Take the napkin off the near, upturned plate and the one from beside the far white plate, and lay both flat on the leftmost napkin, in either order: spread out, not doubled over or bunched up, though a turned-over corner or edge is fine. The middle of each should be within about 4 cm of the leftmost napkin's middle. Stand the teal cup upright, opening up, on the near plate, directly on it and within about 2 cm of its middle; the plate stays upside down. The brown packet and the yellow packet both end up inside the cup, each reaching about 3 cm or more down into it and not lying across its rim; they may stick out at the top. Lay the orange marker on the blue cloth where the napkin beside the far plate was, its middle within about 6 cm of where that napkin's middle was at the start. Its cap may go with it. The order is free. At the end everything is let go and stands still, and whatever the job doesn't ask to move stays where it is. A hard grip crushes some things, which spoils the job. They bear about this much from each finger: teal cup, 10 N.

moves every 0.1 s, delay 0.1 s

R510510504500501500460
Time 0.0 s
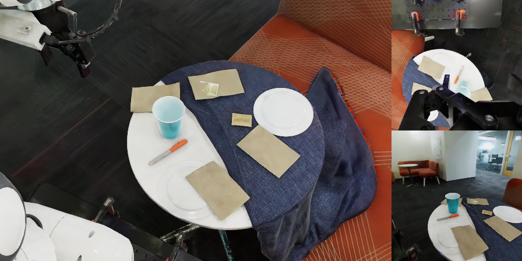C557 R435689406510598485412516546088e427617296

R521520507501502500460
R531530511502502501460
R530529511501502501461
R532531511501501501471
R533531512502500500481
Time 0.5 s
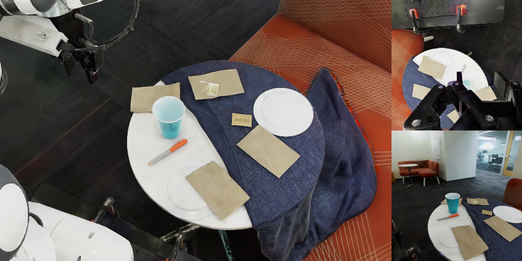C557 R442695408508599486414514549049e428617299

R536534514502500500492
R530528511
R531529511502500500500
R532530512
R536533513503500500500
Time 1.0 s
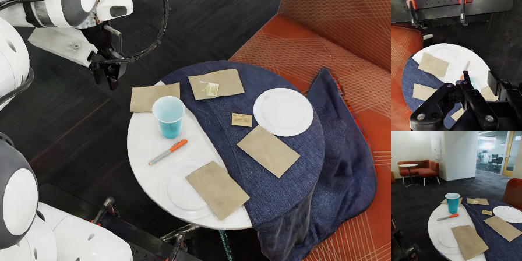C557 R452705412507599487415513552035e430615304

R530528510
R531529510502500500500
R532530512502500500500
R535533513502501500500
R530528511
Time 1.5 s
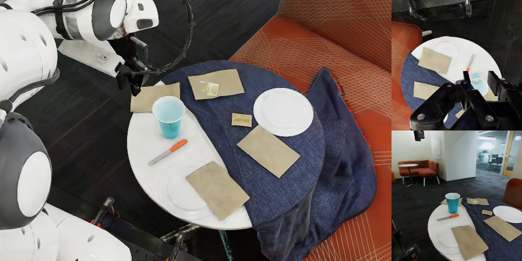C557 R463716416506599489417511554035e433614311

R531530511
R532531512502500500500
R535533514
R530528511502500500500
R531529511
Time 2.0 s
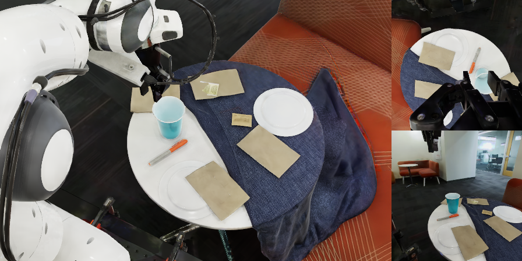C557 R474726420505599490419510557035e438613320

R532530513502500500500
R536532515503500500500
R531527514
R532527514502500501500
R533528516
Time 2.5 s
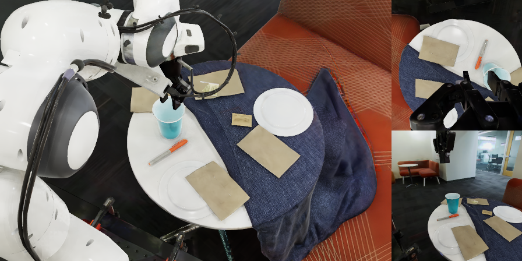C557 R484737422504600491420508560035e445614329

R537530518502500500500
R532526516
R533528517502500500500
R534529518502500500500
R538532519502500500500
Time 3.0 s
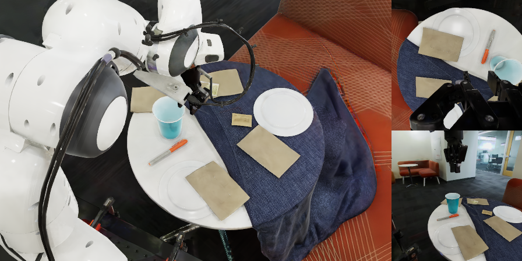C557 R494747426503600493422507562035e452616339

R533527516
R534529516502500500500
R535530517
R538532518502500500500
R532527516
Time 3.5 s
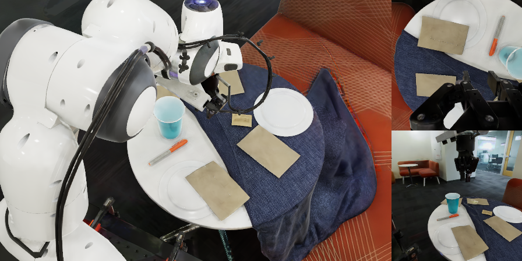C557 R505757430502600494424505564035e461621348

R534528517502500500500
R535530518503500500500
R539532518
R533528515502500500500
R534529516502500500500
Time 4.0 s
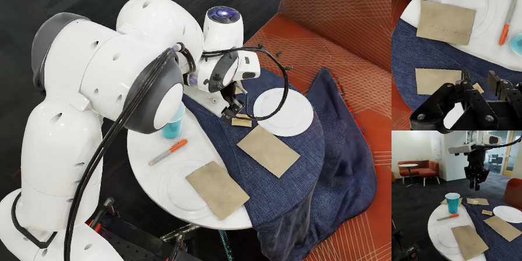C557 R515768433501600496425504567035e469628356

R535530518503500500500
R537531519503500500500
R533528516
R530526516502500500500
R526522515503500500500
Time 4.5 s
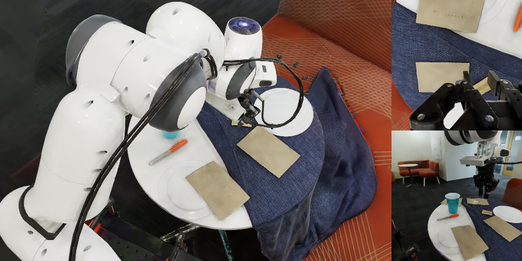C557 R526778437500600497427502568035e477636363

R524519515
R521516513
R519513511502500500500
R516511510
R514509509
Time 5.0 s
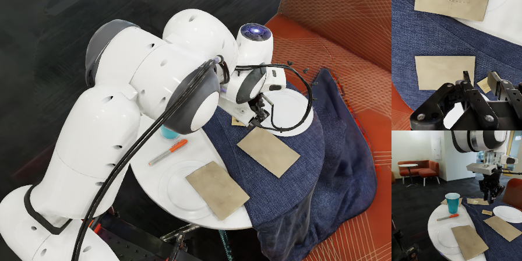C557 R532784439500600498428502569035e482642366

R512508508
R512507508502499500500
R512507507
R510506506
R508504505
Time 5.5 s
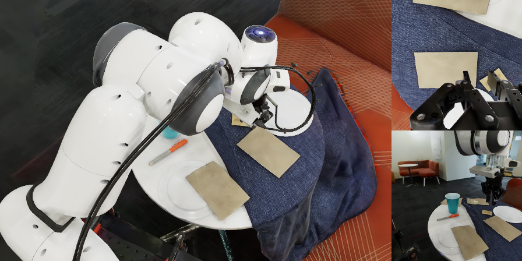C557 R535787441500600498428502570035e484645368

R506502505
R505501504
R505500504
R504500503
R503501502
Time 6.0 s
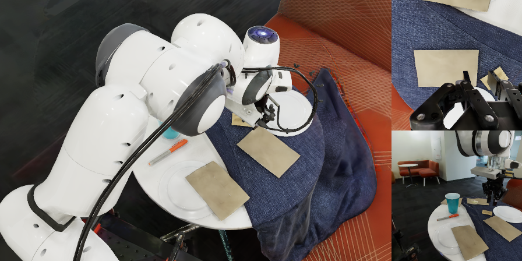C557 R536788442500600499428501569035e485647368

R501501501
hold
hold
hold
hold
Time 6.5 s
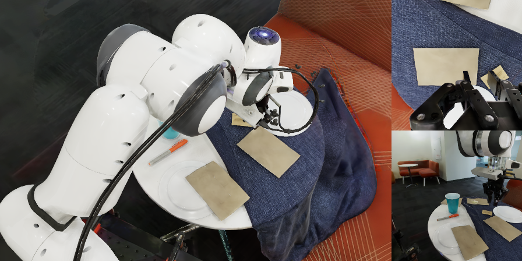C557 R537788442500600499428501569035e485647369

hold
R498514504
R497528507
R496541510
R496549512
R497550513
R499546513
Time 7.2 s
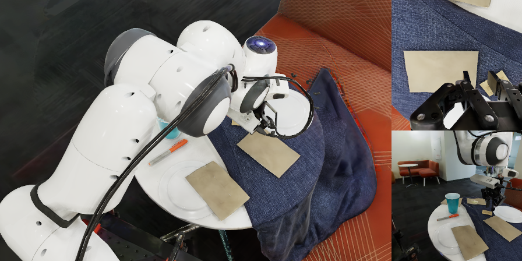C557 R535798444499600500427500568035e487653372

R501534511500501499500
R502527509
R503522506
R503519505
R503517504
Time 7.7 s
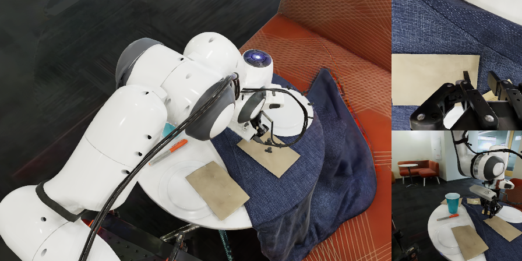C557 R535811446499600500427499568035e490663377

R502515503
R501512503
R501510503
R501509503
R501509502
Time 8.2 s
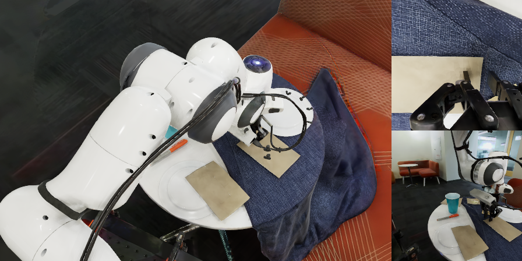C557 R535816446499600500427499568035e491668378

R501509502
R501507501
R500505501
R500505501
R500505501
R500505501
R500505501
R500505501
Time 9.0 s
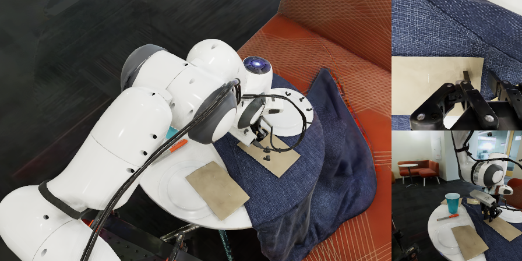C557 R535817447499600500427499568035e491669378

R500505500
R499505500
R499505500
R499505499
R499505499
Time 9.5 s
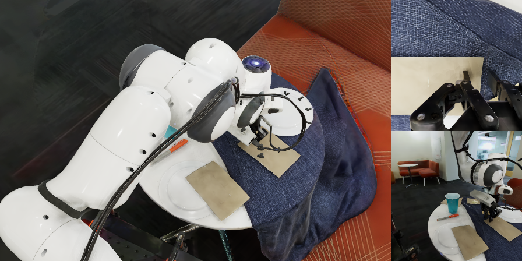C557 R536817447500600500428500569035e490669379

R499505499
R499504499
R499504499
R499505498
R498505498
R498504498
R498501498
R498497498
R498497498499499500465
R498497498499499500465
R498497498499499501468
R495498498499499501478
R496498495499500501489
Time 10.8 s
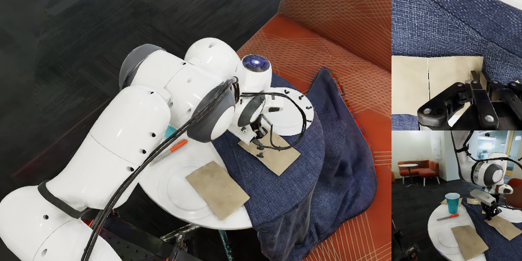C557 R536817448501600500427500569010e490669379

R498498495499500501491
R498498495499500501491
R498498495499500501491
R498498495
R497498495
R497498495
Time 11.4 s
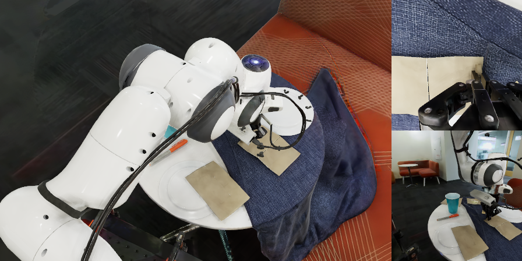C557 R536817448501600500427500568009e490669379

R497498495
R498476496
R498454496
R498433499
R499417502
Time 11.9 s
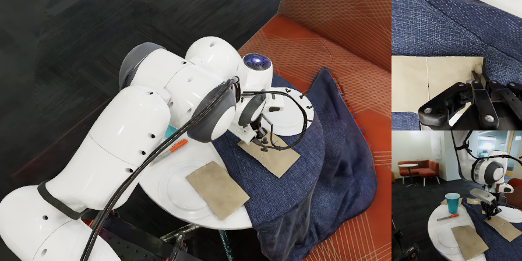C557 R536813446499600499427500569009e490666377

R499411503
R497411501
R494414502
R492417503
R480435511502498500491
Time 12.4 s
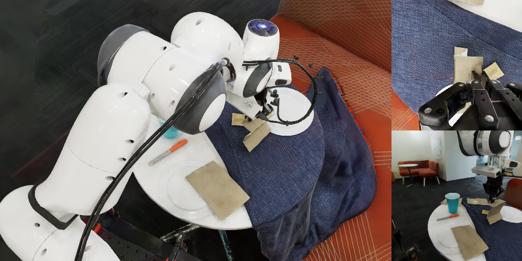C557 R536785447500600498427501568009e484648370

R470451519503497500491
R464467524503496500491
R460483528502495500491
R459492530502495500491
R462496530502495499491
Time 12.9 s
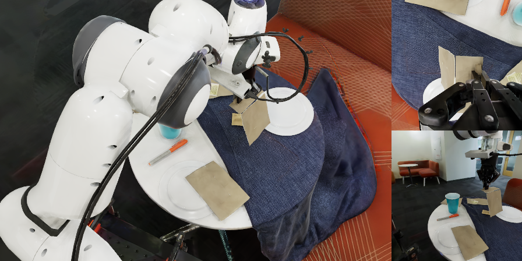C557 R525771452499600498424501565009e478639366

R473496525502496499491
R480498524502497499491
R485499522503497499491
R487501522503498499491
R488502522503498498491
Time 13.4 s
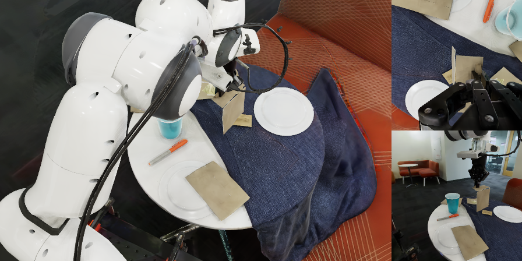C557 R514772457498600497421500561009e474639369

R490502522503498498491
R492502522503498498491
R494501522503499498491
R495501522504499498491
R496500523504499499491
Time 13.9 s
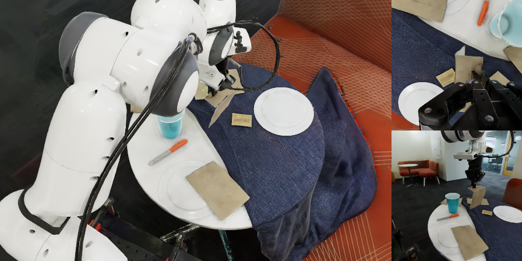C557 R509773458499600496420501559009e473640370

R496500523504499499491
R499499523504499499491
R501499522504499498491
R502498521504500498491
R503498521504500498491
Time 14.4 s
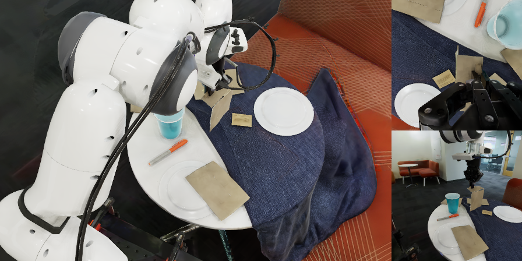C557 R507774459498600496419501559009e473640371

R504498521504500498491
R504498521504500498491
R504498519504500498491
R504500513503500499491
R503501507
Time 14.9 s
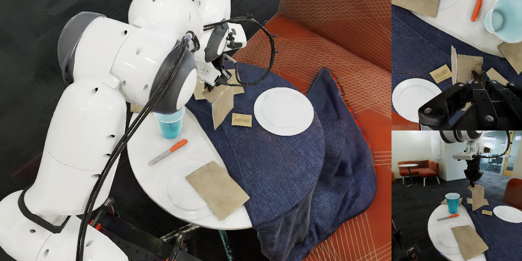C557 R507773463500600499419500559009e473641372

R503501502
hold
hold
R499499499
R498499499
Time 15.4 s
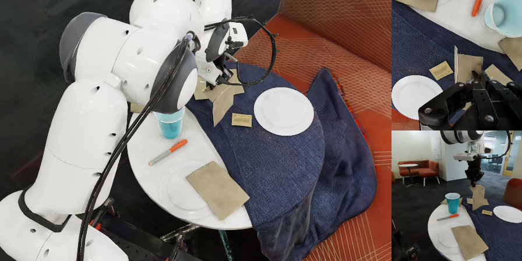C557 R509774465500600500419500559009e473642373

R498499499
R498499499
R498499499
R498499499
R498499499
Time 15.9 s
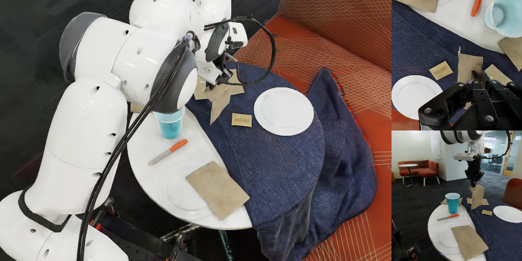C557 R509774465500600500419500559009e473642373

R499499499
R499499499
R499499499
hold
hold
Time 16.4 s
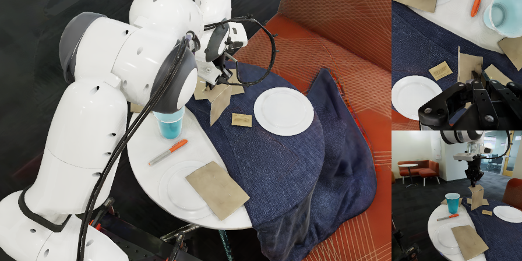C557 R508774465500600500419500559009e473642373

hold
hold
hold
hold
hold
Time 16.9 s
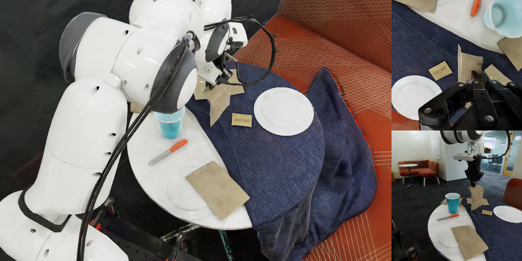C557 R508774465500600500419500559009e473642373

hold
hold
hold
hold
hold
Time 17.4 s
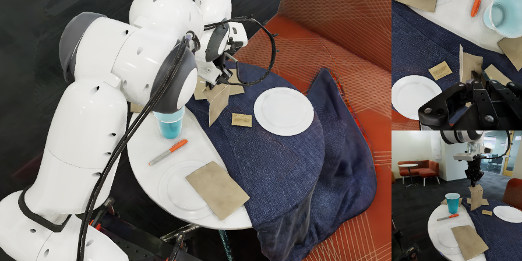C557 R508773465500600500419500559009e473642373

hold
hold
hold
hold
hold
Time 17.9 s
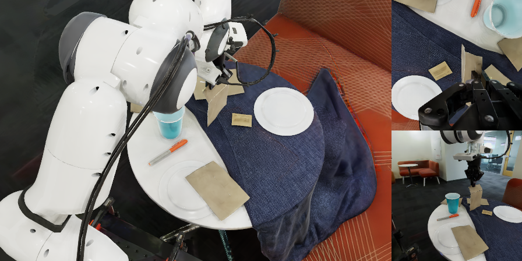C557 R508773465500600500419500559009e472642373

hold
R489503508500496500491
R477507517500491500491
R466510525500488500491
R471511524500490500491
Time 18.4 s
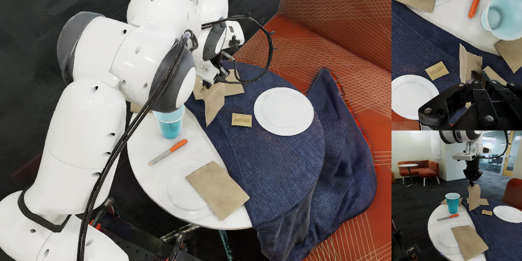C557 R505773466499600500416499555009e472642373

R471515526499489499491
R473519527500488499491
R471521530500486498491
R478520527500489498491
R476522526500486498491
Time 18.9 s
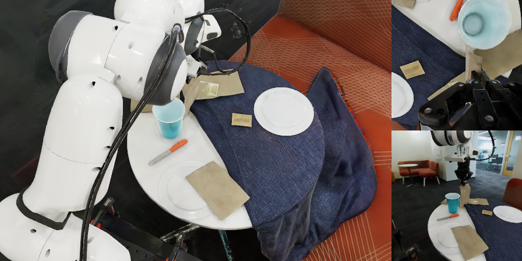C557 R490776472498600500409499542009e468644377

R474523525500484498491
R477522523501484498491
R473525522501481499491
R471528519501477499491
R469532518501482499491
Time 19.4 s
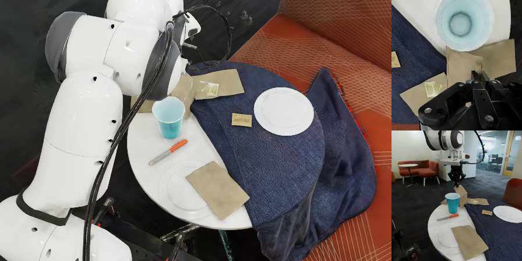C557 R477781476499600499403499523009e465648381

R468536517501489498491
R468539517501494498491
R477532516501497498491
R480534516
R481536517502501498491
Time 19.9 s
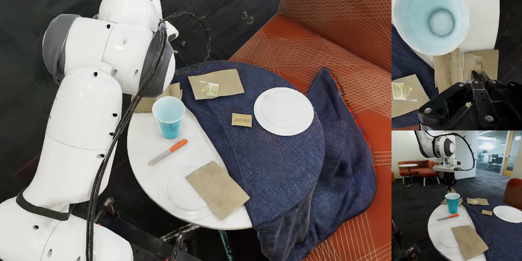C557 R463791478498600498400498509009e462653386

R480540517502502497491
R484537516501502497491
R486536515501502497491
R489532515501502497491
R493530515502502497491
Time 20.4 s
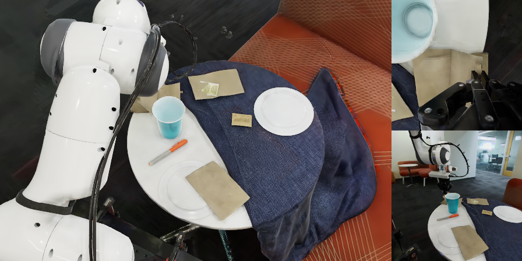C557 R454801479497600498400498508009e459659390

R495527515502502497491
R497525514502502497491
R498522513501502497491
R499520513501502497491
R499519513501502497491
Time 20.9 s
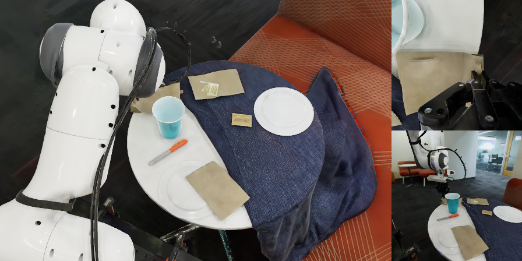C557 R450807480498600498400498508009e457663393

R499518513502502497491
R499518512502502497491
R500517511502502497491
R502515511501502497491
R503513511501502497491
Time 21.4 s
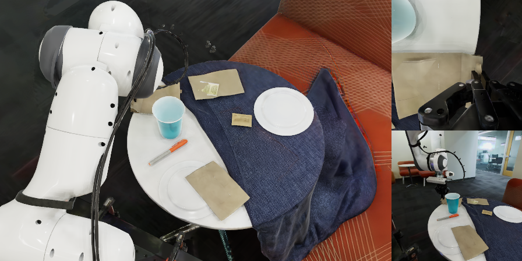C557 R448809480498600499400498508009e456666394

R504511511501502497491
R505510510501502497491
R505510509501502497491
R505510509501502497491
R503510508
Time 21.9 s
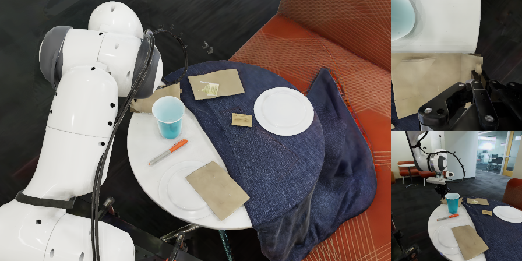C557 R449810481499600499400499509009e456667394

R502508506
R501504504
R501501502
R501498501
R500497499
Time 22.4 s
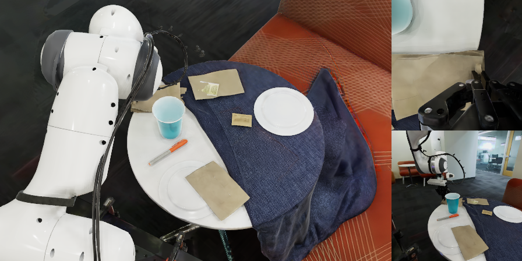C557 R449813483500600500401500510009e456670395

R500498498
R500498498
R500498498
R500498498
R500498498
R500498498
R500498498
R500498498500500501527
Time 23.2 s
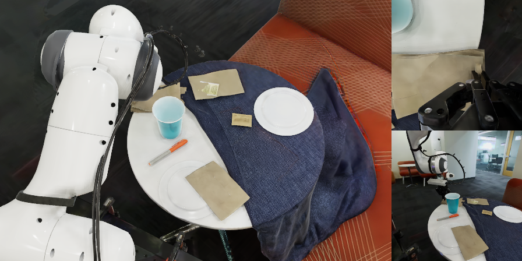C557 R450813483500600500401500510009e456670395

R500498498500500501527
R500498498500500501525
R500498498500500501516
R500498498500500501506
R499498497
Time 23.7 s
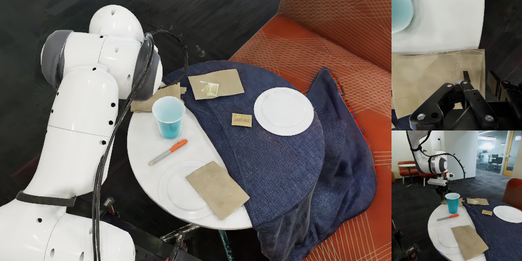C557 R450813483500600500401500510035e456670395

R499499497
R498499498
R498500499
R498500500
hold
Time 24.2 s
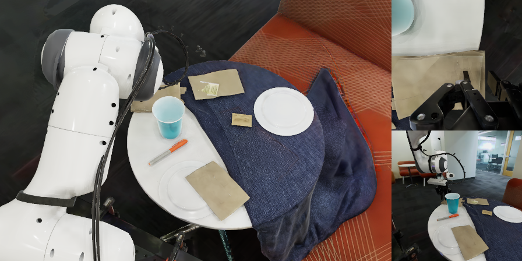C557 R450812483500600500401500511035e456669395

hold
R500477501
R500455501
R500434500
R501422496
R506421486497500499500
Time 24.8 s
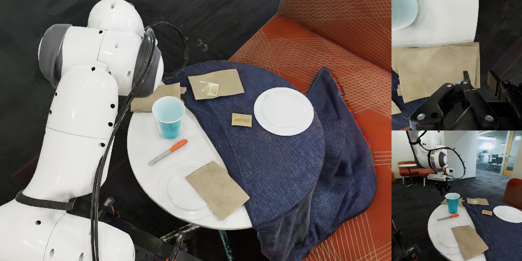C557 R449801485499600503401499511035e457662392

R511425478496501499500
R520448467496506500500
R527469459496511501500
R530487456496514501500
R531498456496515501500
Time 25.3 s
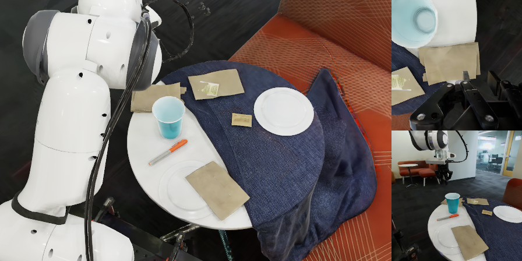C557 R455779479500600501401500516035e458645382

R531502459498516501500
R531503463499517500500
R522501474500513500500
R522500475500513500500
R523500475500514500500
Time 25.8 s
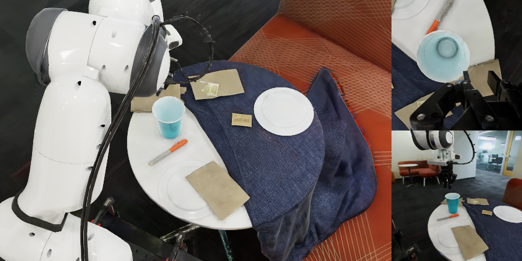C557 R467780464498600497405499531035e462639375

R528501471500516500500
R522500479500513500500
R523500478500513500500
R524500477500514500500
R528501473500515500500
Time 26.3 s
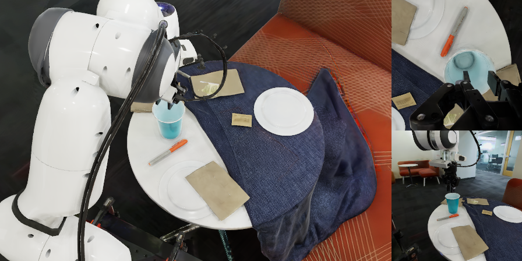C557 R476782453497600496410499544035e464636371

R522500480500512499500
R524500479500513499500
R525500477500514499500
R528501474500515500500
R522500481500512500500
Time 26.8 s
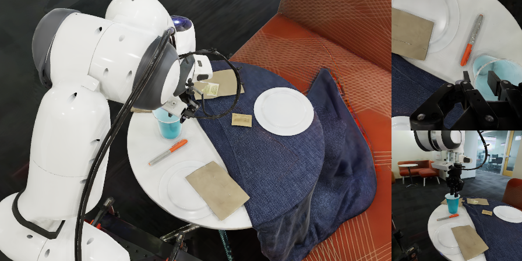C557 R486783443496600495417500556035e466634367

R524500480500513500500
R525500479500513500500
R527501477500514500500
R523500482501512499500
R521500485501511499500
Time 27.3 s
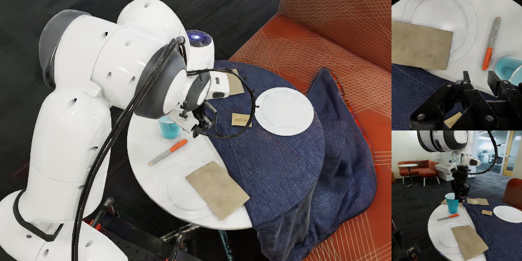C557 R495785432495600495426500567035e469632364

R517500488501510499500
R515500491500509500500
R514499493500509500500
R513499496500508499500
R511499497501507499500
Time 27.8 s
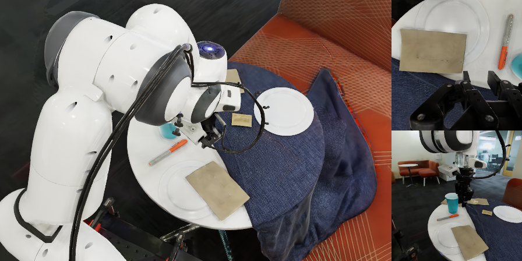C557 R501785425494600495433500574035e471632361

R510499499501506499500
R509499499501505499500
R509498500500505499500
R509498500500505499500
R508498502500505500500
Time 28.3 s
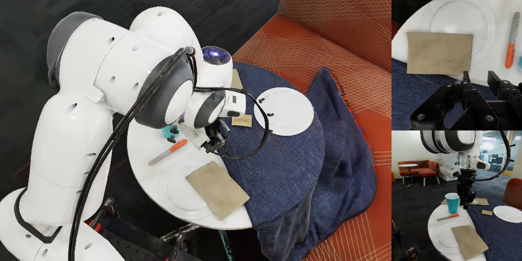C557 R504786422494600495436500577035e472631360

R506498504501504500500
R504498505501503500500
R503498506
R502498507
R502498507
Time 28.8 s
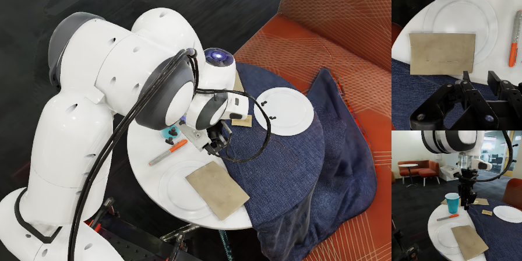C557 R505786421494600495437500578035e472631360

R502498507
R502499506
R501500506
R501500505
R500501504
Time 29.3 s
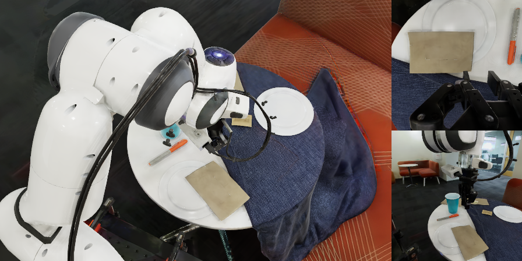C557 R506785422494600496438499579035e472631360

R500502502
R499502501
R500502500
R500502500
R500502500
R500502500
R500502500
R500502499
hold
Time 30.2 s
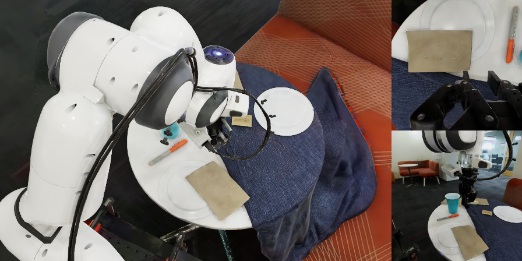C557 R506785423494600496439499579035e472631360

hold
hold
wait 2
R500515500
R500530501
R500540502
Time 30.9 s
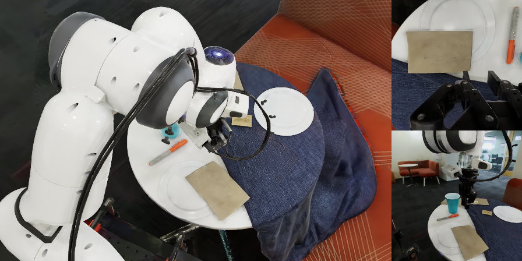C557 R505787422494600496439500579035e473633361

R501549504
R502549505501499498500
R502546506
R503533506502499498500
R504527506502499498500
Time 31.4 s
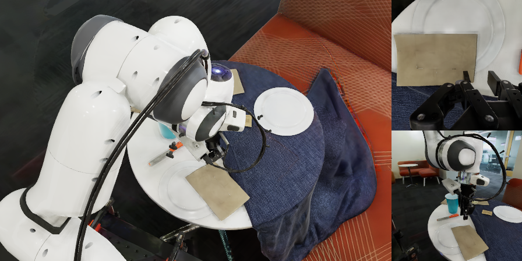C557 R504802422492600494439500579035e477641369

R504521505502499498500
R504519504502499498500
R504517504502499498500
R503515503502498498500
R503511503502498497500
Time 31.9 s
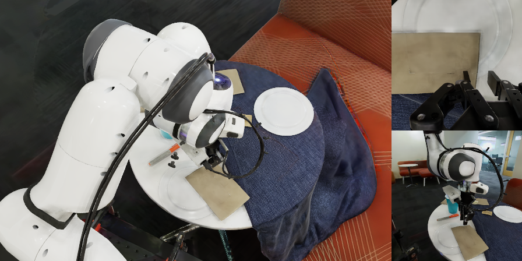C557 R504810422492599494439500579035e480647373

R503510503502498497500
R503510503502498497500
R503510503502499498500
R503509503502499498500
R503507503502499498500
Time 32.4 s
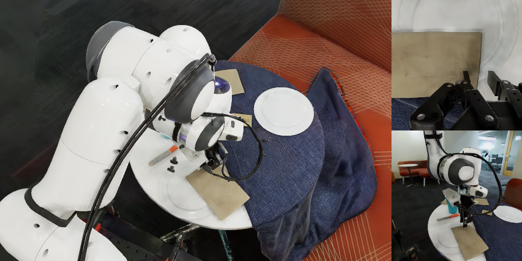C557 R504813422493600494438500579035e480650375

R503504503502499498500
R503502502502499498500
R503501502502499498500
R503501502502499498500
R502501501
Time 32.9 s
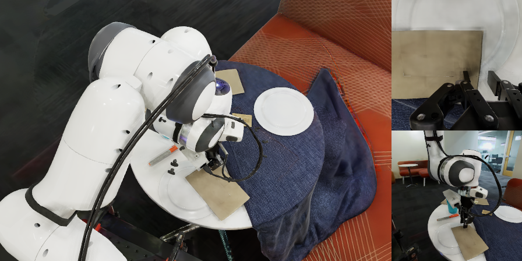C557 R504814423493600494438500579035e481651376

hold
hold
hold
R499499498
R499499498
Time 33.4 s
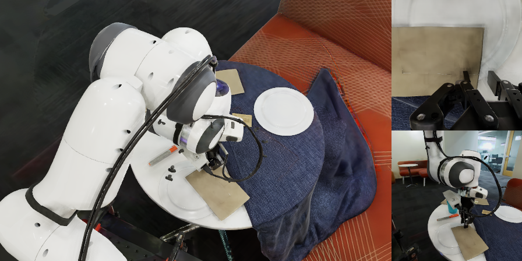C557 R505815423494600495438500578035e481652376

R499499498
R499499498
R499499499
R500498499
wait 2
R500498500500500500465
R500498500500500500465
R500498500500500500467
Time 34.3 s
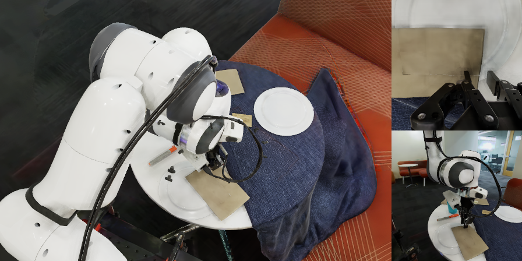C557 R505815423494600495438500578027e481652376

R500498500500500500478
R500498500500500500488
R500498500500500500491
R500498500500500500491
R500499499500500500491
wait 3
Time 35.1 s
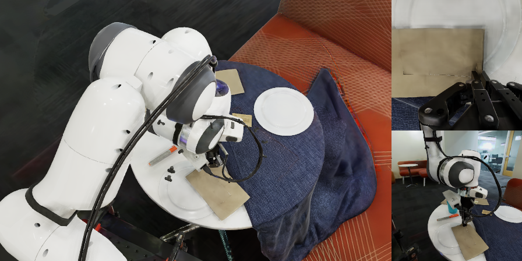C557 R505814423494600495438500578009e481651375

hold
R501477501
R503454502
R503434503
R502421501
R499416499
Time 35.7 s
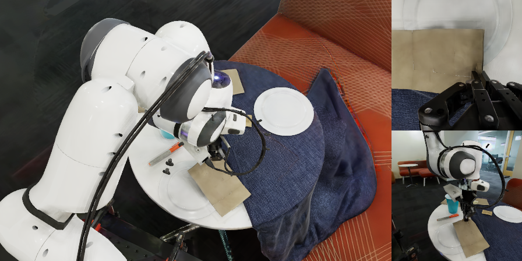C557 R507804425496600496438500578009e478644371

R497416498
R496421505
R496426513
R495446526500494502491
R494465538501490502491
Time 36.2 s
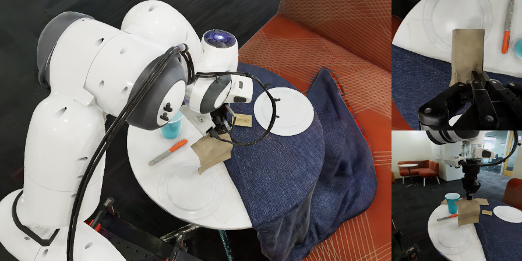C557 R509775427497600496437501578009e469629358

R495481545501486502491
R497495551500484502491
R499503554500484501491
R500510558499484501491
R501513546499487502491
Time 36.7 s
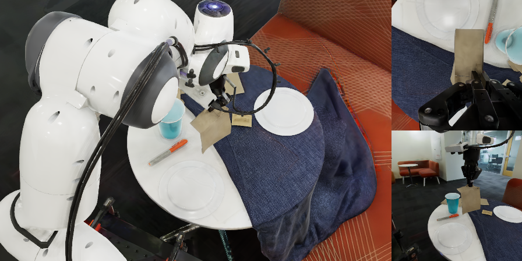C557 R507765441499600499427500569009e467627357

R501515547499487502491
R502515549499486501491
R502514552499485501491
R501513545499488501491
R500514542499489502491
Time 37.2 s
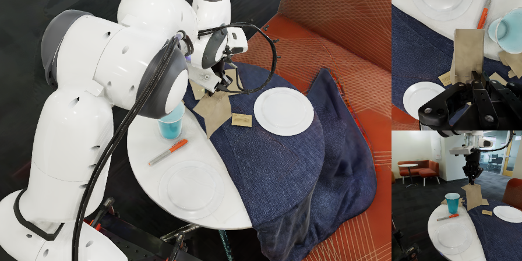C557 R507767455501600500418501558009e470634365

R501515537499490502491
R501515534499490502491
R500514531499491501491
R500513527499492501491
R499512524499493501491
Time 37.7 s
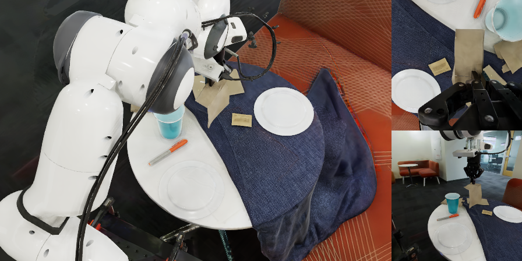C557 R508770465501600501414501551009e472639371

R499511521498494502491
R499511520498494502491
R499510519498494502491
R498510519499494502491
R498510516499495502491
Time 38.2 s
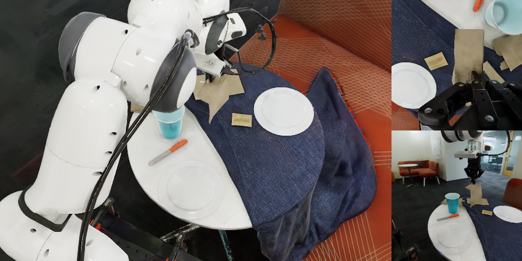C557 R508771469501600501412501547009e472643373

R498509513499496502491
R498508510498496502491
R498507509498496501491
R498507509498496501491
R497507509498497502491
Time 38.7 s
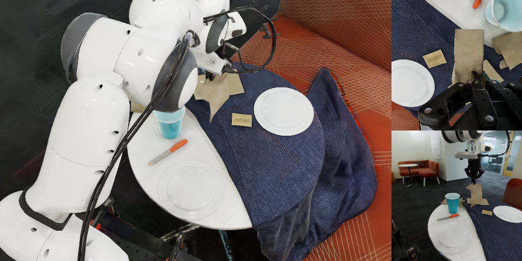C557 R508772471501600501411501546009e473644375

R498506508499497502491
R500504507
R500502505
R500500502
R499498501
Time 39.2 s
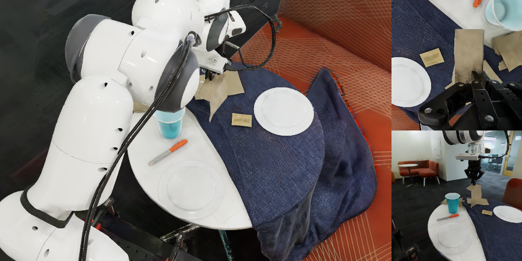C557 R508774473500600499410501543009e473647377

R498498499
R498498499
R498499498
R499499498
R499499498
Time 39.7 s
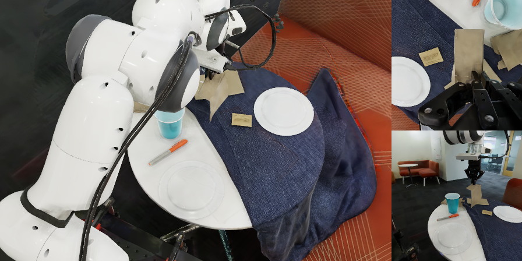C557 R508774473500600500410500543009e473647377

R500499498
R500499498
R500499498
R490506507500496500491
R480513516500492500491
R473519523500489499491
R468523528500486499491
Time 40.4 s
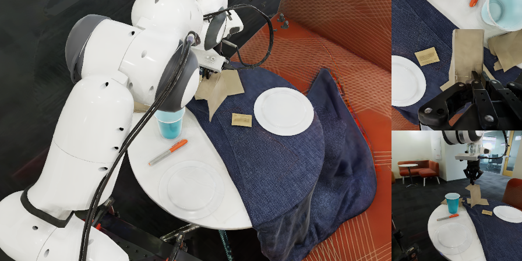C557 R504774475498600500408499539009e473648378

R467524532500485498491
R469524532500485497491
R469522530500485497491
R467521528500484497491
R467519525500485497491
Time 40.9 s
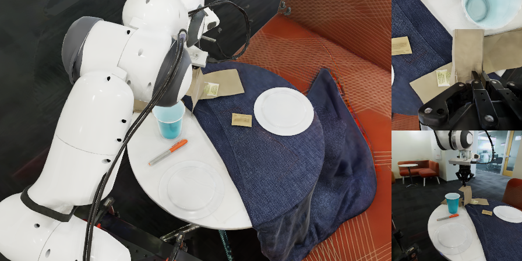C557 R489781483498600500403498522009e470654383

R466520519500484497491
R464520513500484497491
R465520509501485497491
R466523508501489497491
R466527507502494497491
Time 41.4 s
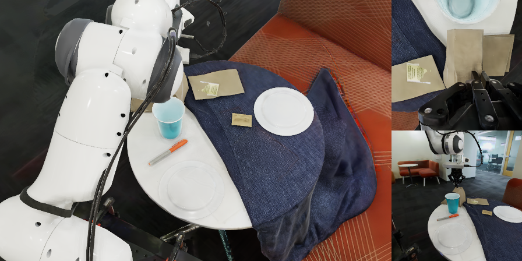C557 R474787487498600498400498504009e465658388

R466530507502497497491
R467535506503499497491
R469537506503500497491
R473537506503501497491
R482529506503502497491
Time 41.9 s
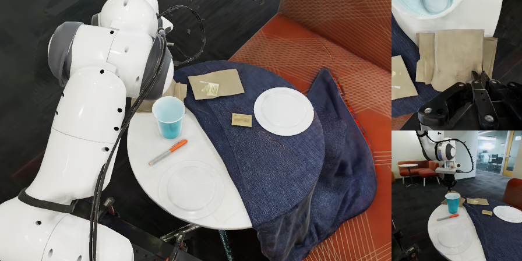C557 R459796487497600497400497498009e461662391

R488526507503502496491
R492523509503502496491
R494522510503502496491
R494521510503501496491
R495519510503501496491
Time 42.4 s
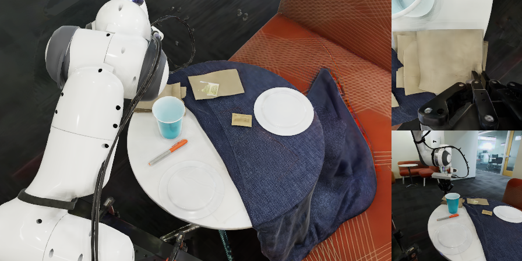C557 R453804486496600497400496498009e459667394

R497517510503502496491
R498515510503502496491
R498515511503502496491
R498514510503501496491
R498514510503501496491
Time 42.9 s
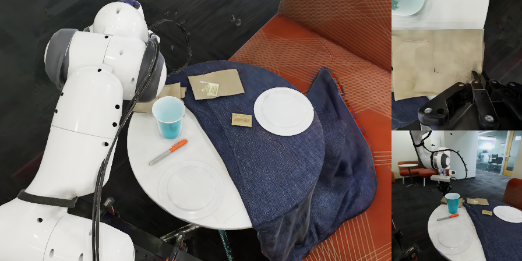C557 R450808486496600497400496498009e457670395

R500512510503501496491
R502510510504502496491
R503508510504502496491
R504507509503502496491
R504507508503501496491
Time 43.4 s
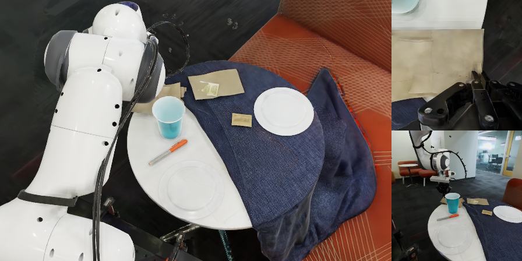C557 R449809486496600497400496498009e457671395

R503507508503501496491
R502506507502501497491
R501505505
R501502504
R501500502
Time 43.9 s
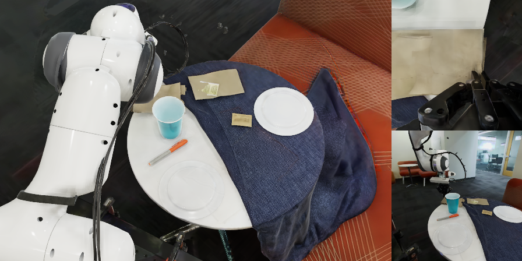C557 R449811488500600499400500499009e456673396

hold
hold
hold
hold
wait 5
R500499498500500500527
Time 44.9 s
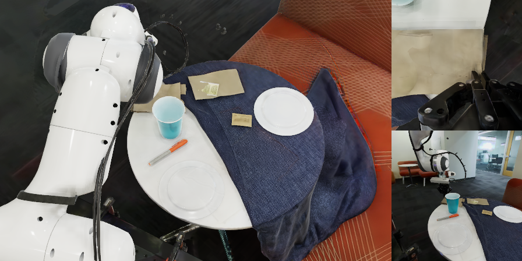C557 R450811489500600500400500499009e456673396

R500499498500500500527
R500499498500500500526
R500499498500500500516
R500499498500500500506
hold
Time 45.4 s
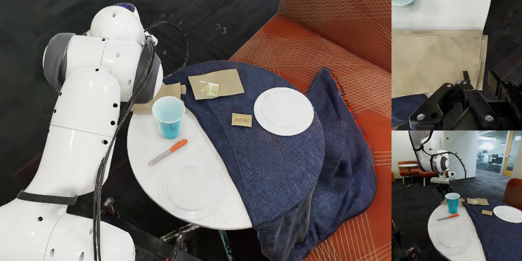C557 R450811489500600500400500499035e456673396

hold
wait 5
R501477500
R501455500
R500436499
R499425496
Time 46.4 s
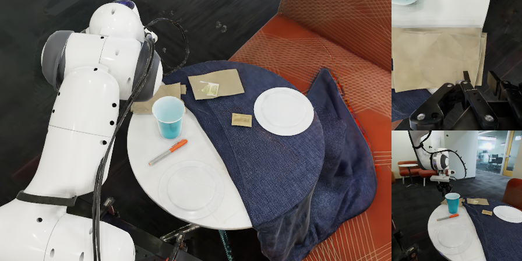C557 R450806490500600501400500499035e456669395

R500423485
R503426476497501501500
R508446462496503499500
R512465452496504497500
R513480448496505496500
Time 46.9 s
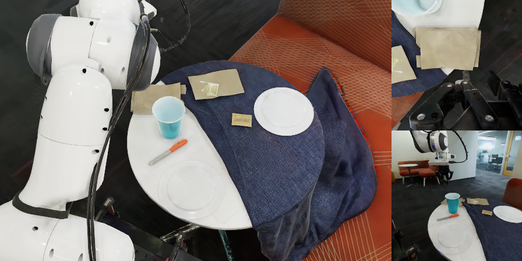C557 R453780487503600502400503500035e456651386

R515490447497505495500
R517493450499505494500
R517495455500504494500
R512495467500503496500
R509495474500502497500
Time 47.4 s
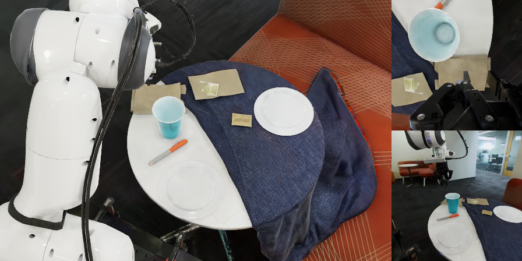C557 R460777469509600498401509506035e455639377

R508494480501502497500
R507495483501502497500
R506496486501501497500
R505496489
R503496493501501498500
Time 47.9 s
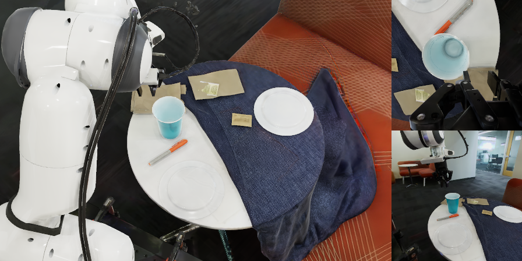C557 R464777460512599498401513509035e455635373

R503496495
R503496496501501498500
R503497497
R502497498501500498500
R501497501
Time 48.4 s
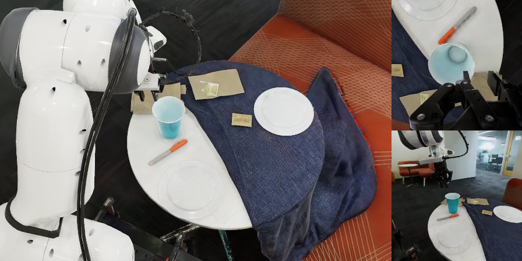C557 R466776456514599498402514510035e454633370

R499497503
R499497506
R499497507
R499497507
R499498507
R499498507
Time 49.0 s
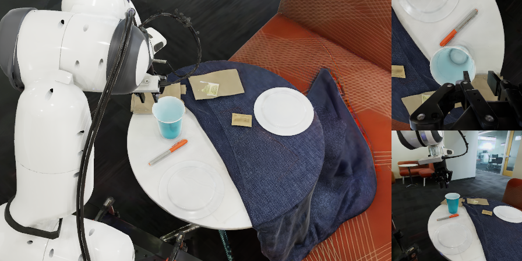C557 R466776455515599498402515510035e454632370

R499499506
R500499505
R501500505
R501500503
R501501502
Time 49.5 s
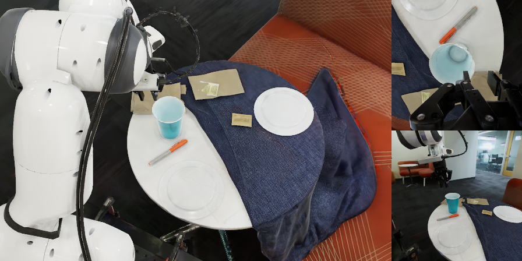C557 R465775456515599499402515510035e453632370

R501502501
R500502500
R500503500
R500503500
R500503500
R500502500
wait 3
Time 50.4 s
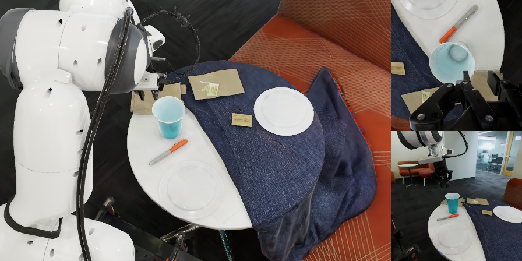C557 R465776456515599499402515510035e453632370

hold
hold
hold
R501513499
R503526499
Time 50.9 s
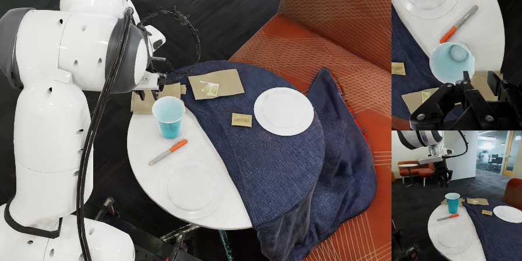C557 R466776456515599498402515510035e453633371

R505538499
R506546502
R506546504
R505541506
R503534507
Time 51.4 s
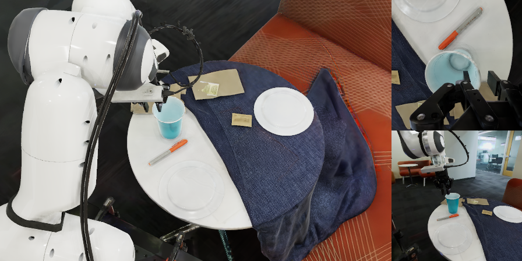C557 R468789454515599496402516509035e455639377

R502521508
R501516507
R501513507
R501513506
R501513505
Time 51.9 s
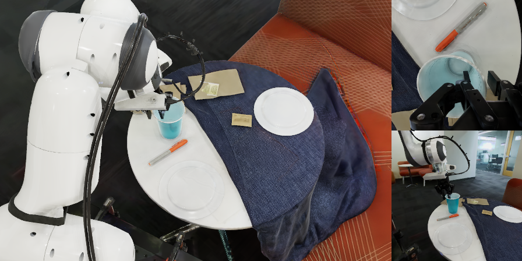C557 R469797455515599496402516509035e456644381

R501512505
R501512505
R501511505
R500510505
R500507504
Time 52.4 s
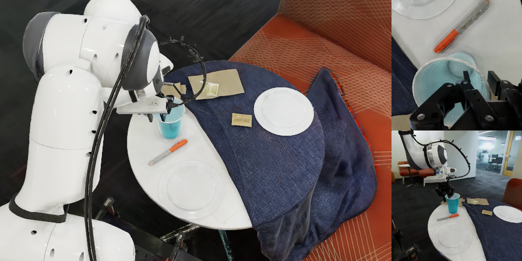C557 R469801455515599496402516509035e456647383

R499504504
R499502504
R499500504
R499500504
R499500503
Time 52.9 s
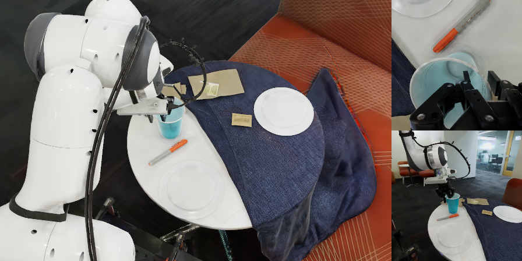C557 R470802455515599497402516510035e456648384

hold
hold
hold
R500500498
R500500498
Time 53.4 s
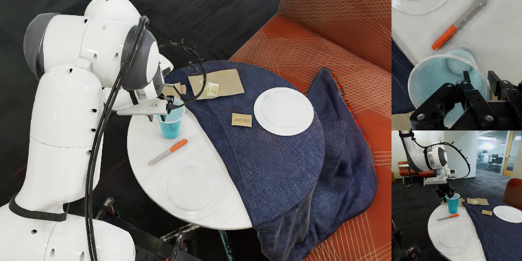C557 R469802456515599499402515510035e456648384

R500500498
R500500498
R500499498
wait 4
R500499499500500500472
R500499499500500500472
R500499499500500500475
R500498500500500500486
hold
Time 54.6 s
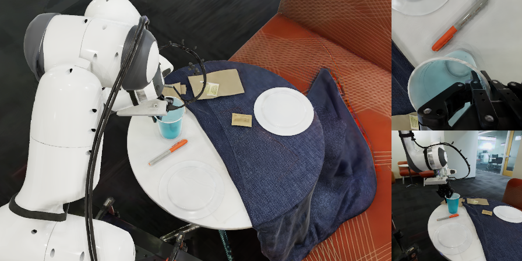C557 R469803456515599498402515510009e456648384

hold
hold
hold
hold
hold
hold
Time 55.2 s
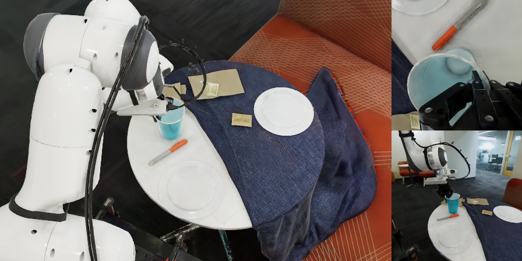C557 R469802456515599499402515510007e456648384

hold
R500494498
R500487498
R500471499
R500458498
R499464497
R499475495
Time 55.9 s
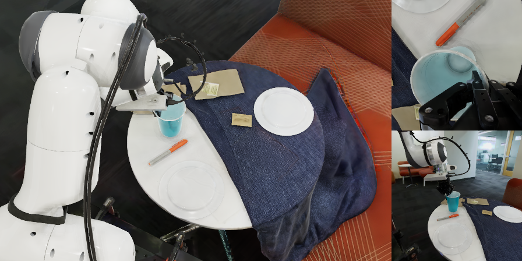C557 R470795457516599500402516511007e456645382

R498488493497500501500
R497498493497500501500
R497502494497500502500
R498502497
hold
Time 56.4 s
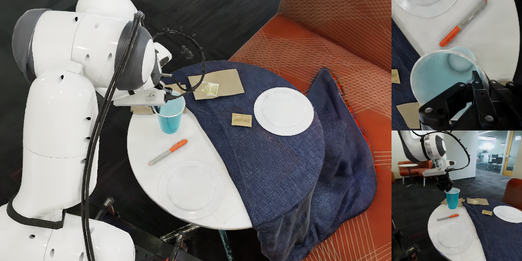C557 R469791456516599499402516511007e455640378

hold
R501499502
R500499503
R500499503
R500499503
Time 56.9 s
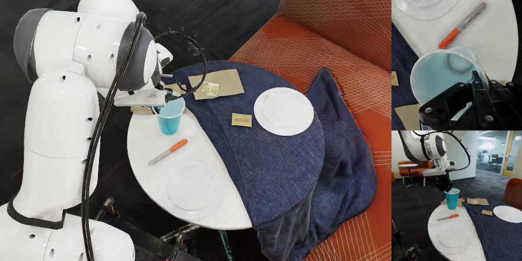C557 R469791455515599498402515510007e456640378

R501499503
R501500502
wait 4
R506501487500503499500
R512501473500507499500
R516501459500511499500
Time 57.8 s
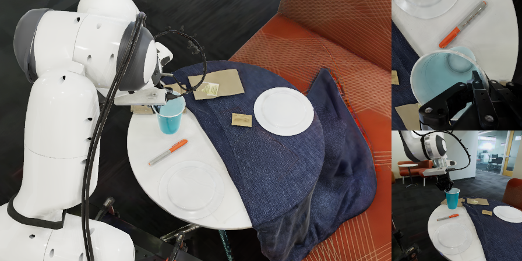C557 R470791455515599498402515511007e456640378

R518499451501513500500
R517496448502514500500
R516494448503515500500
R515494448503515500500
R514494448504515500500
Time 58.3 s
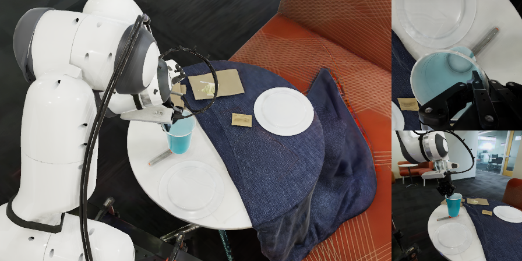C557 R478792439515599493405517525007e457637374

R513494449504514500500
R513494449504514500500
R512494451504513500500
R511494456504512500500
R508494464504510500500
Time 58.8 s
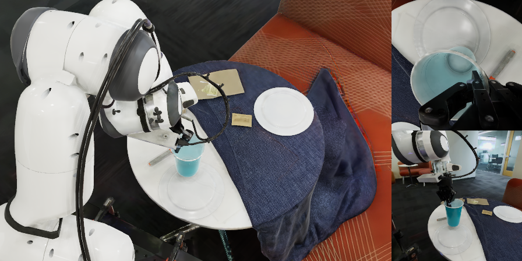C557 R485792422514599490410517540007e458632368

R504501474504508500500
R501506482504506500500
R499510487503504500500
R499512491503503500500
R499513493503502499500
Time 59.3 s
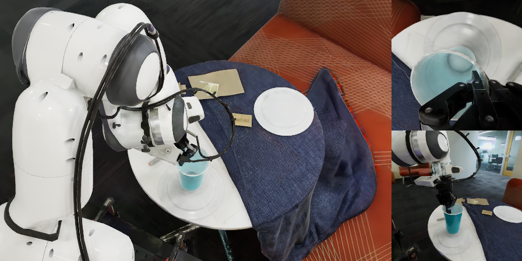C557 R487793413513599490413516547007e459631366

R499512496503502499500
R498513497503502499500
R497513499
R496514500
R497514501
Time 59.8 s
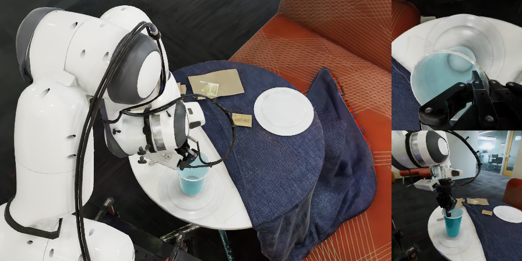C557 R488796411513599490414516549007e460632368

R497511501
R498509502
R499507503
R500505504
R500505504
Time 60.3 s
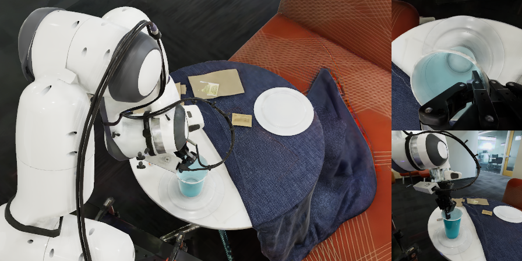C557 R487797411513599490414516549007e460633370

R500505504
R499505502
R499504501
R499503501
hold
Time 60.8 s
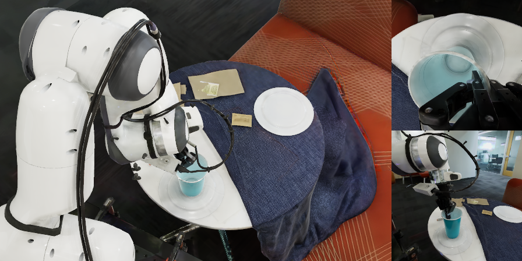C557 R487799411514599492415516550007e459634371

hold
hold
hold
hold
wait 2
R500499499500500500523
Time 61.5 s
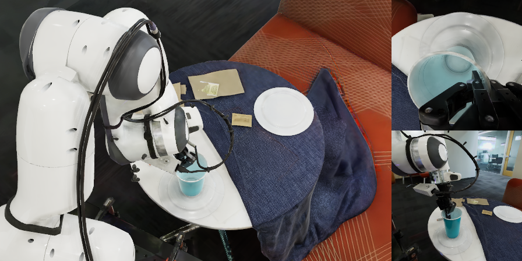C557 R487799412514599492415516550007e459635371

R500499499500500500523
R500499499500500500521
R500499499500500500511
hold
hold
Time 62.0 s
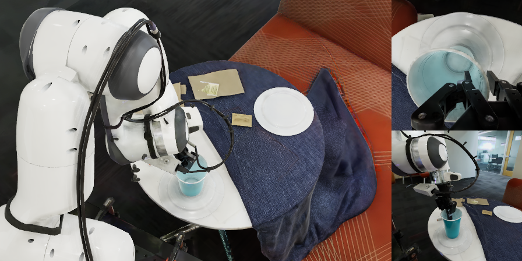C557 R487799412514599492415516550031e459634371

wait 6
R497477501
R494456503
R491440508499501502500
R489432510498502503500
R492450516496507508500
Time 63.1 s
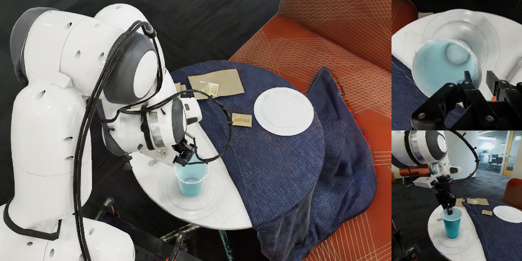C557 R486790415514599493415516551031e458630366

R495473521494511512500
R499497530492514516506
R501513539491516518506
R501522544492515518505
R500526544492513517500
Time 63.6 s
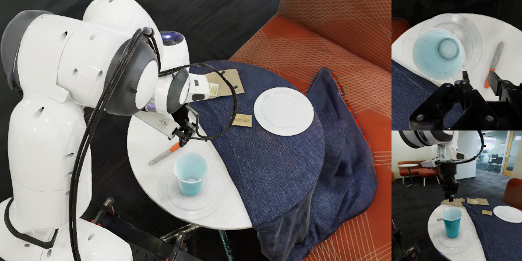C557 R486780424500599486424509564037e460627360

R498526539494511516500
R496520529495507512500
R496516525497506511500
R494511522497505510500
R494508521497505510500
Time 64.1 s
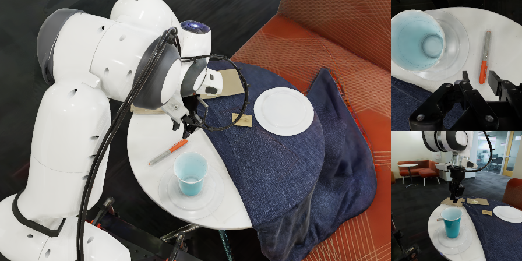C557 R487786434487597481432505573037e467636370

R494507519498505510500
R494507518498505509500
R494507516498504509500
R493507516498504509500
R493506516499504509500
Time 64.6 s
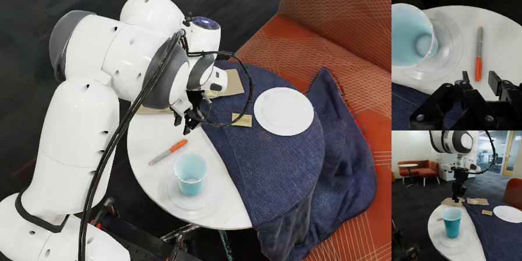C557 R488788438481596479436504576037e469641373

R492505514499504508500
R492504510499503507500
R492503508500502506500
R491502507500501506500
R491501506500501506500
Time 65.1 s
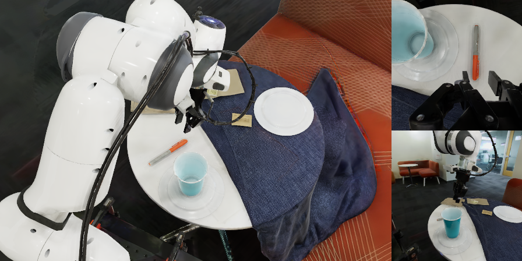C557 R488790440478595479438503578037e471643375

R491500506500501505500
R494501505500501504500
R497501503500500503500
hold
hold
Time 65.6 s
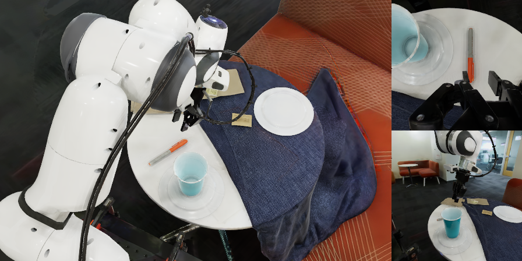C557 R486790442474594479439501579037e472644375

hold
hold
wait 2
R493512495
R487525491
R482535487
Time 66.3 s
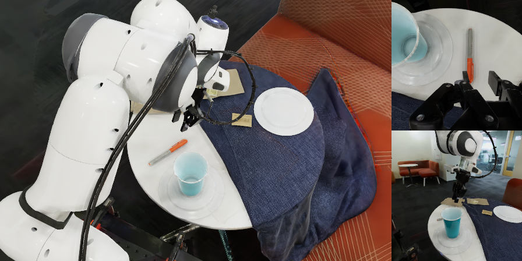C557 R485791442472594478438500579037e473646376

R480544486
R480545486
R482541488
R487530491
R491524494502501498500
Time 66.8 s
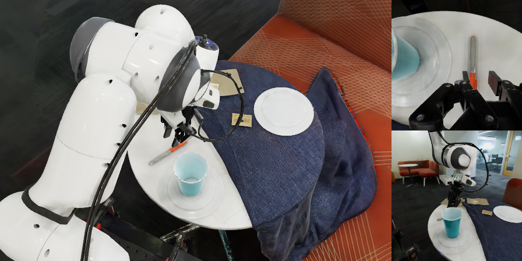C557 R478805437471593477438500578037e474652380

R494520495502501498500
R495518496502501497500
R495516496502501497500
R495515497502500497500
R496512497502500497500
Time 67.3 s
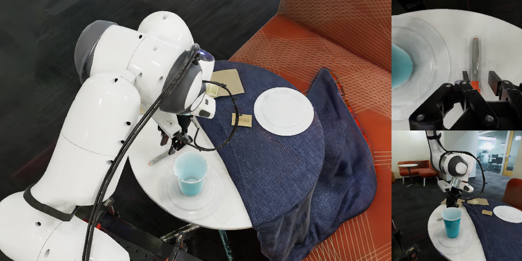C557 R476812435471593477438500578037e475656382

R497511497502501498500
R497510497502501498500
R498511497502501498500
R498510497502500497500
R498507498502500497500
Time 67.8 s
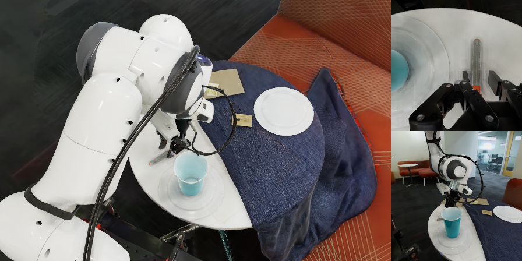C557 R475815434471593477438500579037e475658383

R499505499502500497500
R499503499
R500502499
hold
R500501498
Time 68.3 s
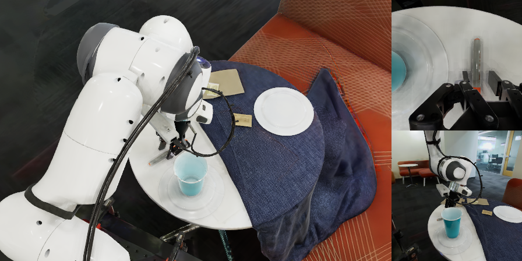C557 R475817435472593478438500579037e475658384

R500500497
R501499498
R502498498
R502498499
R502498499
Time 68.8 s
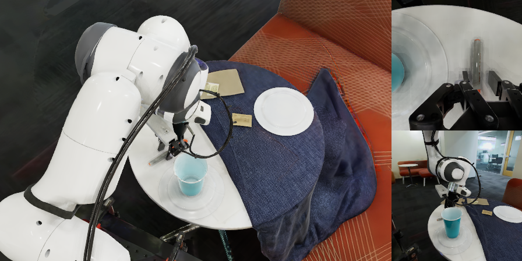C557 R474817434473594479438500578037e474658384

R502498499
R502498499
R501498499
R500498499
R499498500
R499498500
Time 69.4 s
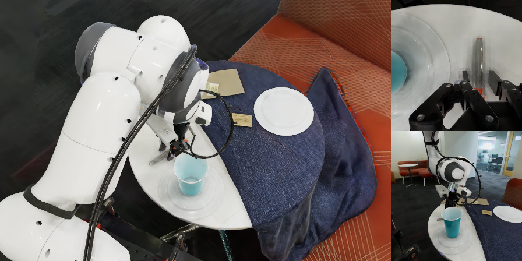C557 R475817434474594479438500579037e474658384

R499498501
hold
hold
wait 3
R499500499499500501463
R499500499500500501463
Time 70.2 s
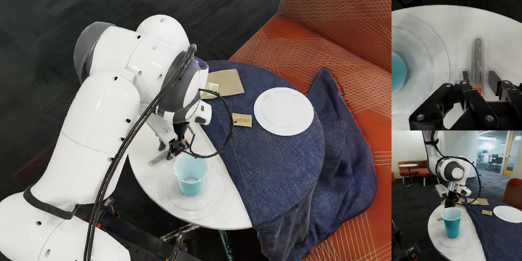C557 R475817434474594479438500579036e474658384

R499500499500500501466
R499500500500500501476
R499500500500500501486
R500500500500500501489
R500500500500500501489
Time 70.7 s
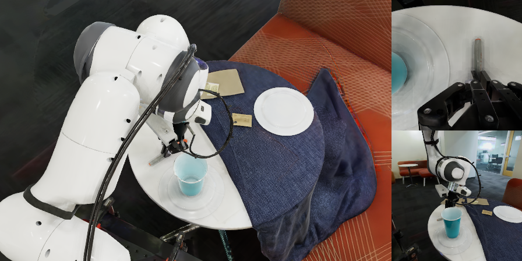C557 R475817434474594479438500579011e474658384

R500500500500500501489
hold
hold
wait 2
R506478506
R513455511
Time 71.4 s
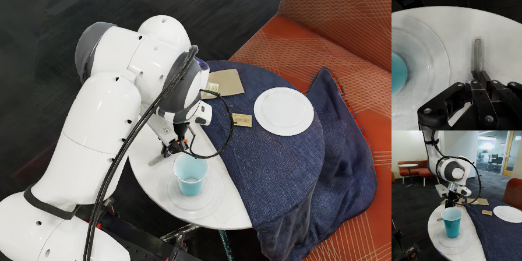C557 R475817434473594479439500579011e474657383

R513457511
R510466509
R505483504
R500496500
R498502498
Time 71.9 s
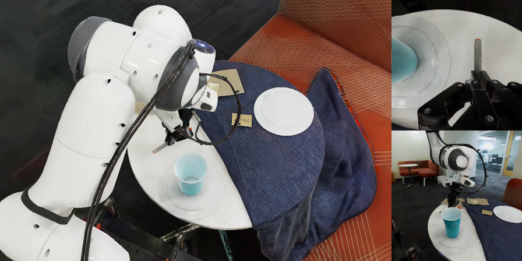C557 R478805437473594479439500579011e473651380

R499503498
R500502499
hold
R501501501
R501501501
R501501501
R501501501
R501501501
R501501501
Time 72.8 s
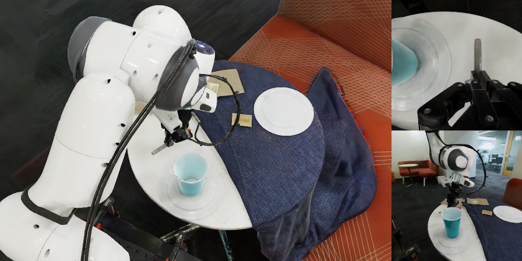C557 R478805436472594479438500579011e473651380

R501501501
R501501501
R515501507500504499490
R529501512500509499490
R541501517500513500490
R535502516500512500490
R536503513498513501490
R537504511498514502490
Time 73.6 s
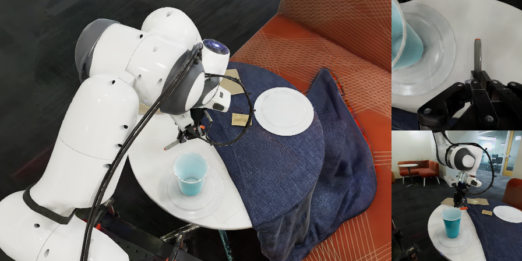C557 R488805439473595483445499584011e476652379

R541503511497516502490
R533503509497513502490
R535503506497513502490
R536503504498514502490
R541502502498516502490
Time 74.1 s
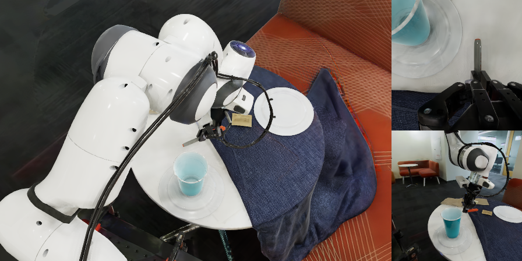C557 R503805441470595487457499590011e482656378

R533502502498513502490
R535501500497514502490
R536502501497514502490
R541502500498516502490
R533502501498513502490
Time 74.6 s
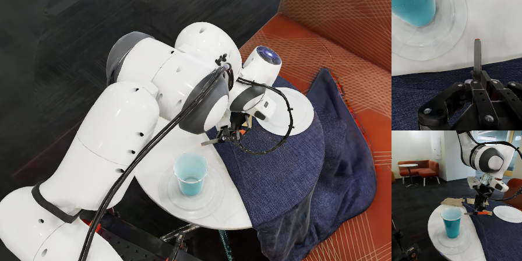C557 R517805440469595492471499596011e487659376

R535502500498513503490
R537502500498514503490
R542502501498516503490
R533502501498513503490
R535502501498513503490
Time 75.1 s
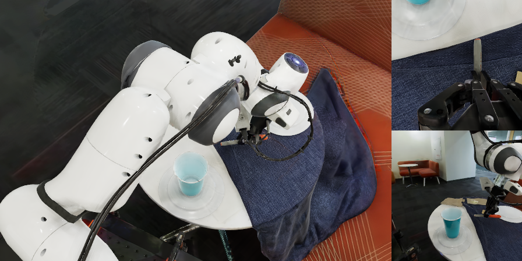C557 R532805438468595497486499599011e492663374

R537503501498514502490
R540503502498515502490
R533503502498513502490
R525511502498510503490
R516517503498508503490
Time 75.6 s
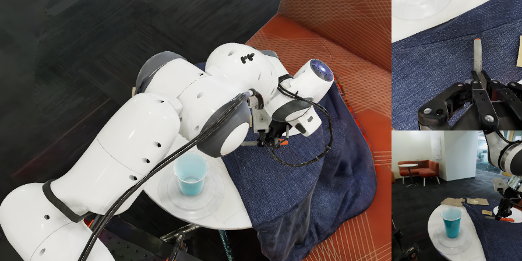C557 R546805436468595501500499600011e497668372

R510521504498506503490
R507521504498505503490
R506518504498505502490
R505512504498504502490
R504509504499504502490
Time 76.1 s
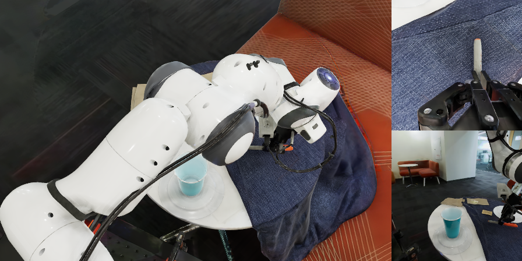C557 R549812436467595502504499600011e500675372

R503508504499503502490
R502509503499503502490
R501510503499503502490
R501511503499503502490
R501508503499503502490
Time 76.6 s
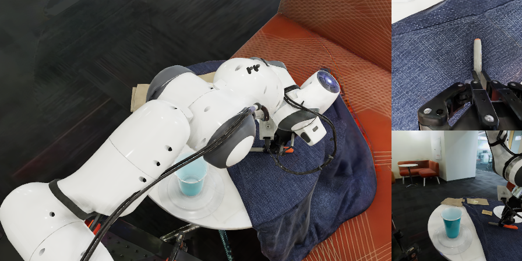C557 R550815436467595502504499600011e500678373

R501505503499503502490
R501503503499503502490
R501501503499503502490
R501501503499503502490
R500501503499503502490
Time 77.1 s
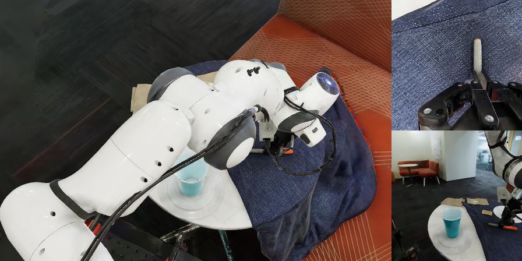C557 R550816436467594502504499600011e500680373

R500501502499503502490
hold
hold
hold
hold
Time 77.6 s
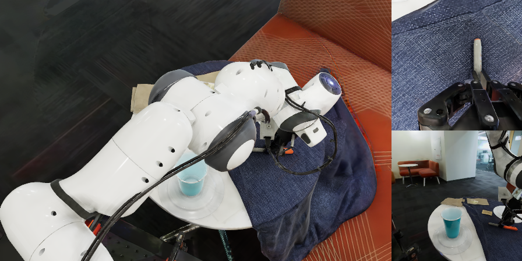C557 R550816437466594502507500600011e501681373

hold
hold
R499500499500499500526
R499500499500499500526
R499500499500499500526
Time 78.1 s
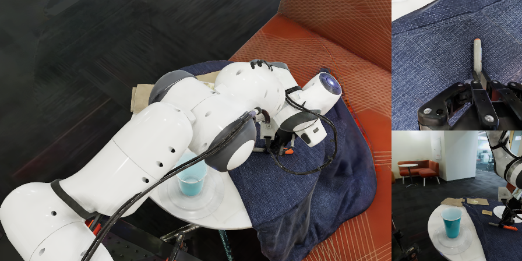C557 R550817437466594502507500600016e501681373

R499499499500499500516
R500499500500499500507
hold
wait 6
R498479502
R496459505500500499500
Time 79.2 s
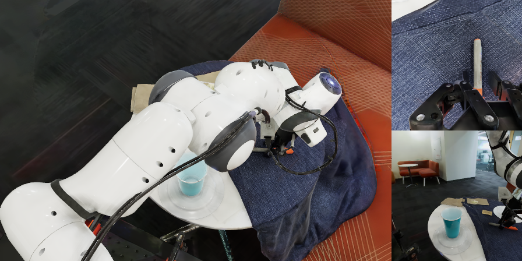C557 R550816437465594502507500600037e500681373

R491455510499500491500
R486459512498501484500
R479470513496502477500
R474480512495503474500
R472485511495503473530
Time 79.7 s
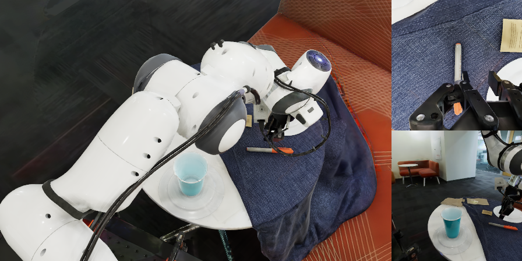C557 R549805445479598503506499600037e493671376

R474486510496504472530
R477485509497504472527
R480484510498504472517
R481483511499504473507
R481483513499503473500
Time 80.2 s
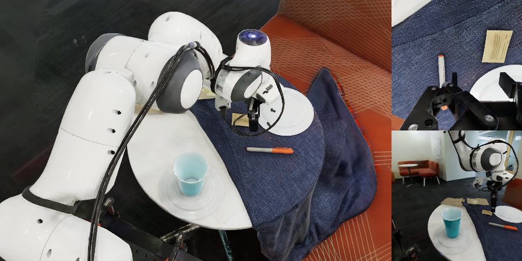C557 R540802454512599497507502600067e473664387

R483484513499503475500
R486487513500503477500
R491492511501502480500
R498497506502501485500
R501499503502501487500
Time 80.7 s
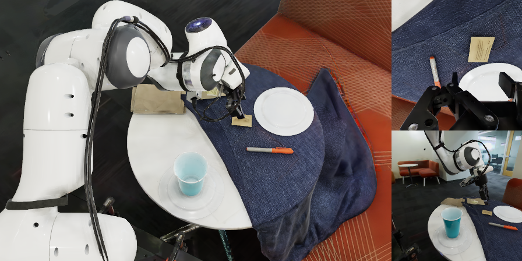C557 R532797461538592493510503599066e451664394

R503499502502501489500
R502498503502501489500
R499498505502501490500
R497498507502500490500
R497499507501500490500
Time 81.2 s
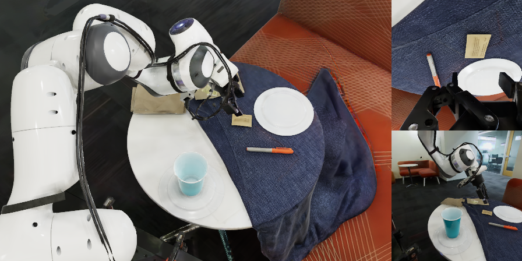C557 R532796463548587493511502599066e443668396

R498499506501500491500
R501500504501500493500
R503500503502501495500
R505500502502501497500
R505500501502501498500
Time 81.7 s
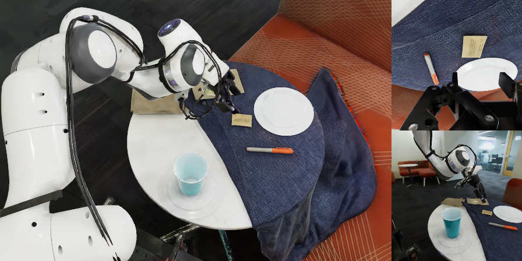C557 R530795465554584492511502599066e437671397

R504500501
R503501501
R502501501
R502502502
R501501502
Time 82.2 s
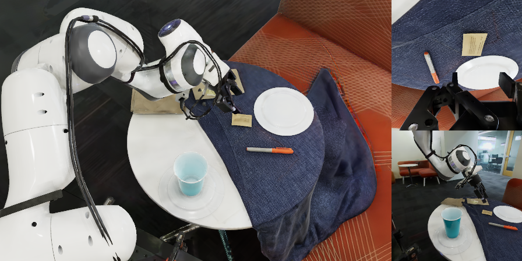C557 R531795464555583493512501599066e437671397

hold
hold
hold
hold
hold
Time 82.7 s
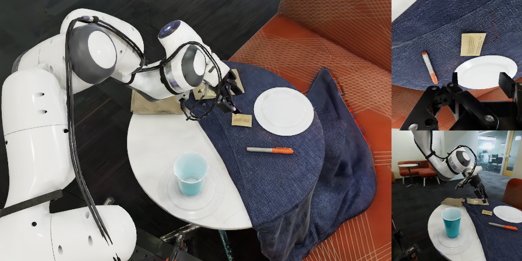C557 R531796465555583493512500599066e437672397

hold
R500515499
R500529499
R500539499
R499538500
R500535502
R500530504
R500525505
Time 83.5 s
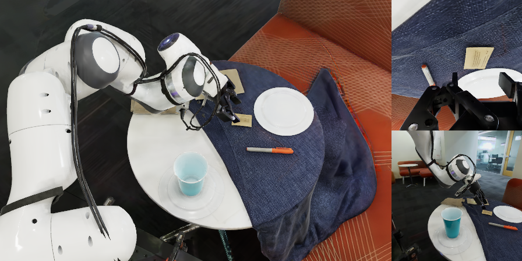C557 R531806464557582493511501599066e437679399

R499521504
R499518504
R499516503
R498514503
R498514502
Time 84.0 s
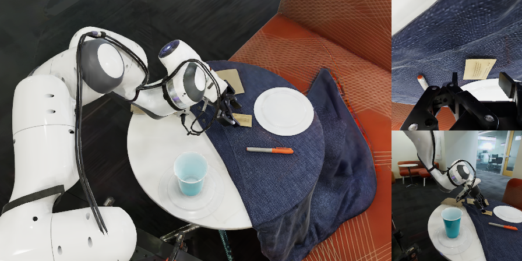C557 R531812464557582493511501599066e439685400

R498514502
R498514502
R498511502
R497508502
R497506502
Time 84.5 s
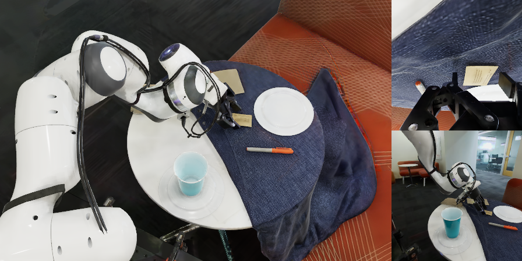C557 R532815464557582493510501599066e439687400

R497505501
R497504501
R497504501
R498504501
R498502500
hold
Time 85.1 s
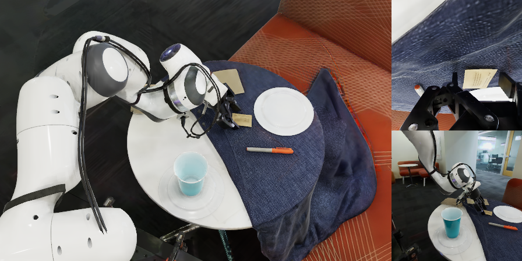C557 R531817465556583493512500599066e440688400

hold
hold
hold
R500499500499499500460
R500499500499499500460
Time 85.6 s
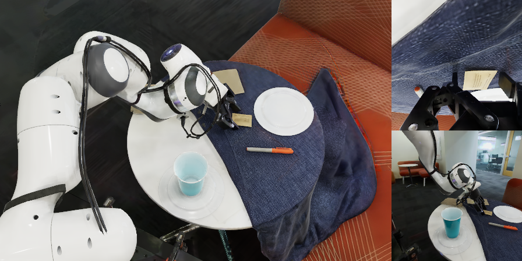C557 R531817465555583494512500599065e440688400

R500499500499499500460
R500500499499500500460
R500501496499500500460
R500501496499501500460
R500501495499501500460
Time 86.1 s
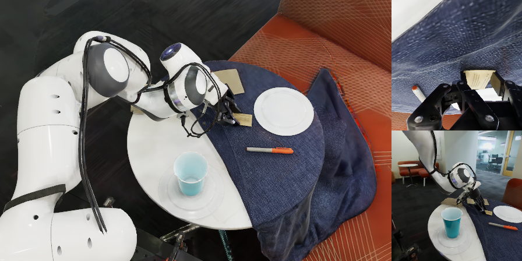C557 R531817466555583494511500599043e440688400

R500501495499501500460
R500501495
R500501495
R500501496
R500501496
R498480492499500500490
R496458489499499501490
R488443480498493506490
R479432475497488511490
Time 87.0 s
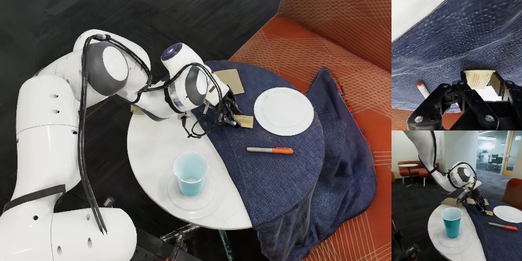C557 R532814463555583493511502599043e441684399

R471429468497484516490
R464431462497481519490
R461433459498480520490
R461434458499479521490
R462434458500479520490
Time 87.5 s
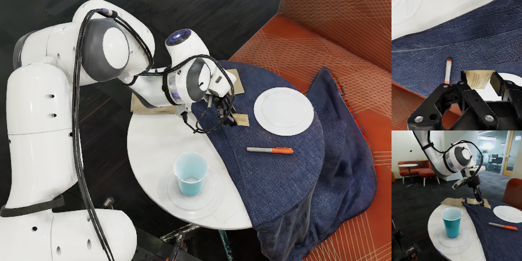C557 R525794450540591493493511599043e445657390

R464435459500480520490
R465439456499480519490
R466443454499480518490
R468452455499482516490
R471461457499484515490
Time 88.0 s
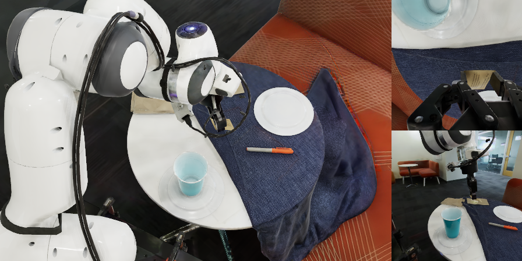C557 R512777434517598495467510594043e455632369

R476469464500487512490
R477476466500488512490
R479481467500488511490
R481484468500489510490
R489486479501493506490
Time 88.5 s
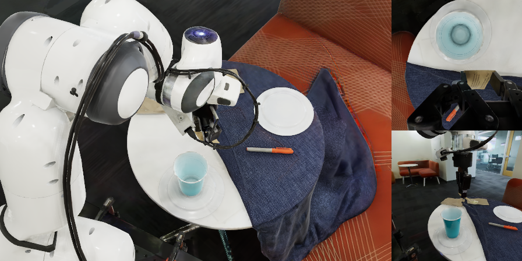C557 R502770418500600492449507586043e457623354

R492488483502495505490
R493489486502495504490
R494491487502496504490
R496491489502496503490
R498491492502497503490
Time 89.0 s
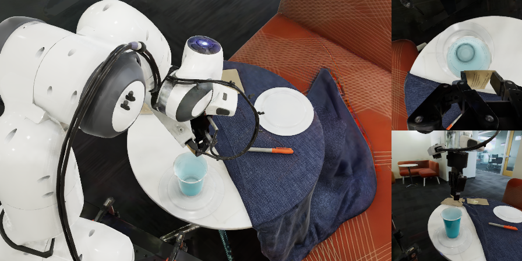C557 R496770410492599490441504580043e456620348

R500491494502498502490
R501491496502499502490
R502491497
R502491497502499501490
R503491498
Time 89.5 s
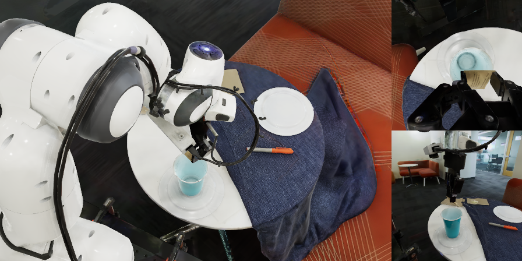C557 R493770406488599488437502578043e456619346

R504491500
R506491503
R506491505
R507491505503502499490
R507491506502502499490
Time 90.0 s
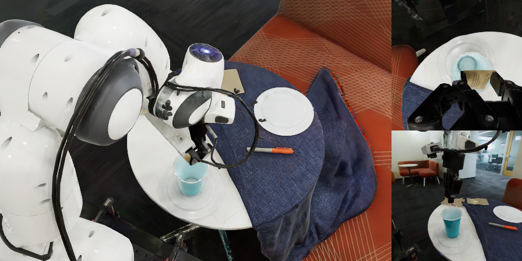C557 R492770404487598488436501577043e456619345

R507492505
R505495504
R503497503
R502500502
hold
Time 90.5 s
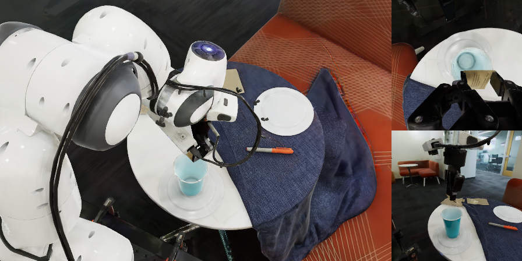C557 R494767405488599490437500578043e456618343

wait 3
R501501501
R501502501
R501502501
R501502500
R501502500
R500514499495500505490
R500525499491500511490
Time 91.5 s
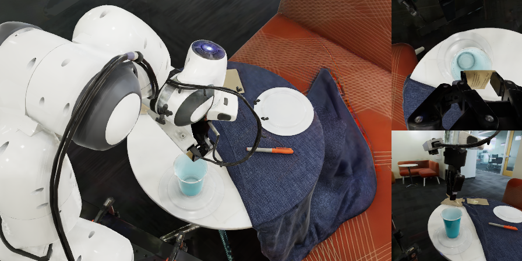C557 R494767405487599489437500578043e456619345

R501535500489500514490
R503540503490499514490
R504535504493498510490
R503531505497498507490
R501525505500498504490
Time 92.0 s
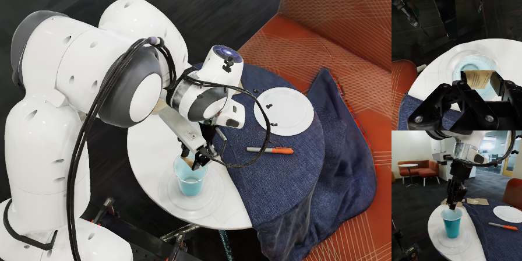C557 R494778404475594477438502579043e462625356

R500520505501498503490
R501516504502498502490
R502514504503499501490
R502511504503499501490
R503511504504499500490
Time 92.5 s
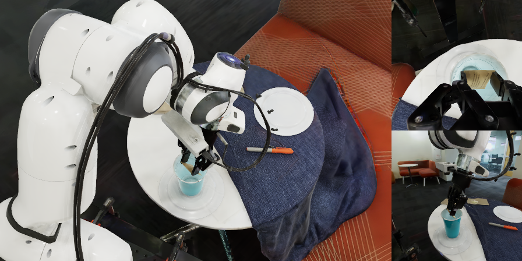C557 R493784404472593475438503578043e465630363

R503511504504499500490
R503512504504499500490
R503511504504499500490
R503508504504499500490
R504506504504499499490
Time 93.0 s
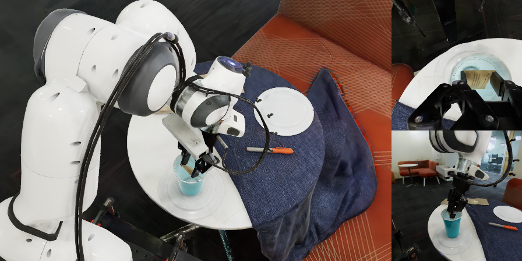C557 R493787404471592475438502578043e466632365

R504503504504499499490
R503502504504499499490
R503502504503499500490
R503502503503499500490
R502502502503499500490
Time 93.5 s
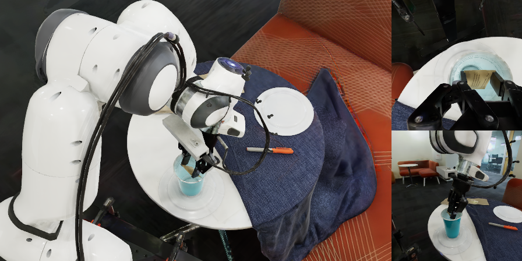C557 R493788405472593476438501578043e466632365

R502502501
hold
hold
hold
R499499499
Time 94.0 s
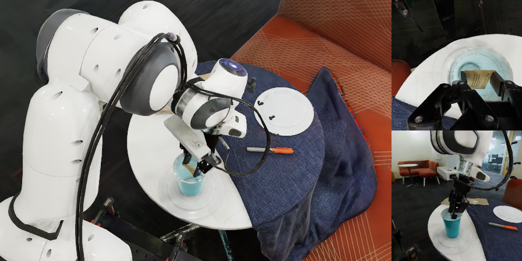C557 R494789405472593478437500578043e467632365

R499499499
R499499499
R499499499
R499499499
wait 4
R499499500500500500514
R499499500500500500505
R499499500500500500505
hold
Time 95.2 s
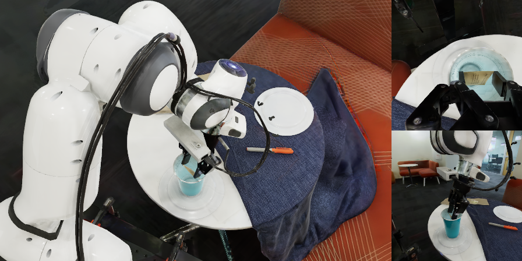C557 R494789405472593477437500578048e466632365

hold
hold
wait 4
R500474500
R500450501
R502450514504497497500
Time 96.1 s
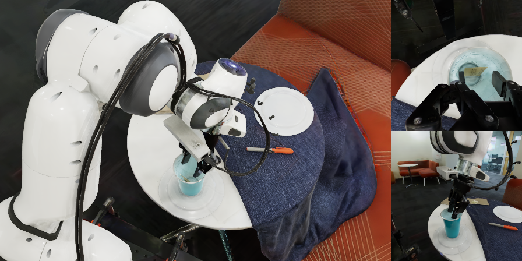C557 R494787406472593478437499578048e466631364

R505458526507494494500
R504474524506494494500
R504493529506493493500
R507507534508492491500
R509515540509490490500
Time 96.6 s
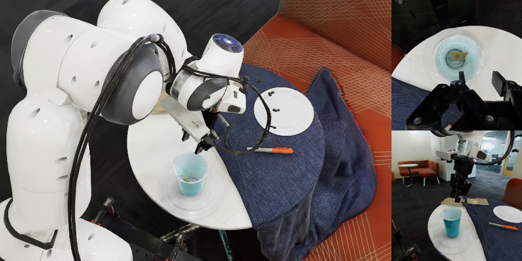C557 R495774416478597488433494574048e462625357

R508516530506491493500
R509518532506491493534
R512520538508490493534
R515521547510489491532
R512519539507492494522
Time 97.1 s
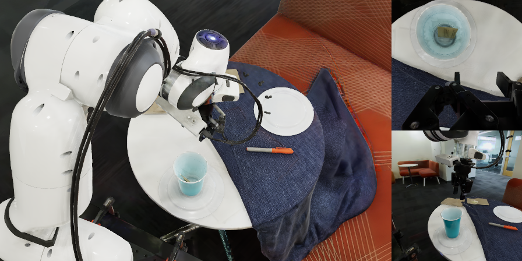C557 R496777429489599499426492566065e461627360

R511520541507492494512
R512520545508491493500
R513521551510490492500
R511520541507492494500
R511522542508492495500
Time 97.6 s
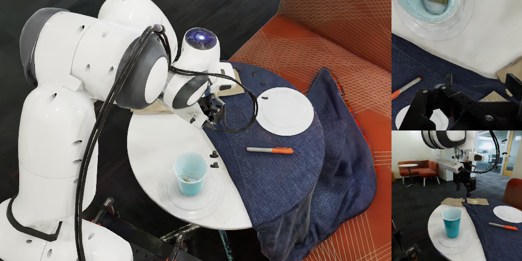C557 R499780443498599510419492558082e462632366

R512522545509491494500
R513523551511490493500
R511521541508492495500
R511523543508492495500
R512523546509492494500
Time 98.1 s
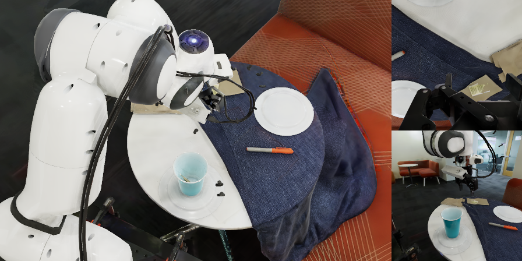C557 R501783456504597523413493549082e465638372

R513524553511490493500
R510522542508492494500
R510524544508492494500
R511524547509491493500
R512524551511490493500
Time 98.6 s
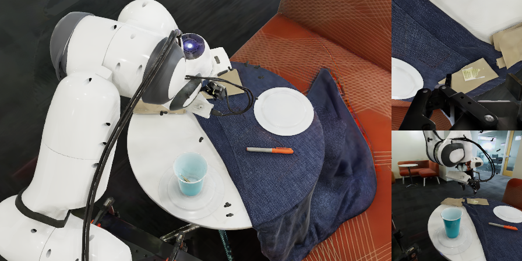C557 R503786470510593535409494541082e468646378

R511523543509491494500
R511524538508492495500
R510522534506493495500
R508520533506493496500
R507518530505494496500
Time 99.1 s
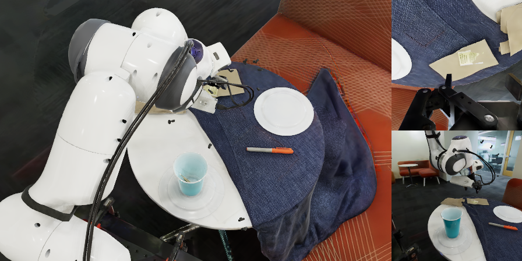C557 R506790482513588546406497533082e472655383

R506517526505495497500
R506517522504495497500
R505516520503495497500
R505516518503496498500
R505515518503496498500
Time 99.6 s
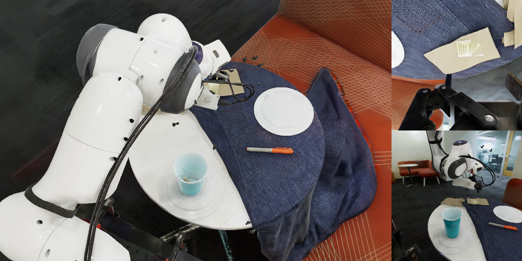C557 R507791488514585551404499529082e474660385

R505515517503496498500
R505515514502496498500
R504515511501497498500
R503514508
R502513507
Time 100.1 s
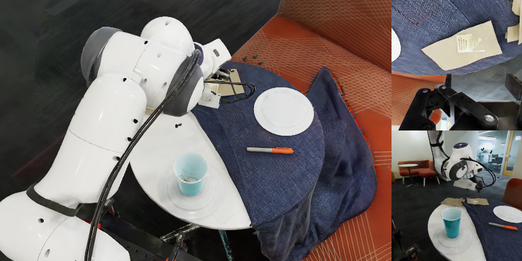C557 R507792492515583553404500527082e475663386

R502512506
R502512506
R502512505
R502509504
R502505502
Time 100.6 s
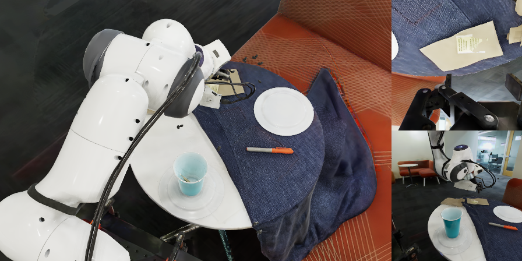C557 R507794493515583554403500526082e476666387

R502501501
R502498500
R501497499
R500498498
R499499497
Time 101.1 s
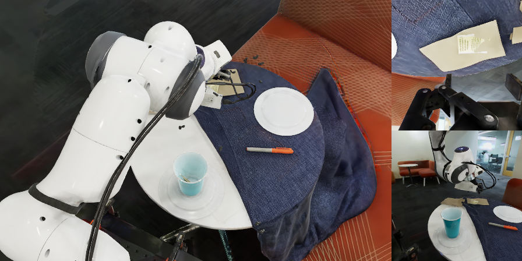C557 R508796494515583554403501525082e476668387

R499499497
R499499497
R499499497
R499499497
R499499497
R499514499499497501500
R499528500499494501500
R499538501500492501500
R501537504500494501500
R503535507501496501500
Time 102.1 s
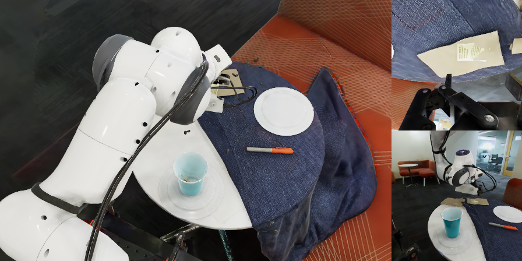C557 R507801492512584553402501520082e479671387

R502530511
R500525512
R500522512
R501518512
R502515511
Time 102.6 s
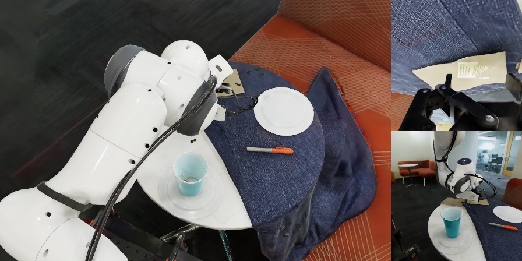C557 R508810491510584553401501517082e482679388

R502514510
R501513510
R501514509
R501513509
R501510509
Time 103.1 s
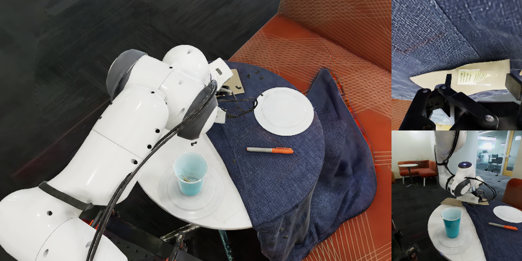C557 R508814492509584553401501517082e482683388

R501507509
R501505509
R501503508
R501503507
R501503504
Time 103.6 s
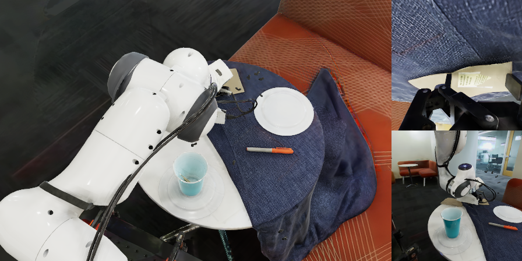C557 R508816493510584554401500517082e483685389

R501502502
hold
hold
hold
hold
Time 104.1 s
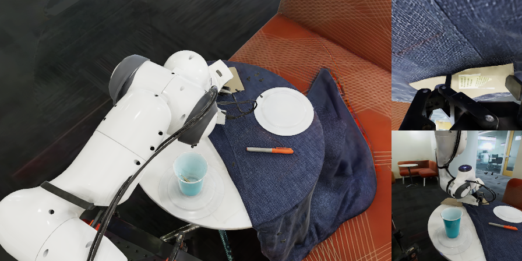C557 R508817494510583555402500517082e483687389

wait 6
R499499499500500500460
R499499499500500500460
R499499499500500500460
R499500498499500500460
R499502496499500500460
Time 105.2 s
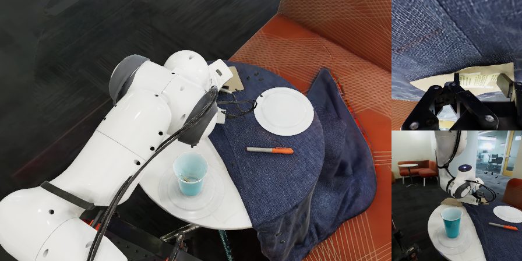C557 R508816495510582556402500517062e483687389

R499502496499500500460
R499502497499500500460
R500501497
R500501497
R500501497
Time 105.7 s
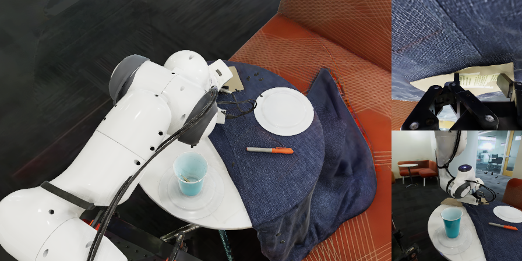C557 R508816495510583556402500517062e483686388

R500501497
R499478491498502501490
R498456485497503502490
R495442467492507504490
R492435452488512507490
R489436437484515510490
R488452449488512508490
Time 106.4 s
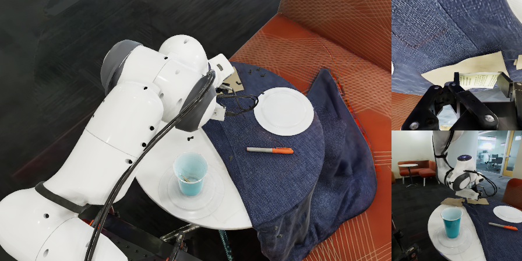C557 R508805487510586549403498523062e481672386

R486454446488513508490
R486456442487515508490
R485453436485517509490
R483447434485517510490
R482442434485518510490
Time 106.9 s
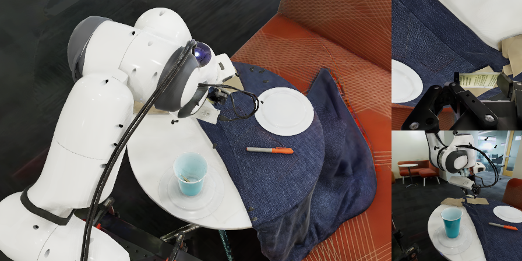C557 R505791465508595531408495538062e472648377

R483447441487516509490
R484453449489515508490
R484460456490513507490
R487471471493510505490
R488476473494510504490
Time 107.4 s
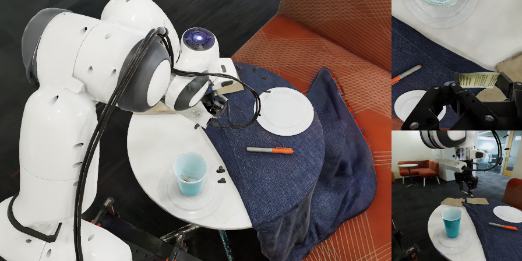C557 R501776442501599513417494555062e463630364

R489478471493510504490
R490478466492511505490
R493480475494508504490
R494481473493508503490
R494483470493509503490
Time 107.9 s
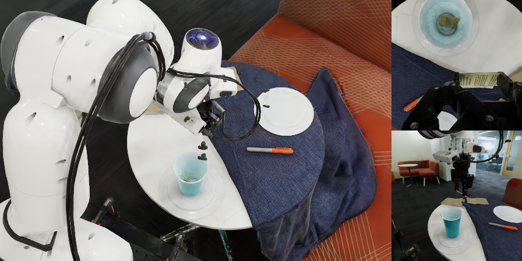C557 R498771428495600503424494564062e459624355

R493485467492510503490
R495486474494508502490
R496488478494507502490
R498489483495506501490
R499491486496506501490
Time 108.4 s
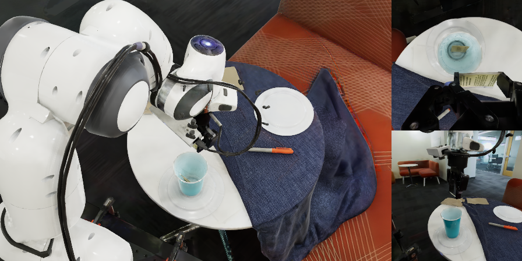C557 R494770414488599494430496572062e458620349

R501492489496505500490
R502492493497505500490
R503492496498504499490
R505491498498503499490
R505491499498503499490
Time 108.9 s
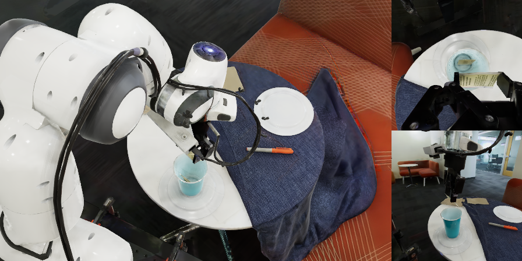C557 R492770406485598490434498575062e457619346

R506491500498503499490
R506491500499503499490
R506492503499503498490
R507492505500502498490
R507491508
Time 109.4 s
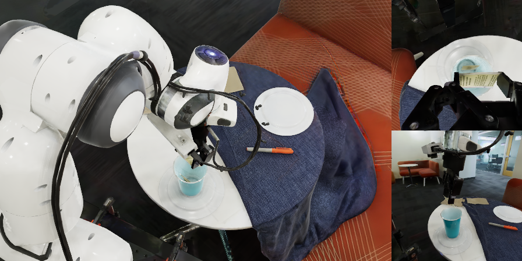C557 R492770403483598488436499577062e457619345

R508491509
R508491510
R508491510
R507492510
R506494508
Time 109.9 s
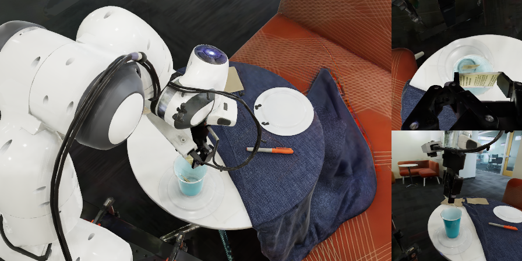C557 R492769403484598488436499577062e457618344

R504497506
R502500504
R500502502
R499503501
R499503500
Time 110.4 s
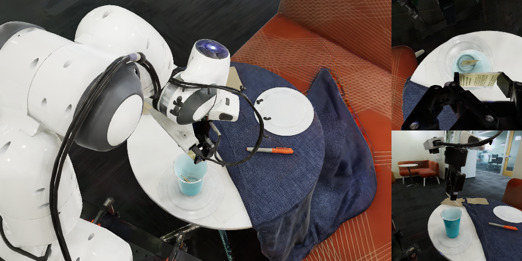C557 R494767405485598489437500578062e457618343

R500503500
R500503500
R501503500
R501503500
R501502501
R501501501
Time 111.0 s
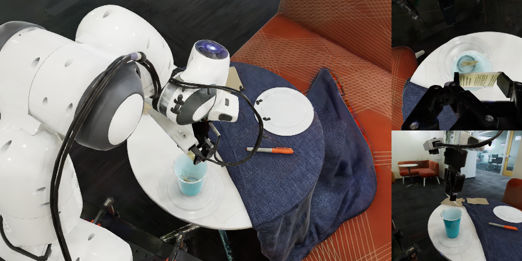C557 R493768405485598488437500578062e457618344

hold
hold
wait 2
R499513500495500506490
R499523499491500511490
R499524501491500512490
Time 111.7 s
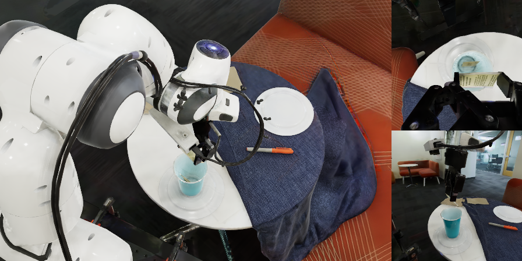C557 R493768404483598486437501578062e458619345

R500528504493500511490
R500527505495499509490
R498524504496499508490
R497520504497499508490
R497515504498500507490
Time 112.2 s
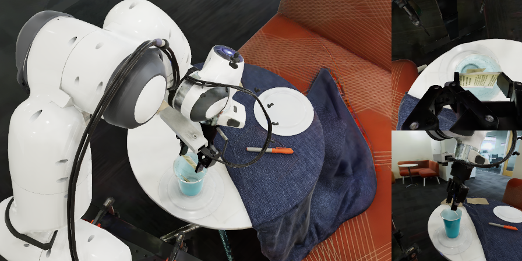C557 R494778403475594476437503578062e463626356

R497509504499500506490
R497507504501500504490
R496506503501500504490
R496507503502500503490
R496508503502500503490
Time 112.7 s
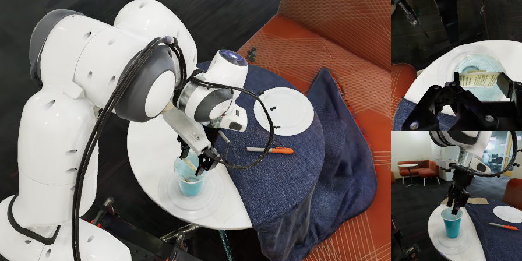C557 R494782404472592474437503578062e466629361

R497507503502499503490
R498505503502499502490
R499503504503500502490
R499501504503500502490
R499501504503500502490
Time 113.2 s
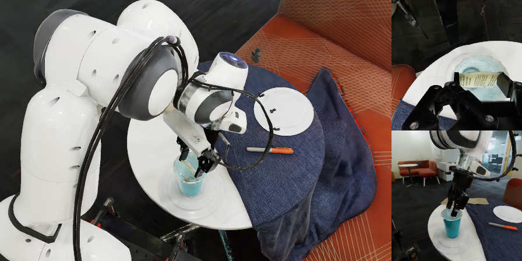C557 R493784403471592473437503578062e467630362

R498501504503500501490
R498501503
R499501502
hold
hold
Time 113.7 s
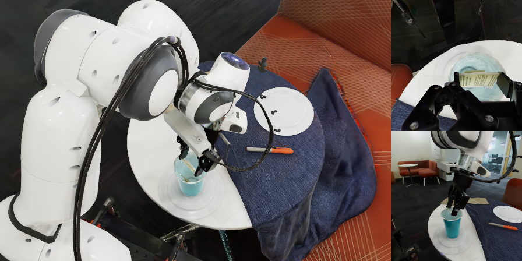C557 R493784405469592475437500578062e467630362

hold
hold
hold
R499500498
R499499498500500500514
R499499499500500500510
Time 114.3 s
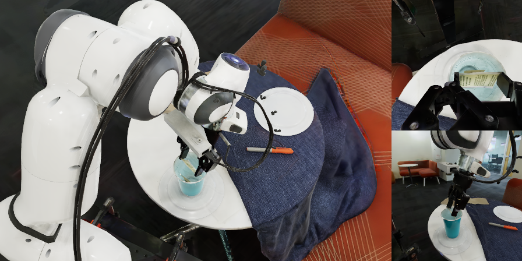C557 R493784405470592475437500578062e467630362

R499499499500500500510
R499499500500500500505
hold
hold
hold
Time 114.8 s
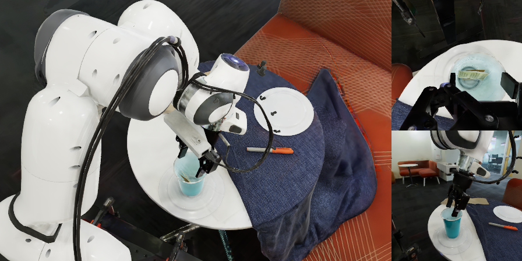C557 R493784404470592475437500578072e467630362

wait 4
R497476501
R493453502501499500500
R480448505502495498500
R468450506503492497500
R460459504503489495500
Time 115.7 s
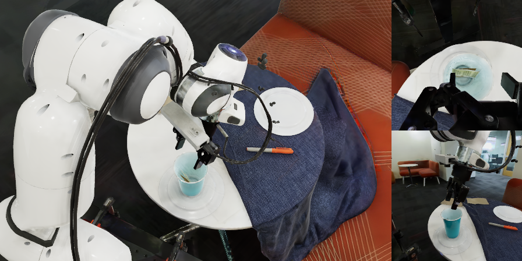C557 R491776408471593478435497576072e463626358

R466472499501491496500
R467478500501491495500
R469481502502491494500
R466480505504490493500
R473484504503492494500
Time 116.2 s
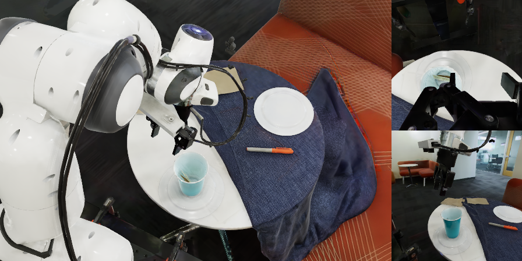C557 R476766411476595479425496566072e455620348

R472482505504492494515
R471481506504492494515
R468480509505491493513
R475483506504493493500
R473482507504492493500
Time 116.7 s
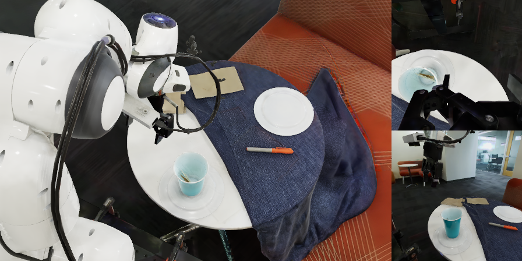C557 R463761415482597483417495556087e449617342

R472482508504491493500
R469481509505491493500
R475484508504493494500
R478485507504493494500
R483487506503494494500
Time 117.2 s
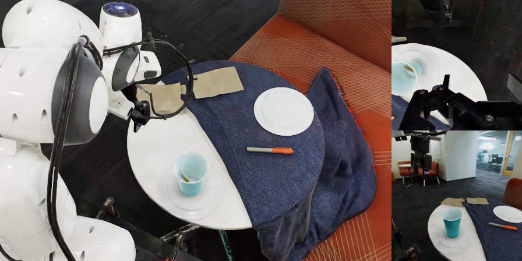C557 R450755419489598487411496545087e445615337

R486488505503495494500
R488490505502496495500
R490491504502497495500
R493493504502498496500
R495494503502499496500
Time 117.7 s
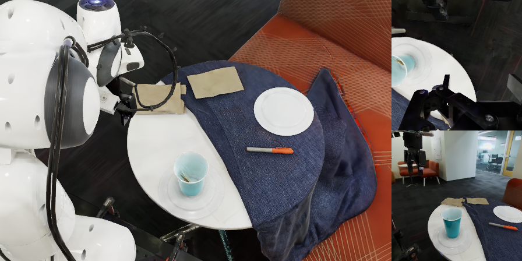C557 R443752421492599490408497538087e442614334

R496494503502499496500
R497494503501499496500
R496494503501499496500
R498495502501499496500
R500496502501500496500
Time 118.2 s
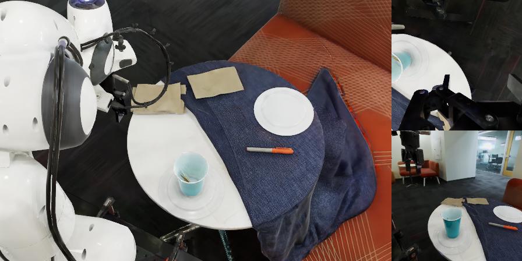C557 R440750422493599491407497536087e442614332

R503497501501500496500
R504497501500501496500
R504497501500501497500
R504497501500501497500
R503498501
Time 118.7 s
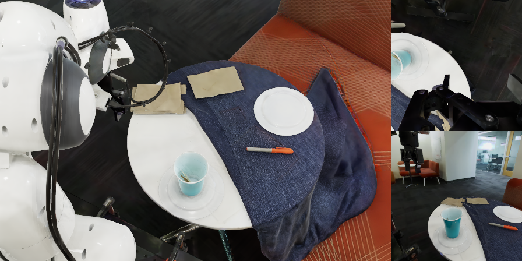C557 R439750423495600492406498535087e441614332

R502498500
hold
hold
hold
hold
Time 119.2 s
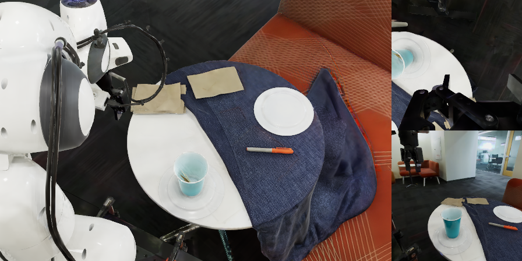C557 R440749423497600492407500536087e441614332

hold
hold
hold
hold
hold
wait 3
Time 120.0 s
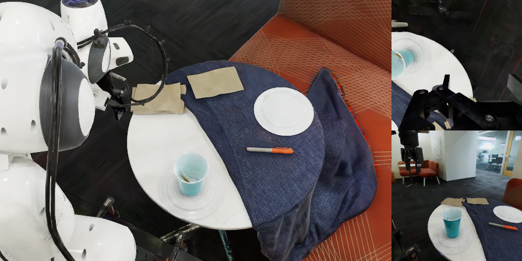C557 R440749423497600492407500536087e441614332

hold
hold
hold
hold
hold
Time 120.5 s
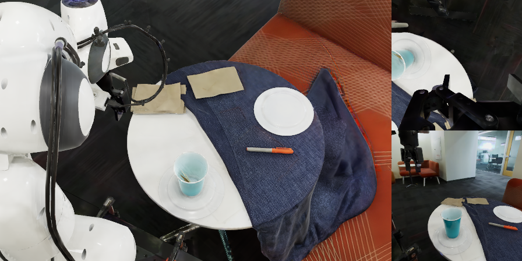C557 R440749423497600492407500536087e441614332

done
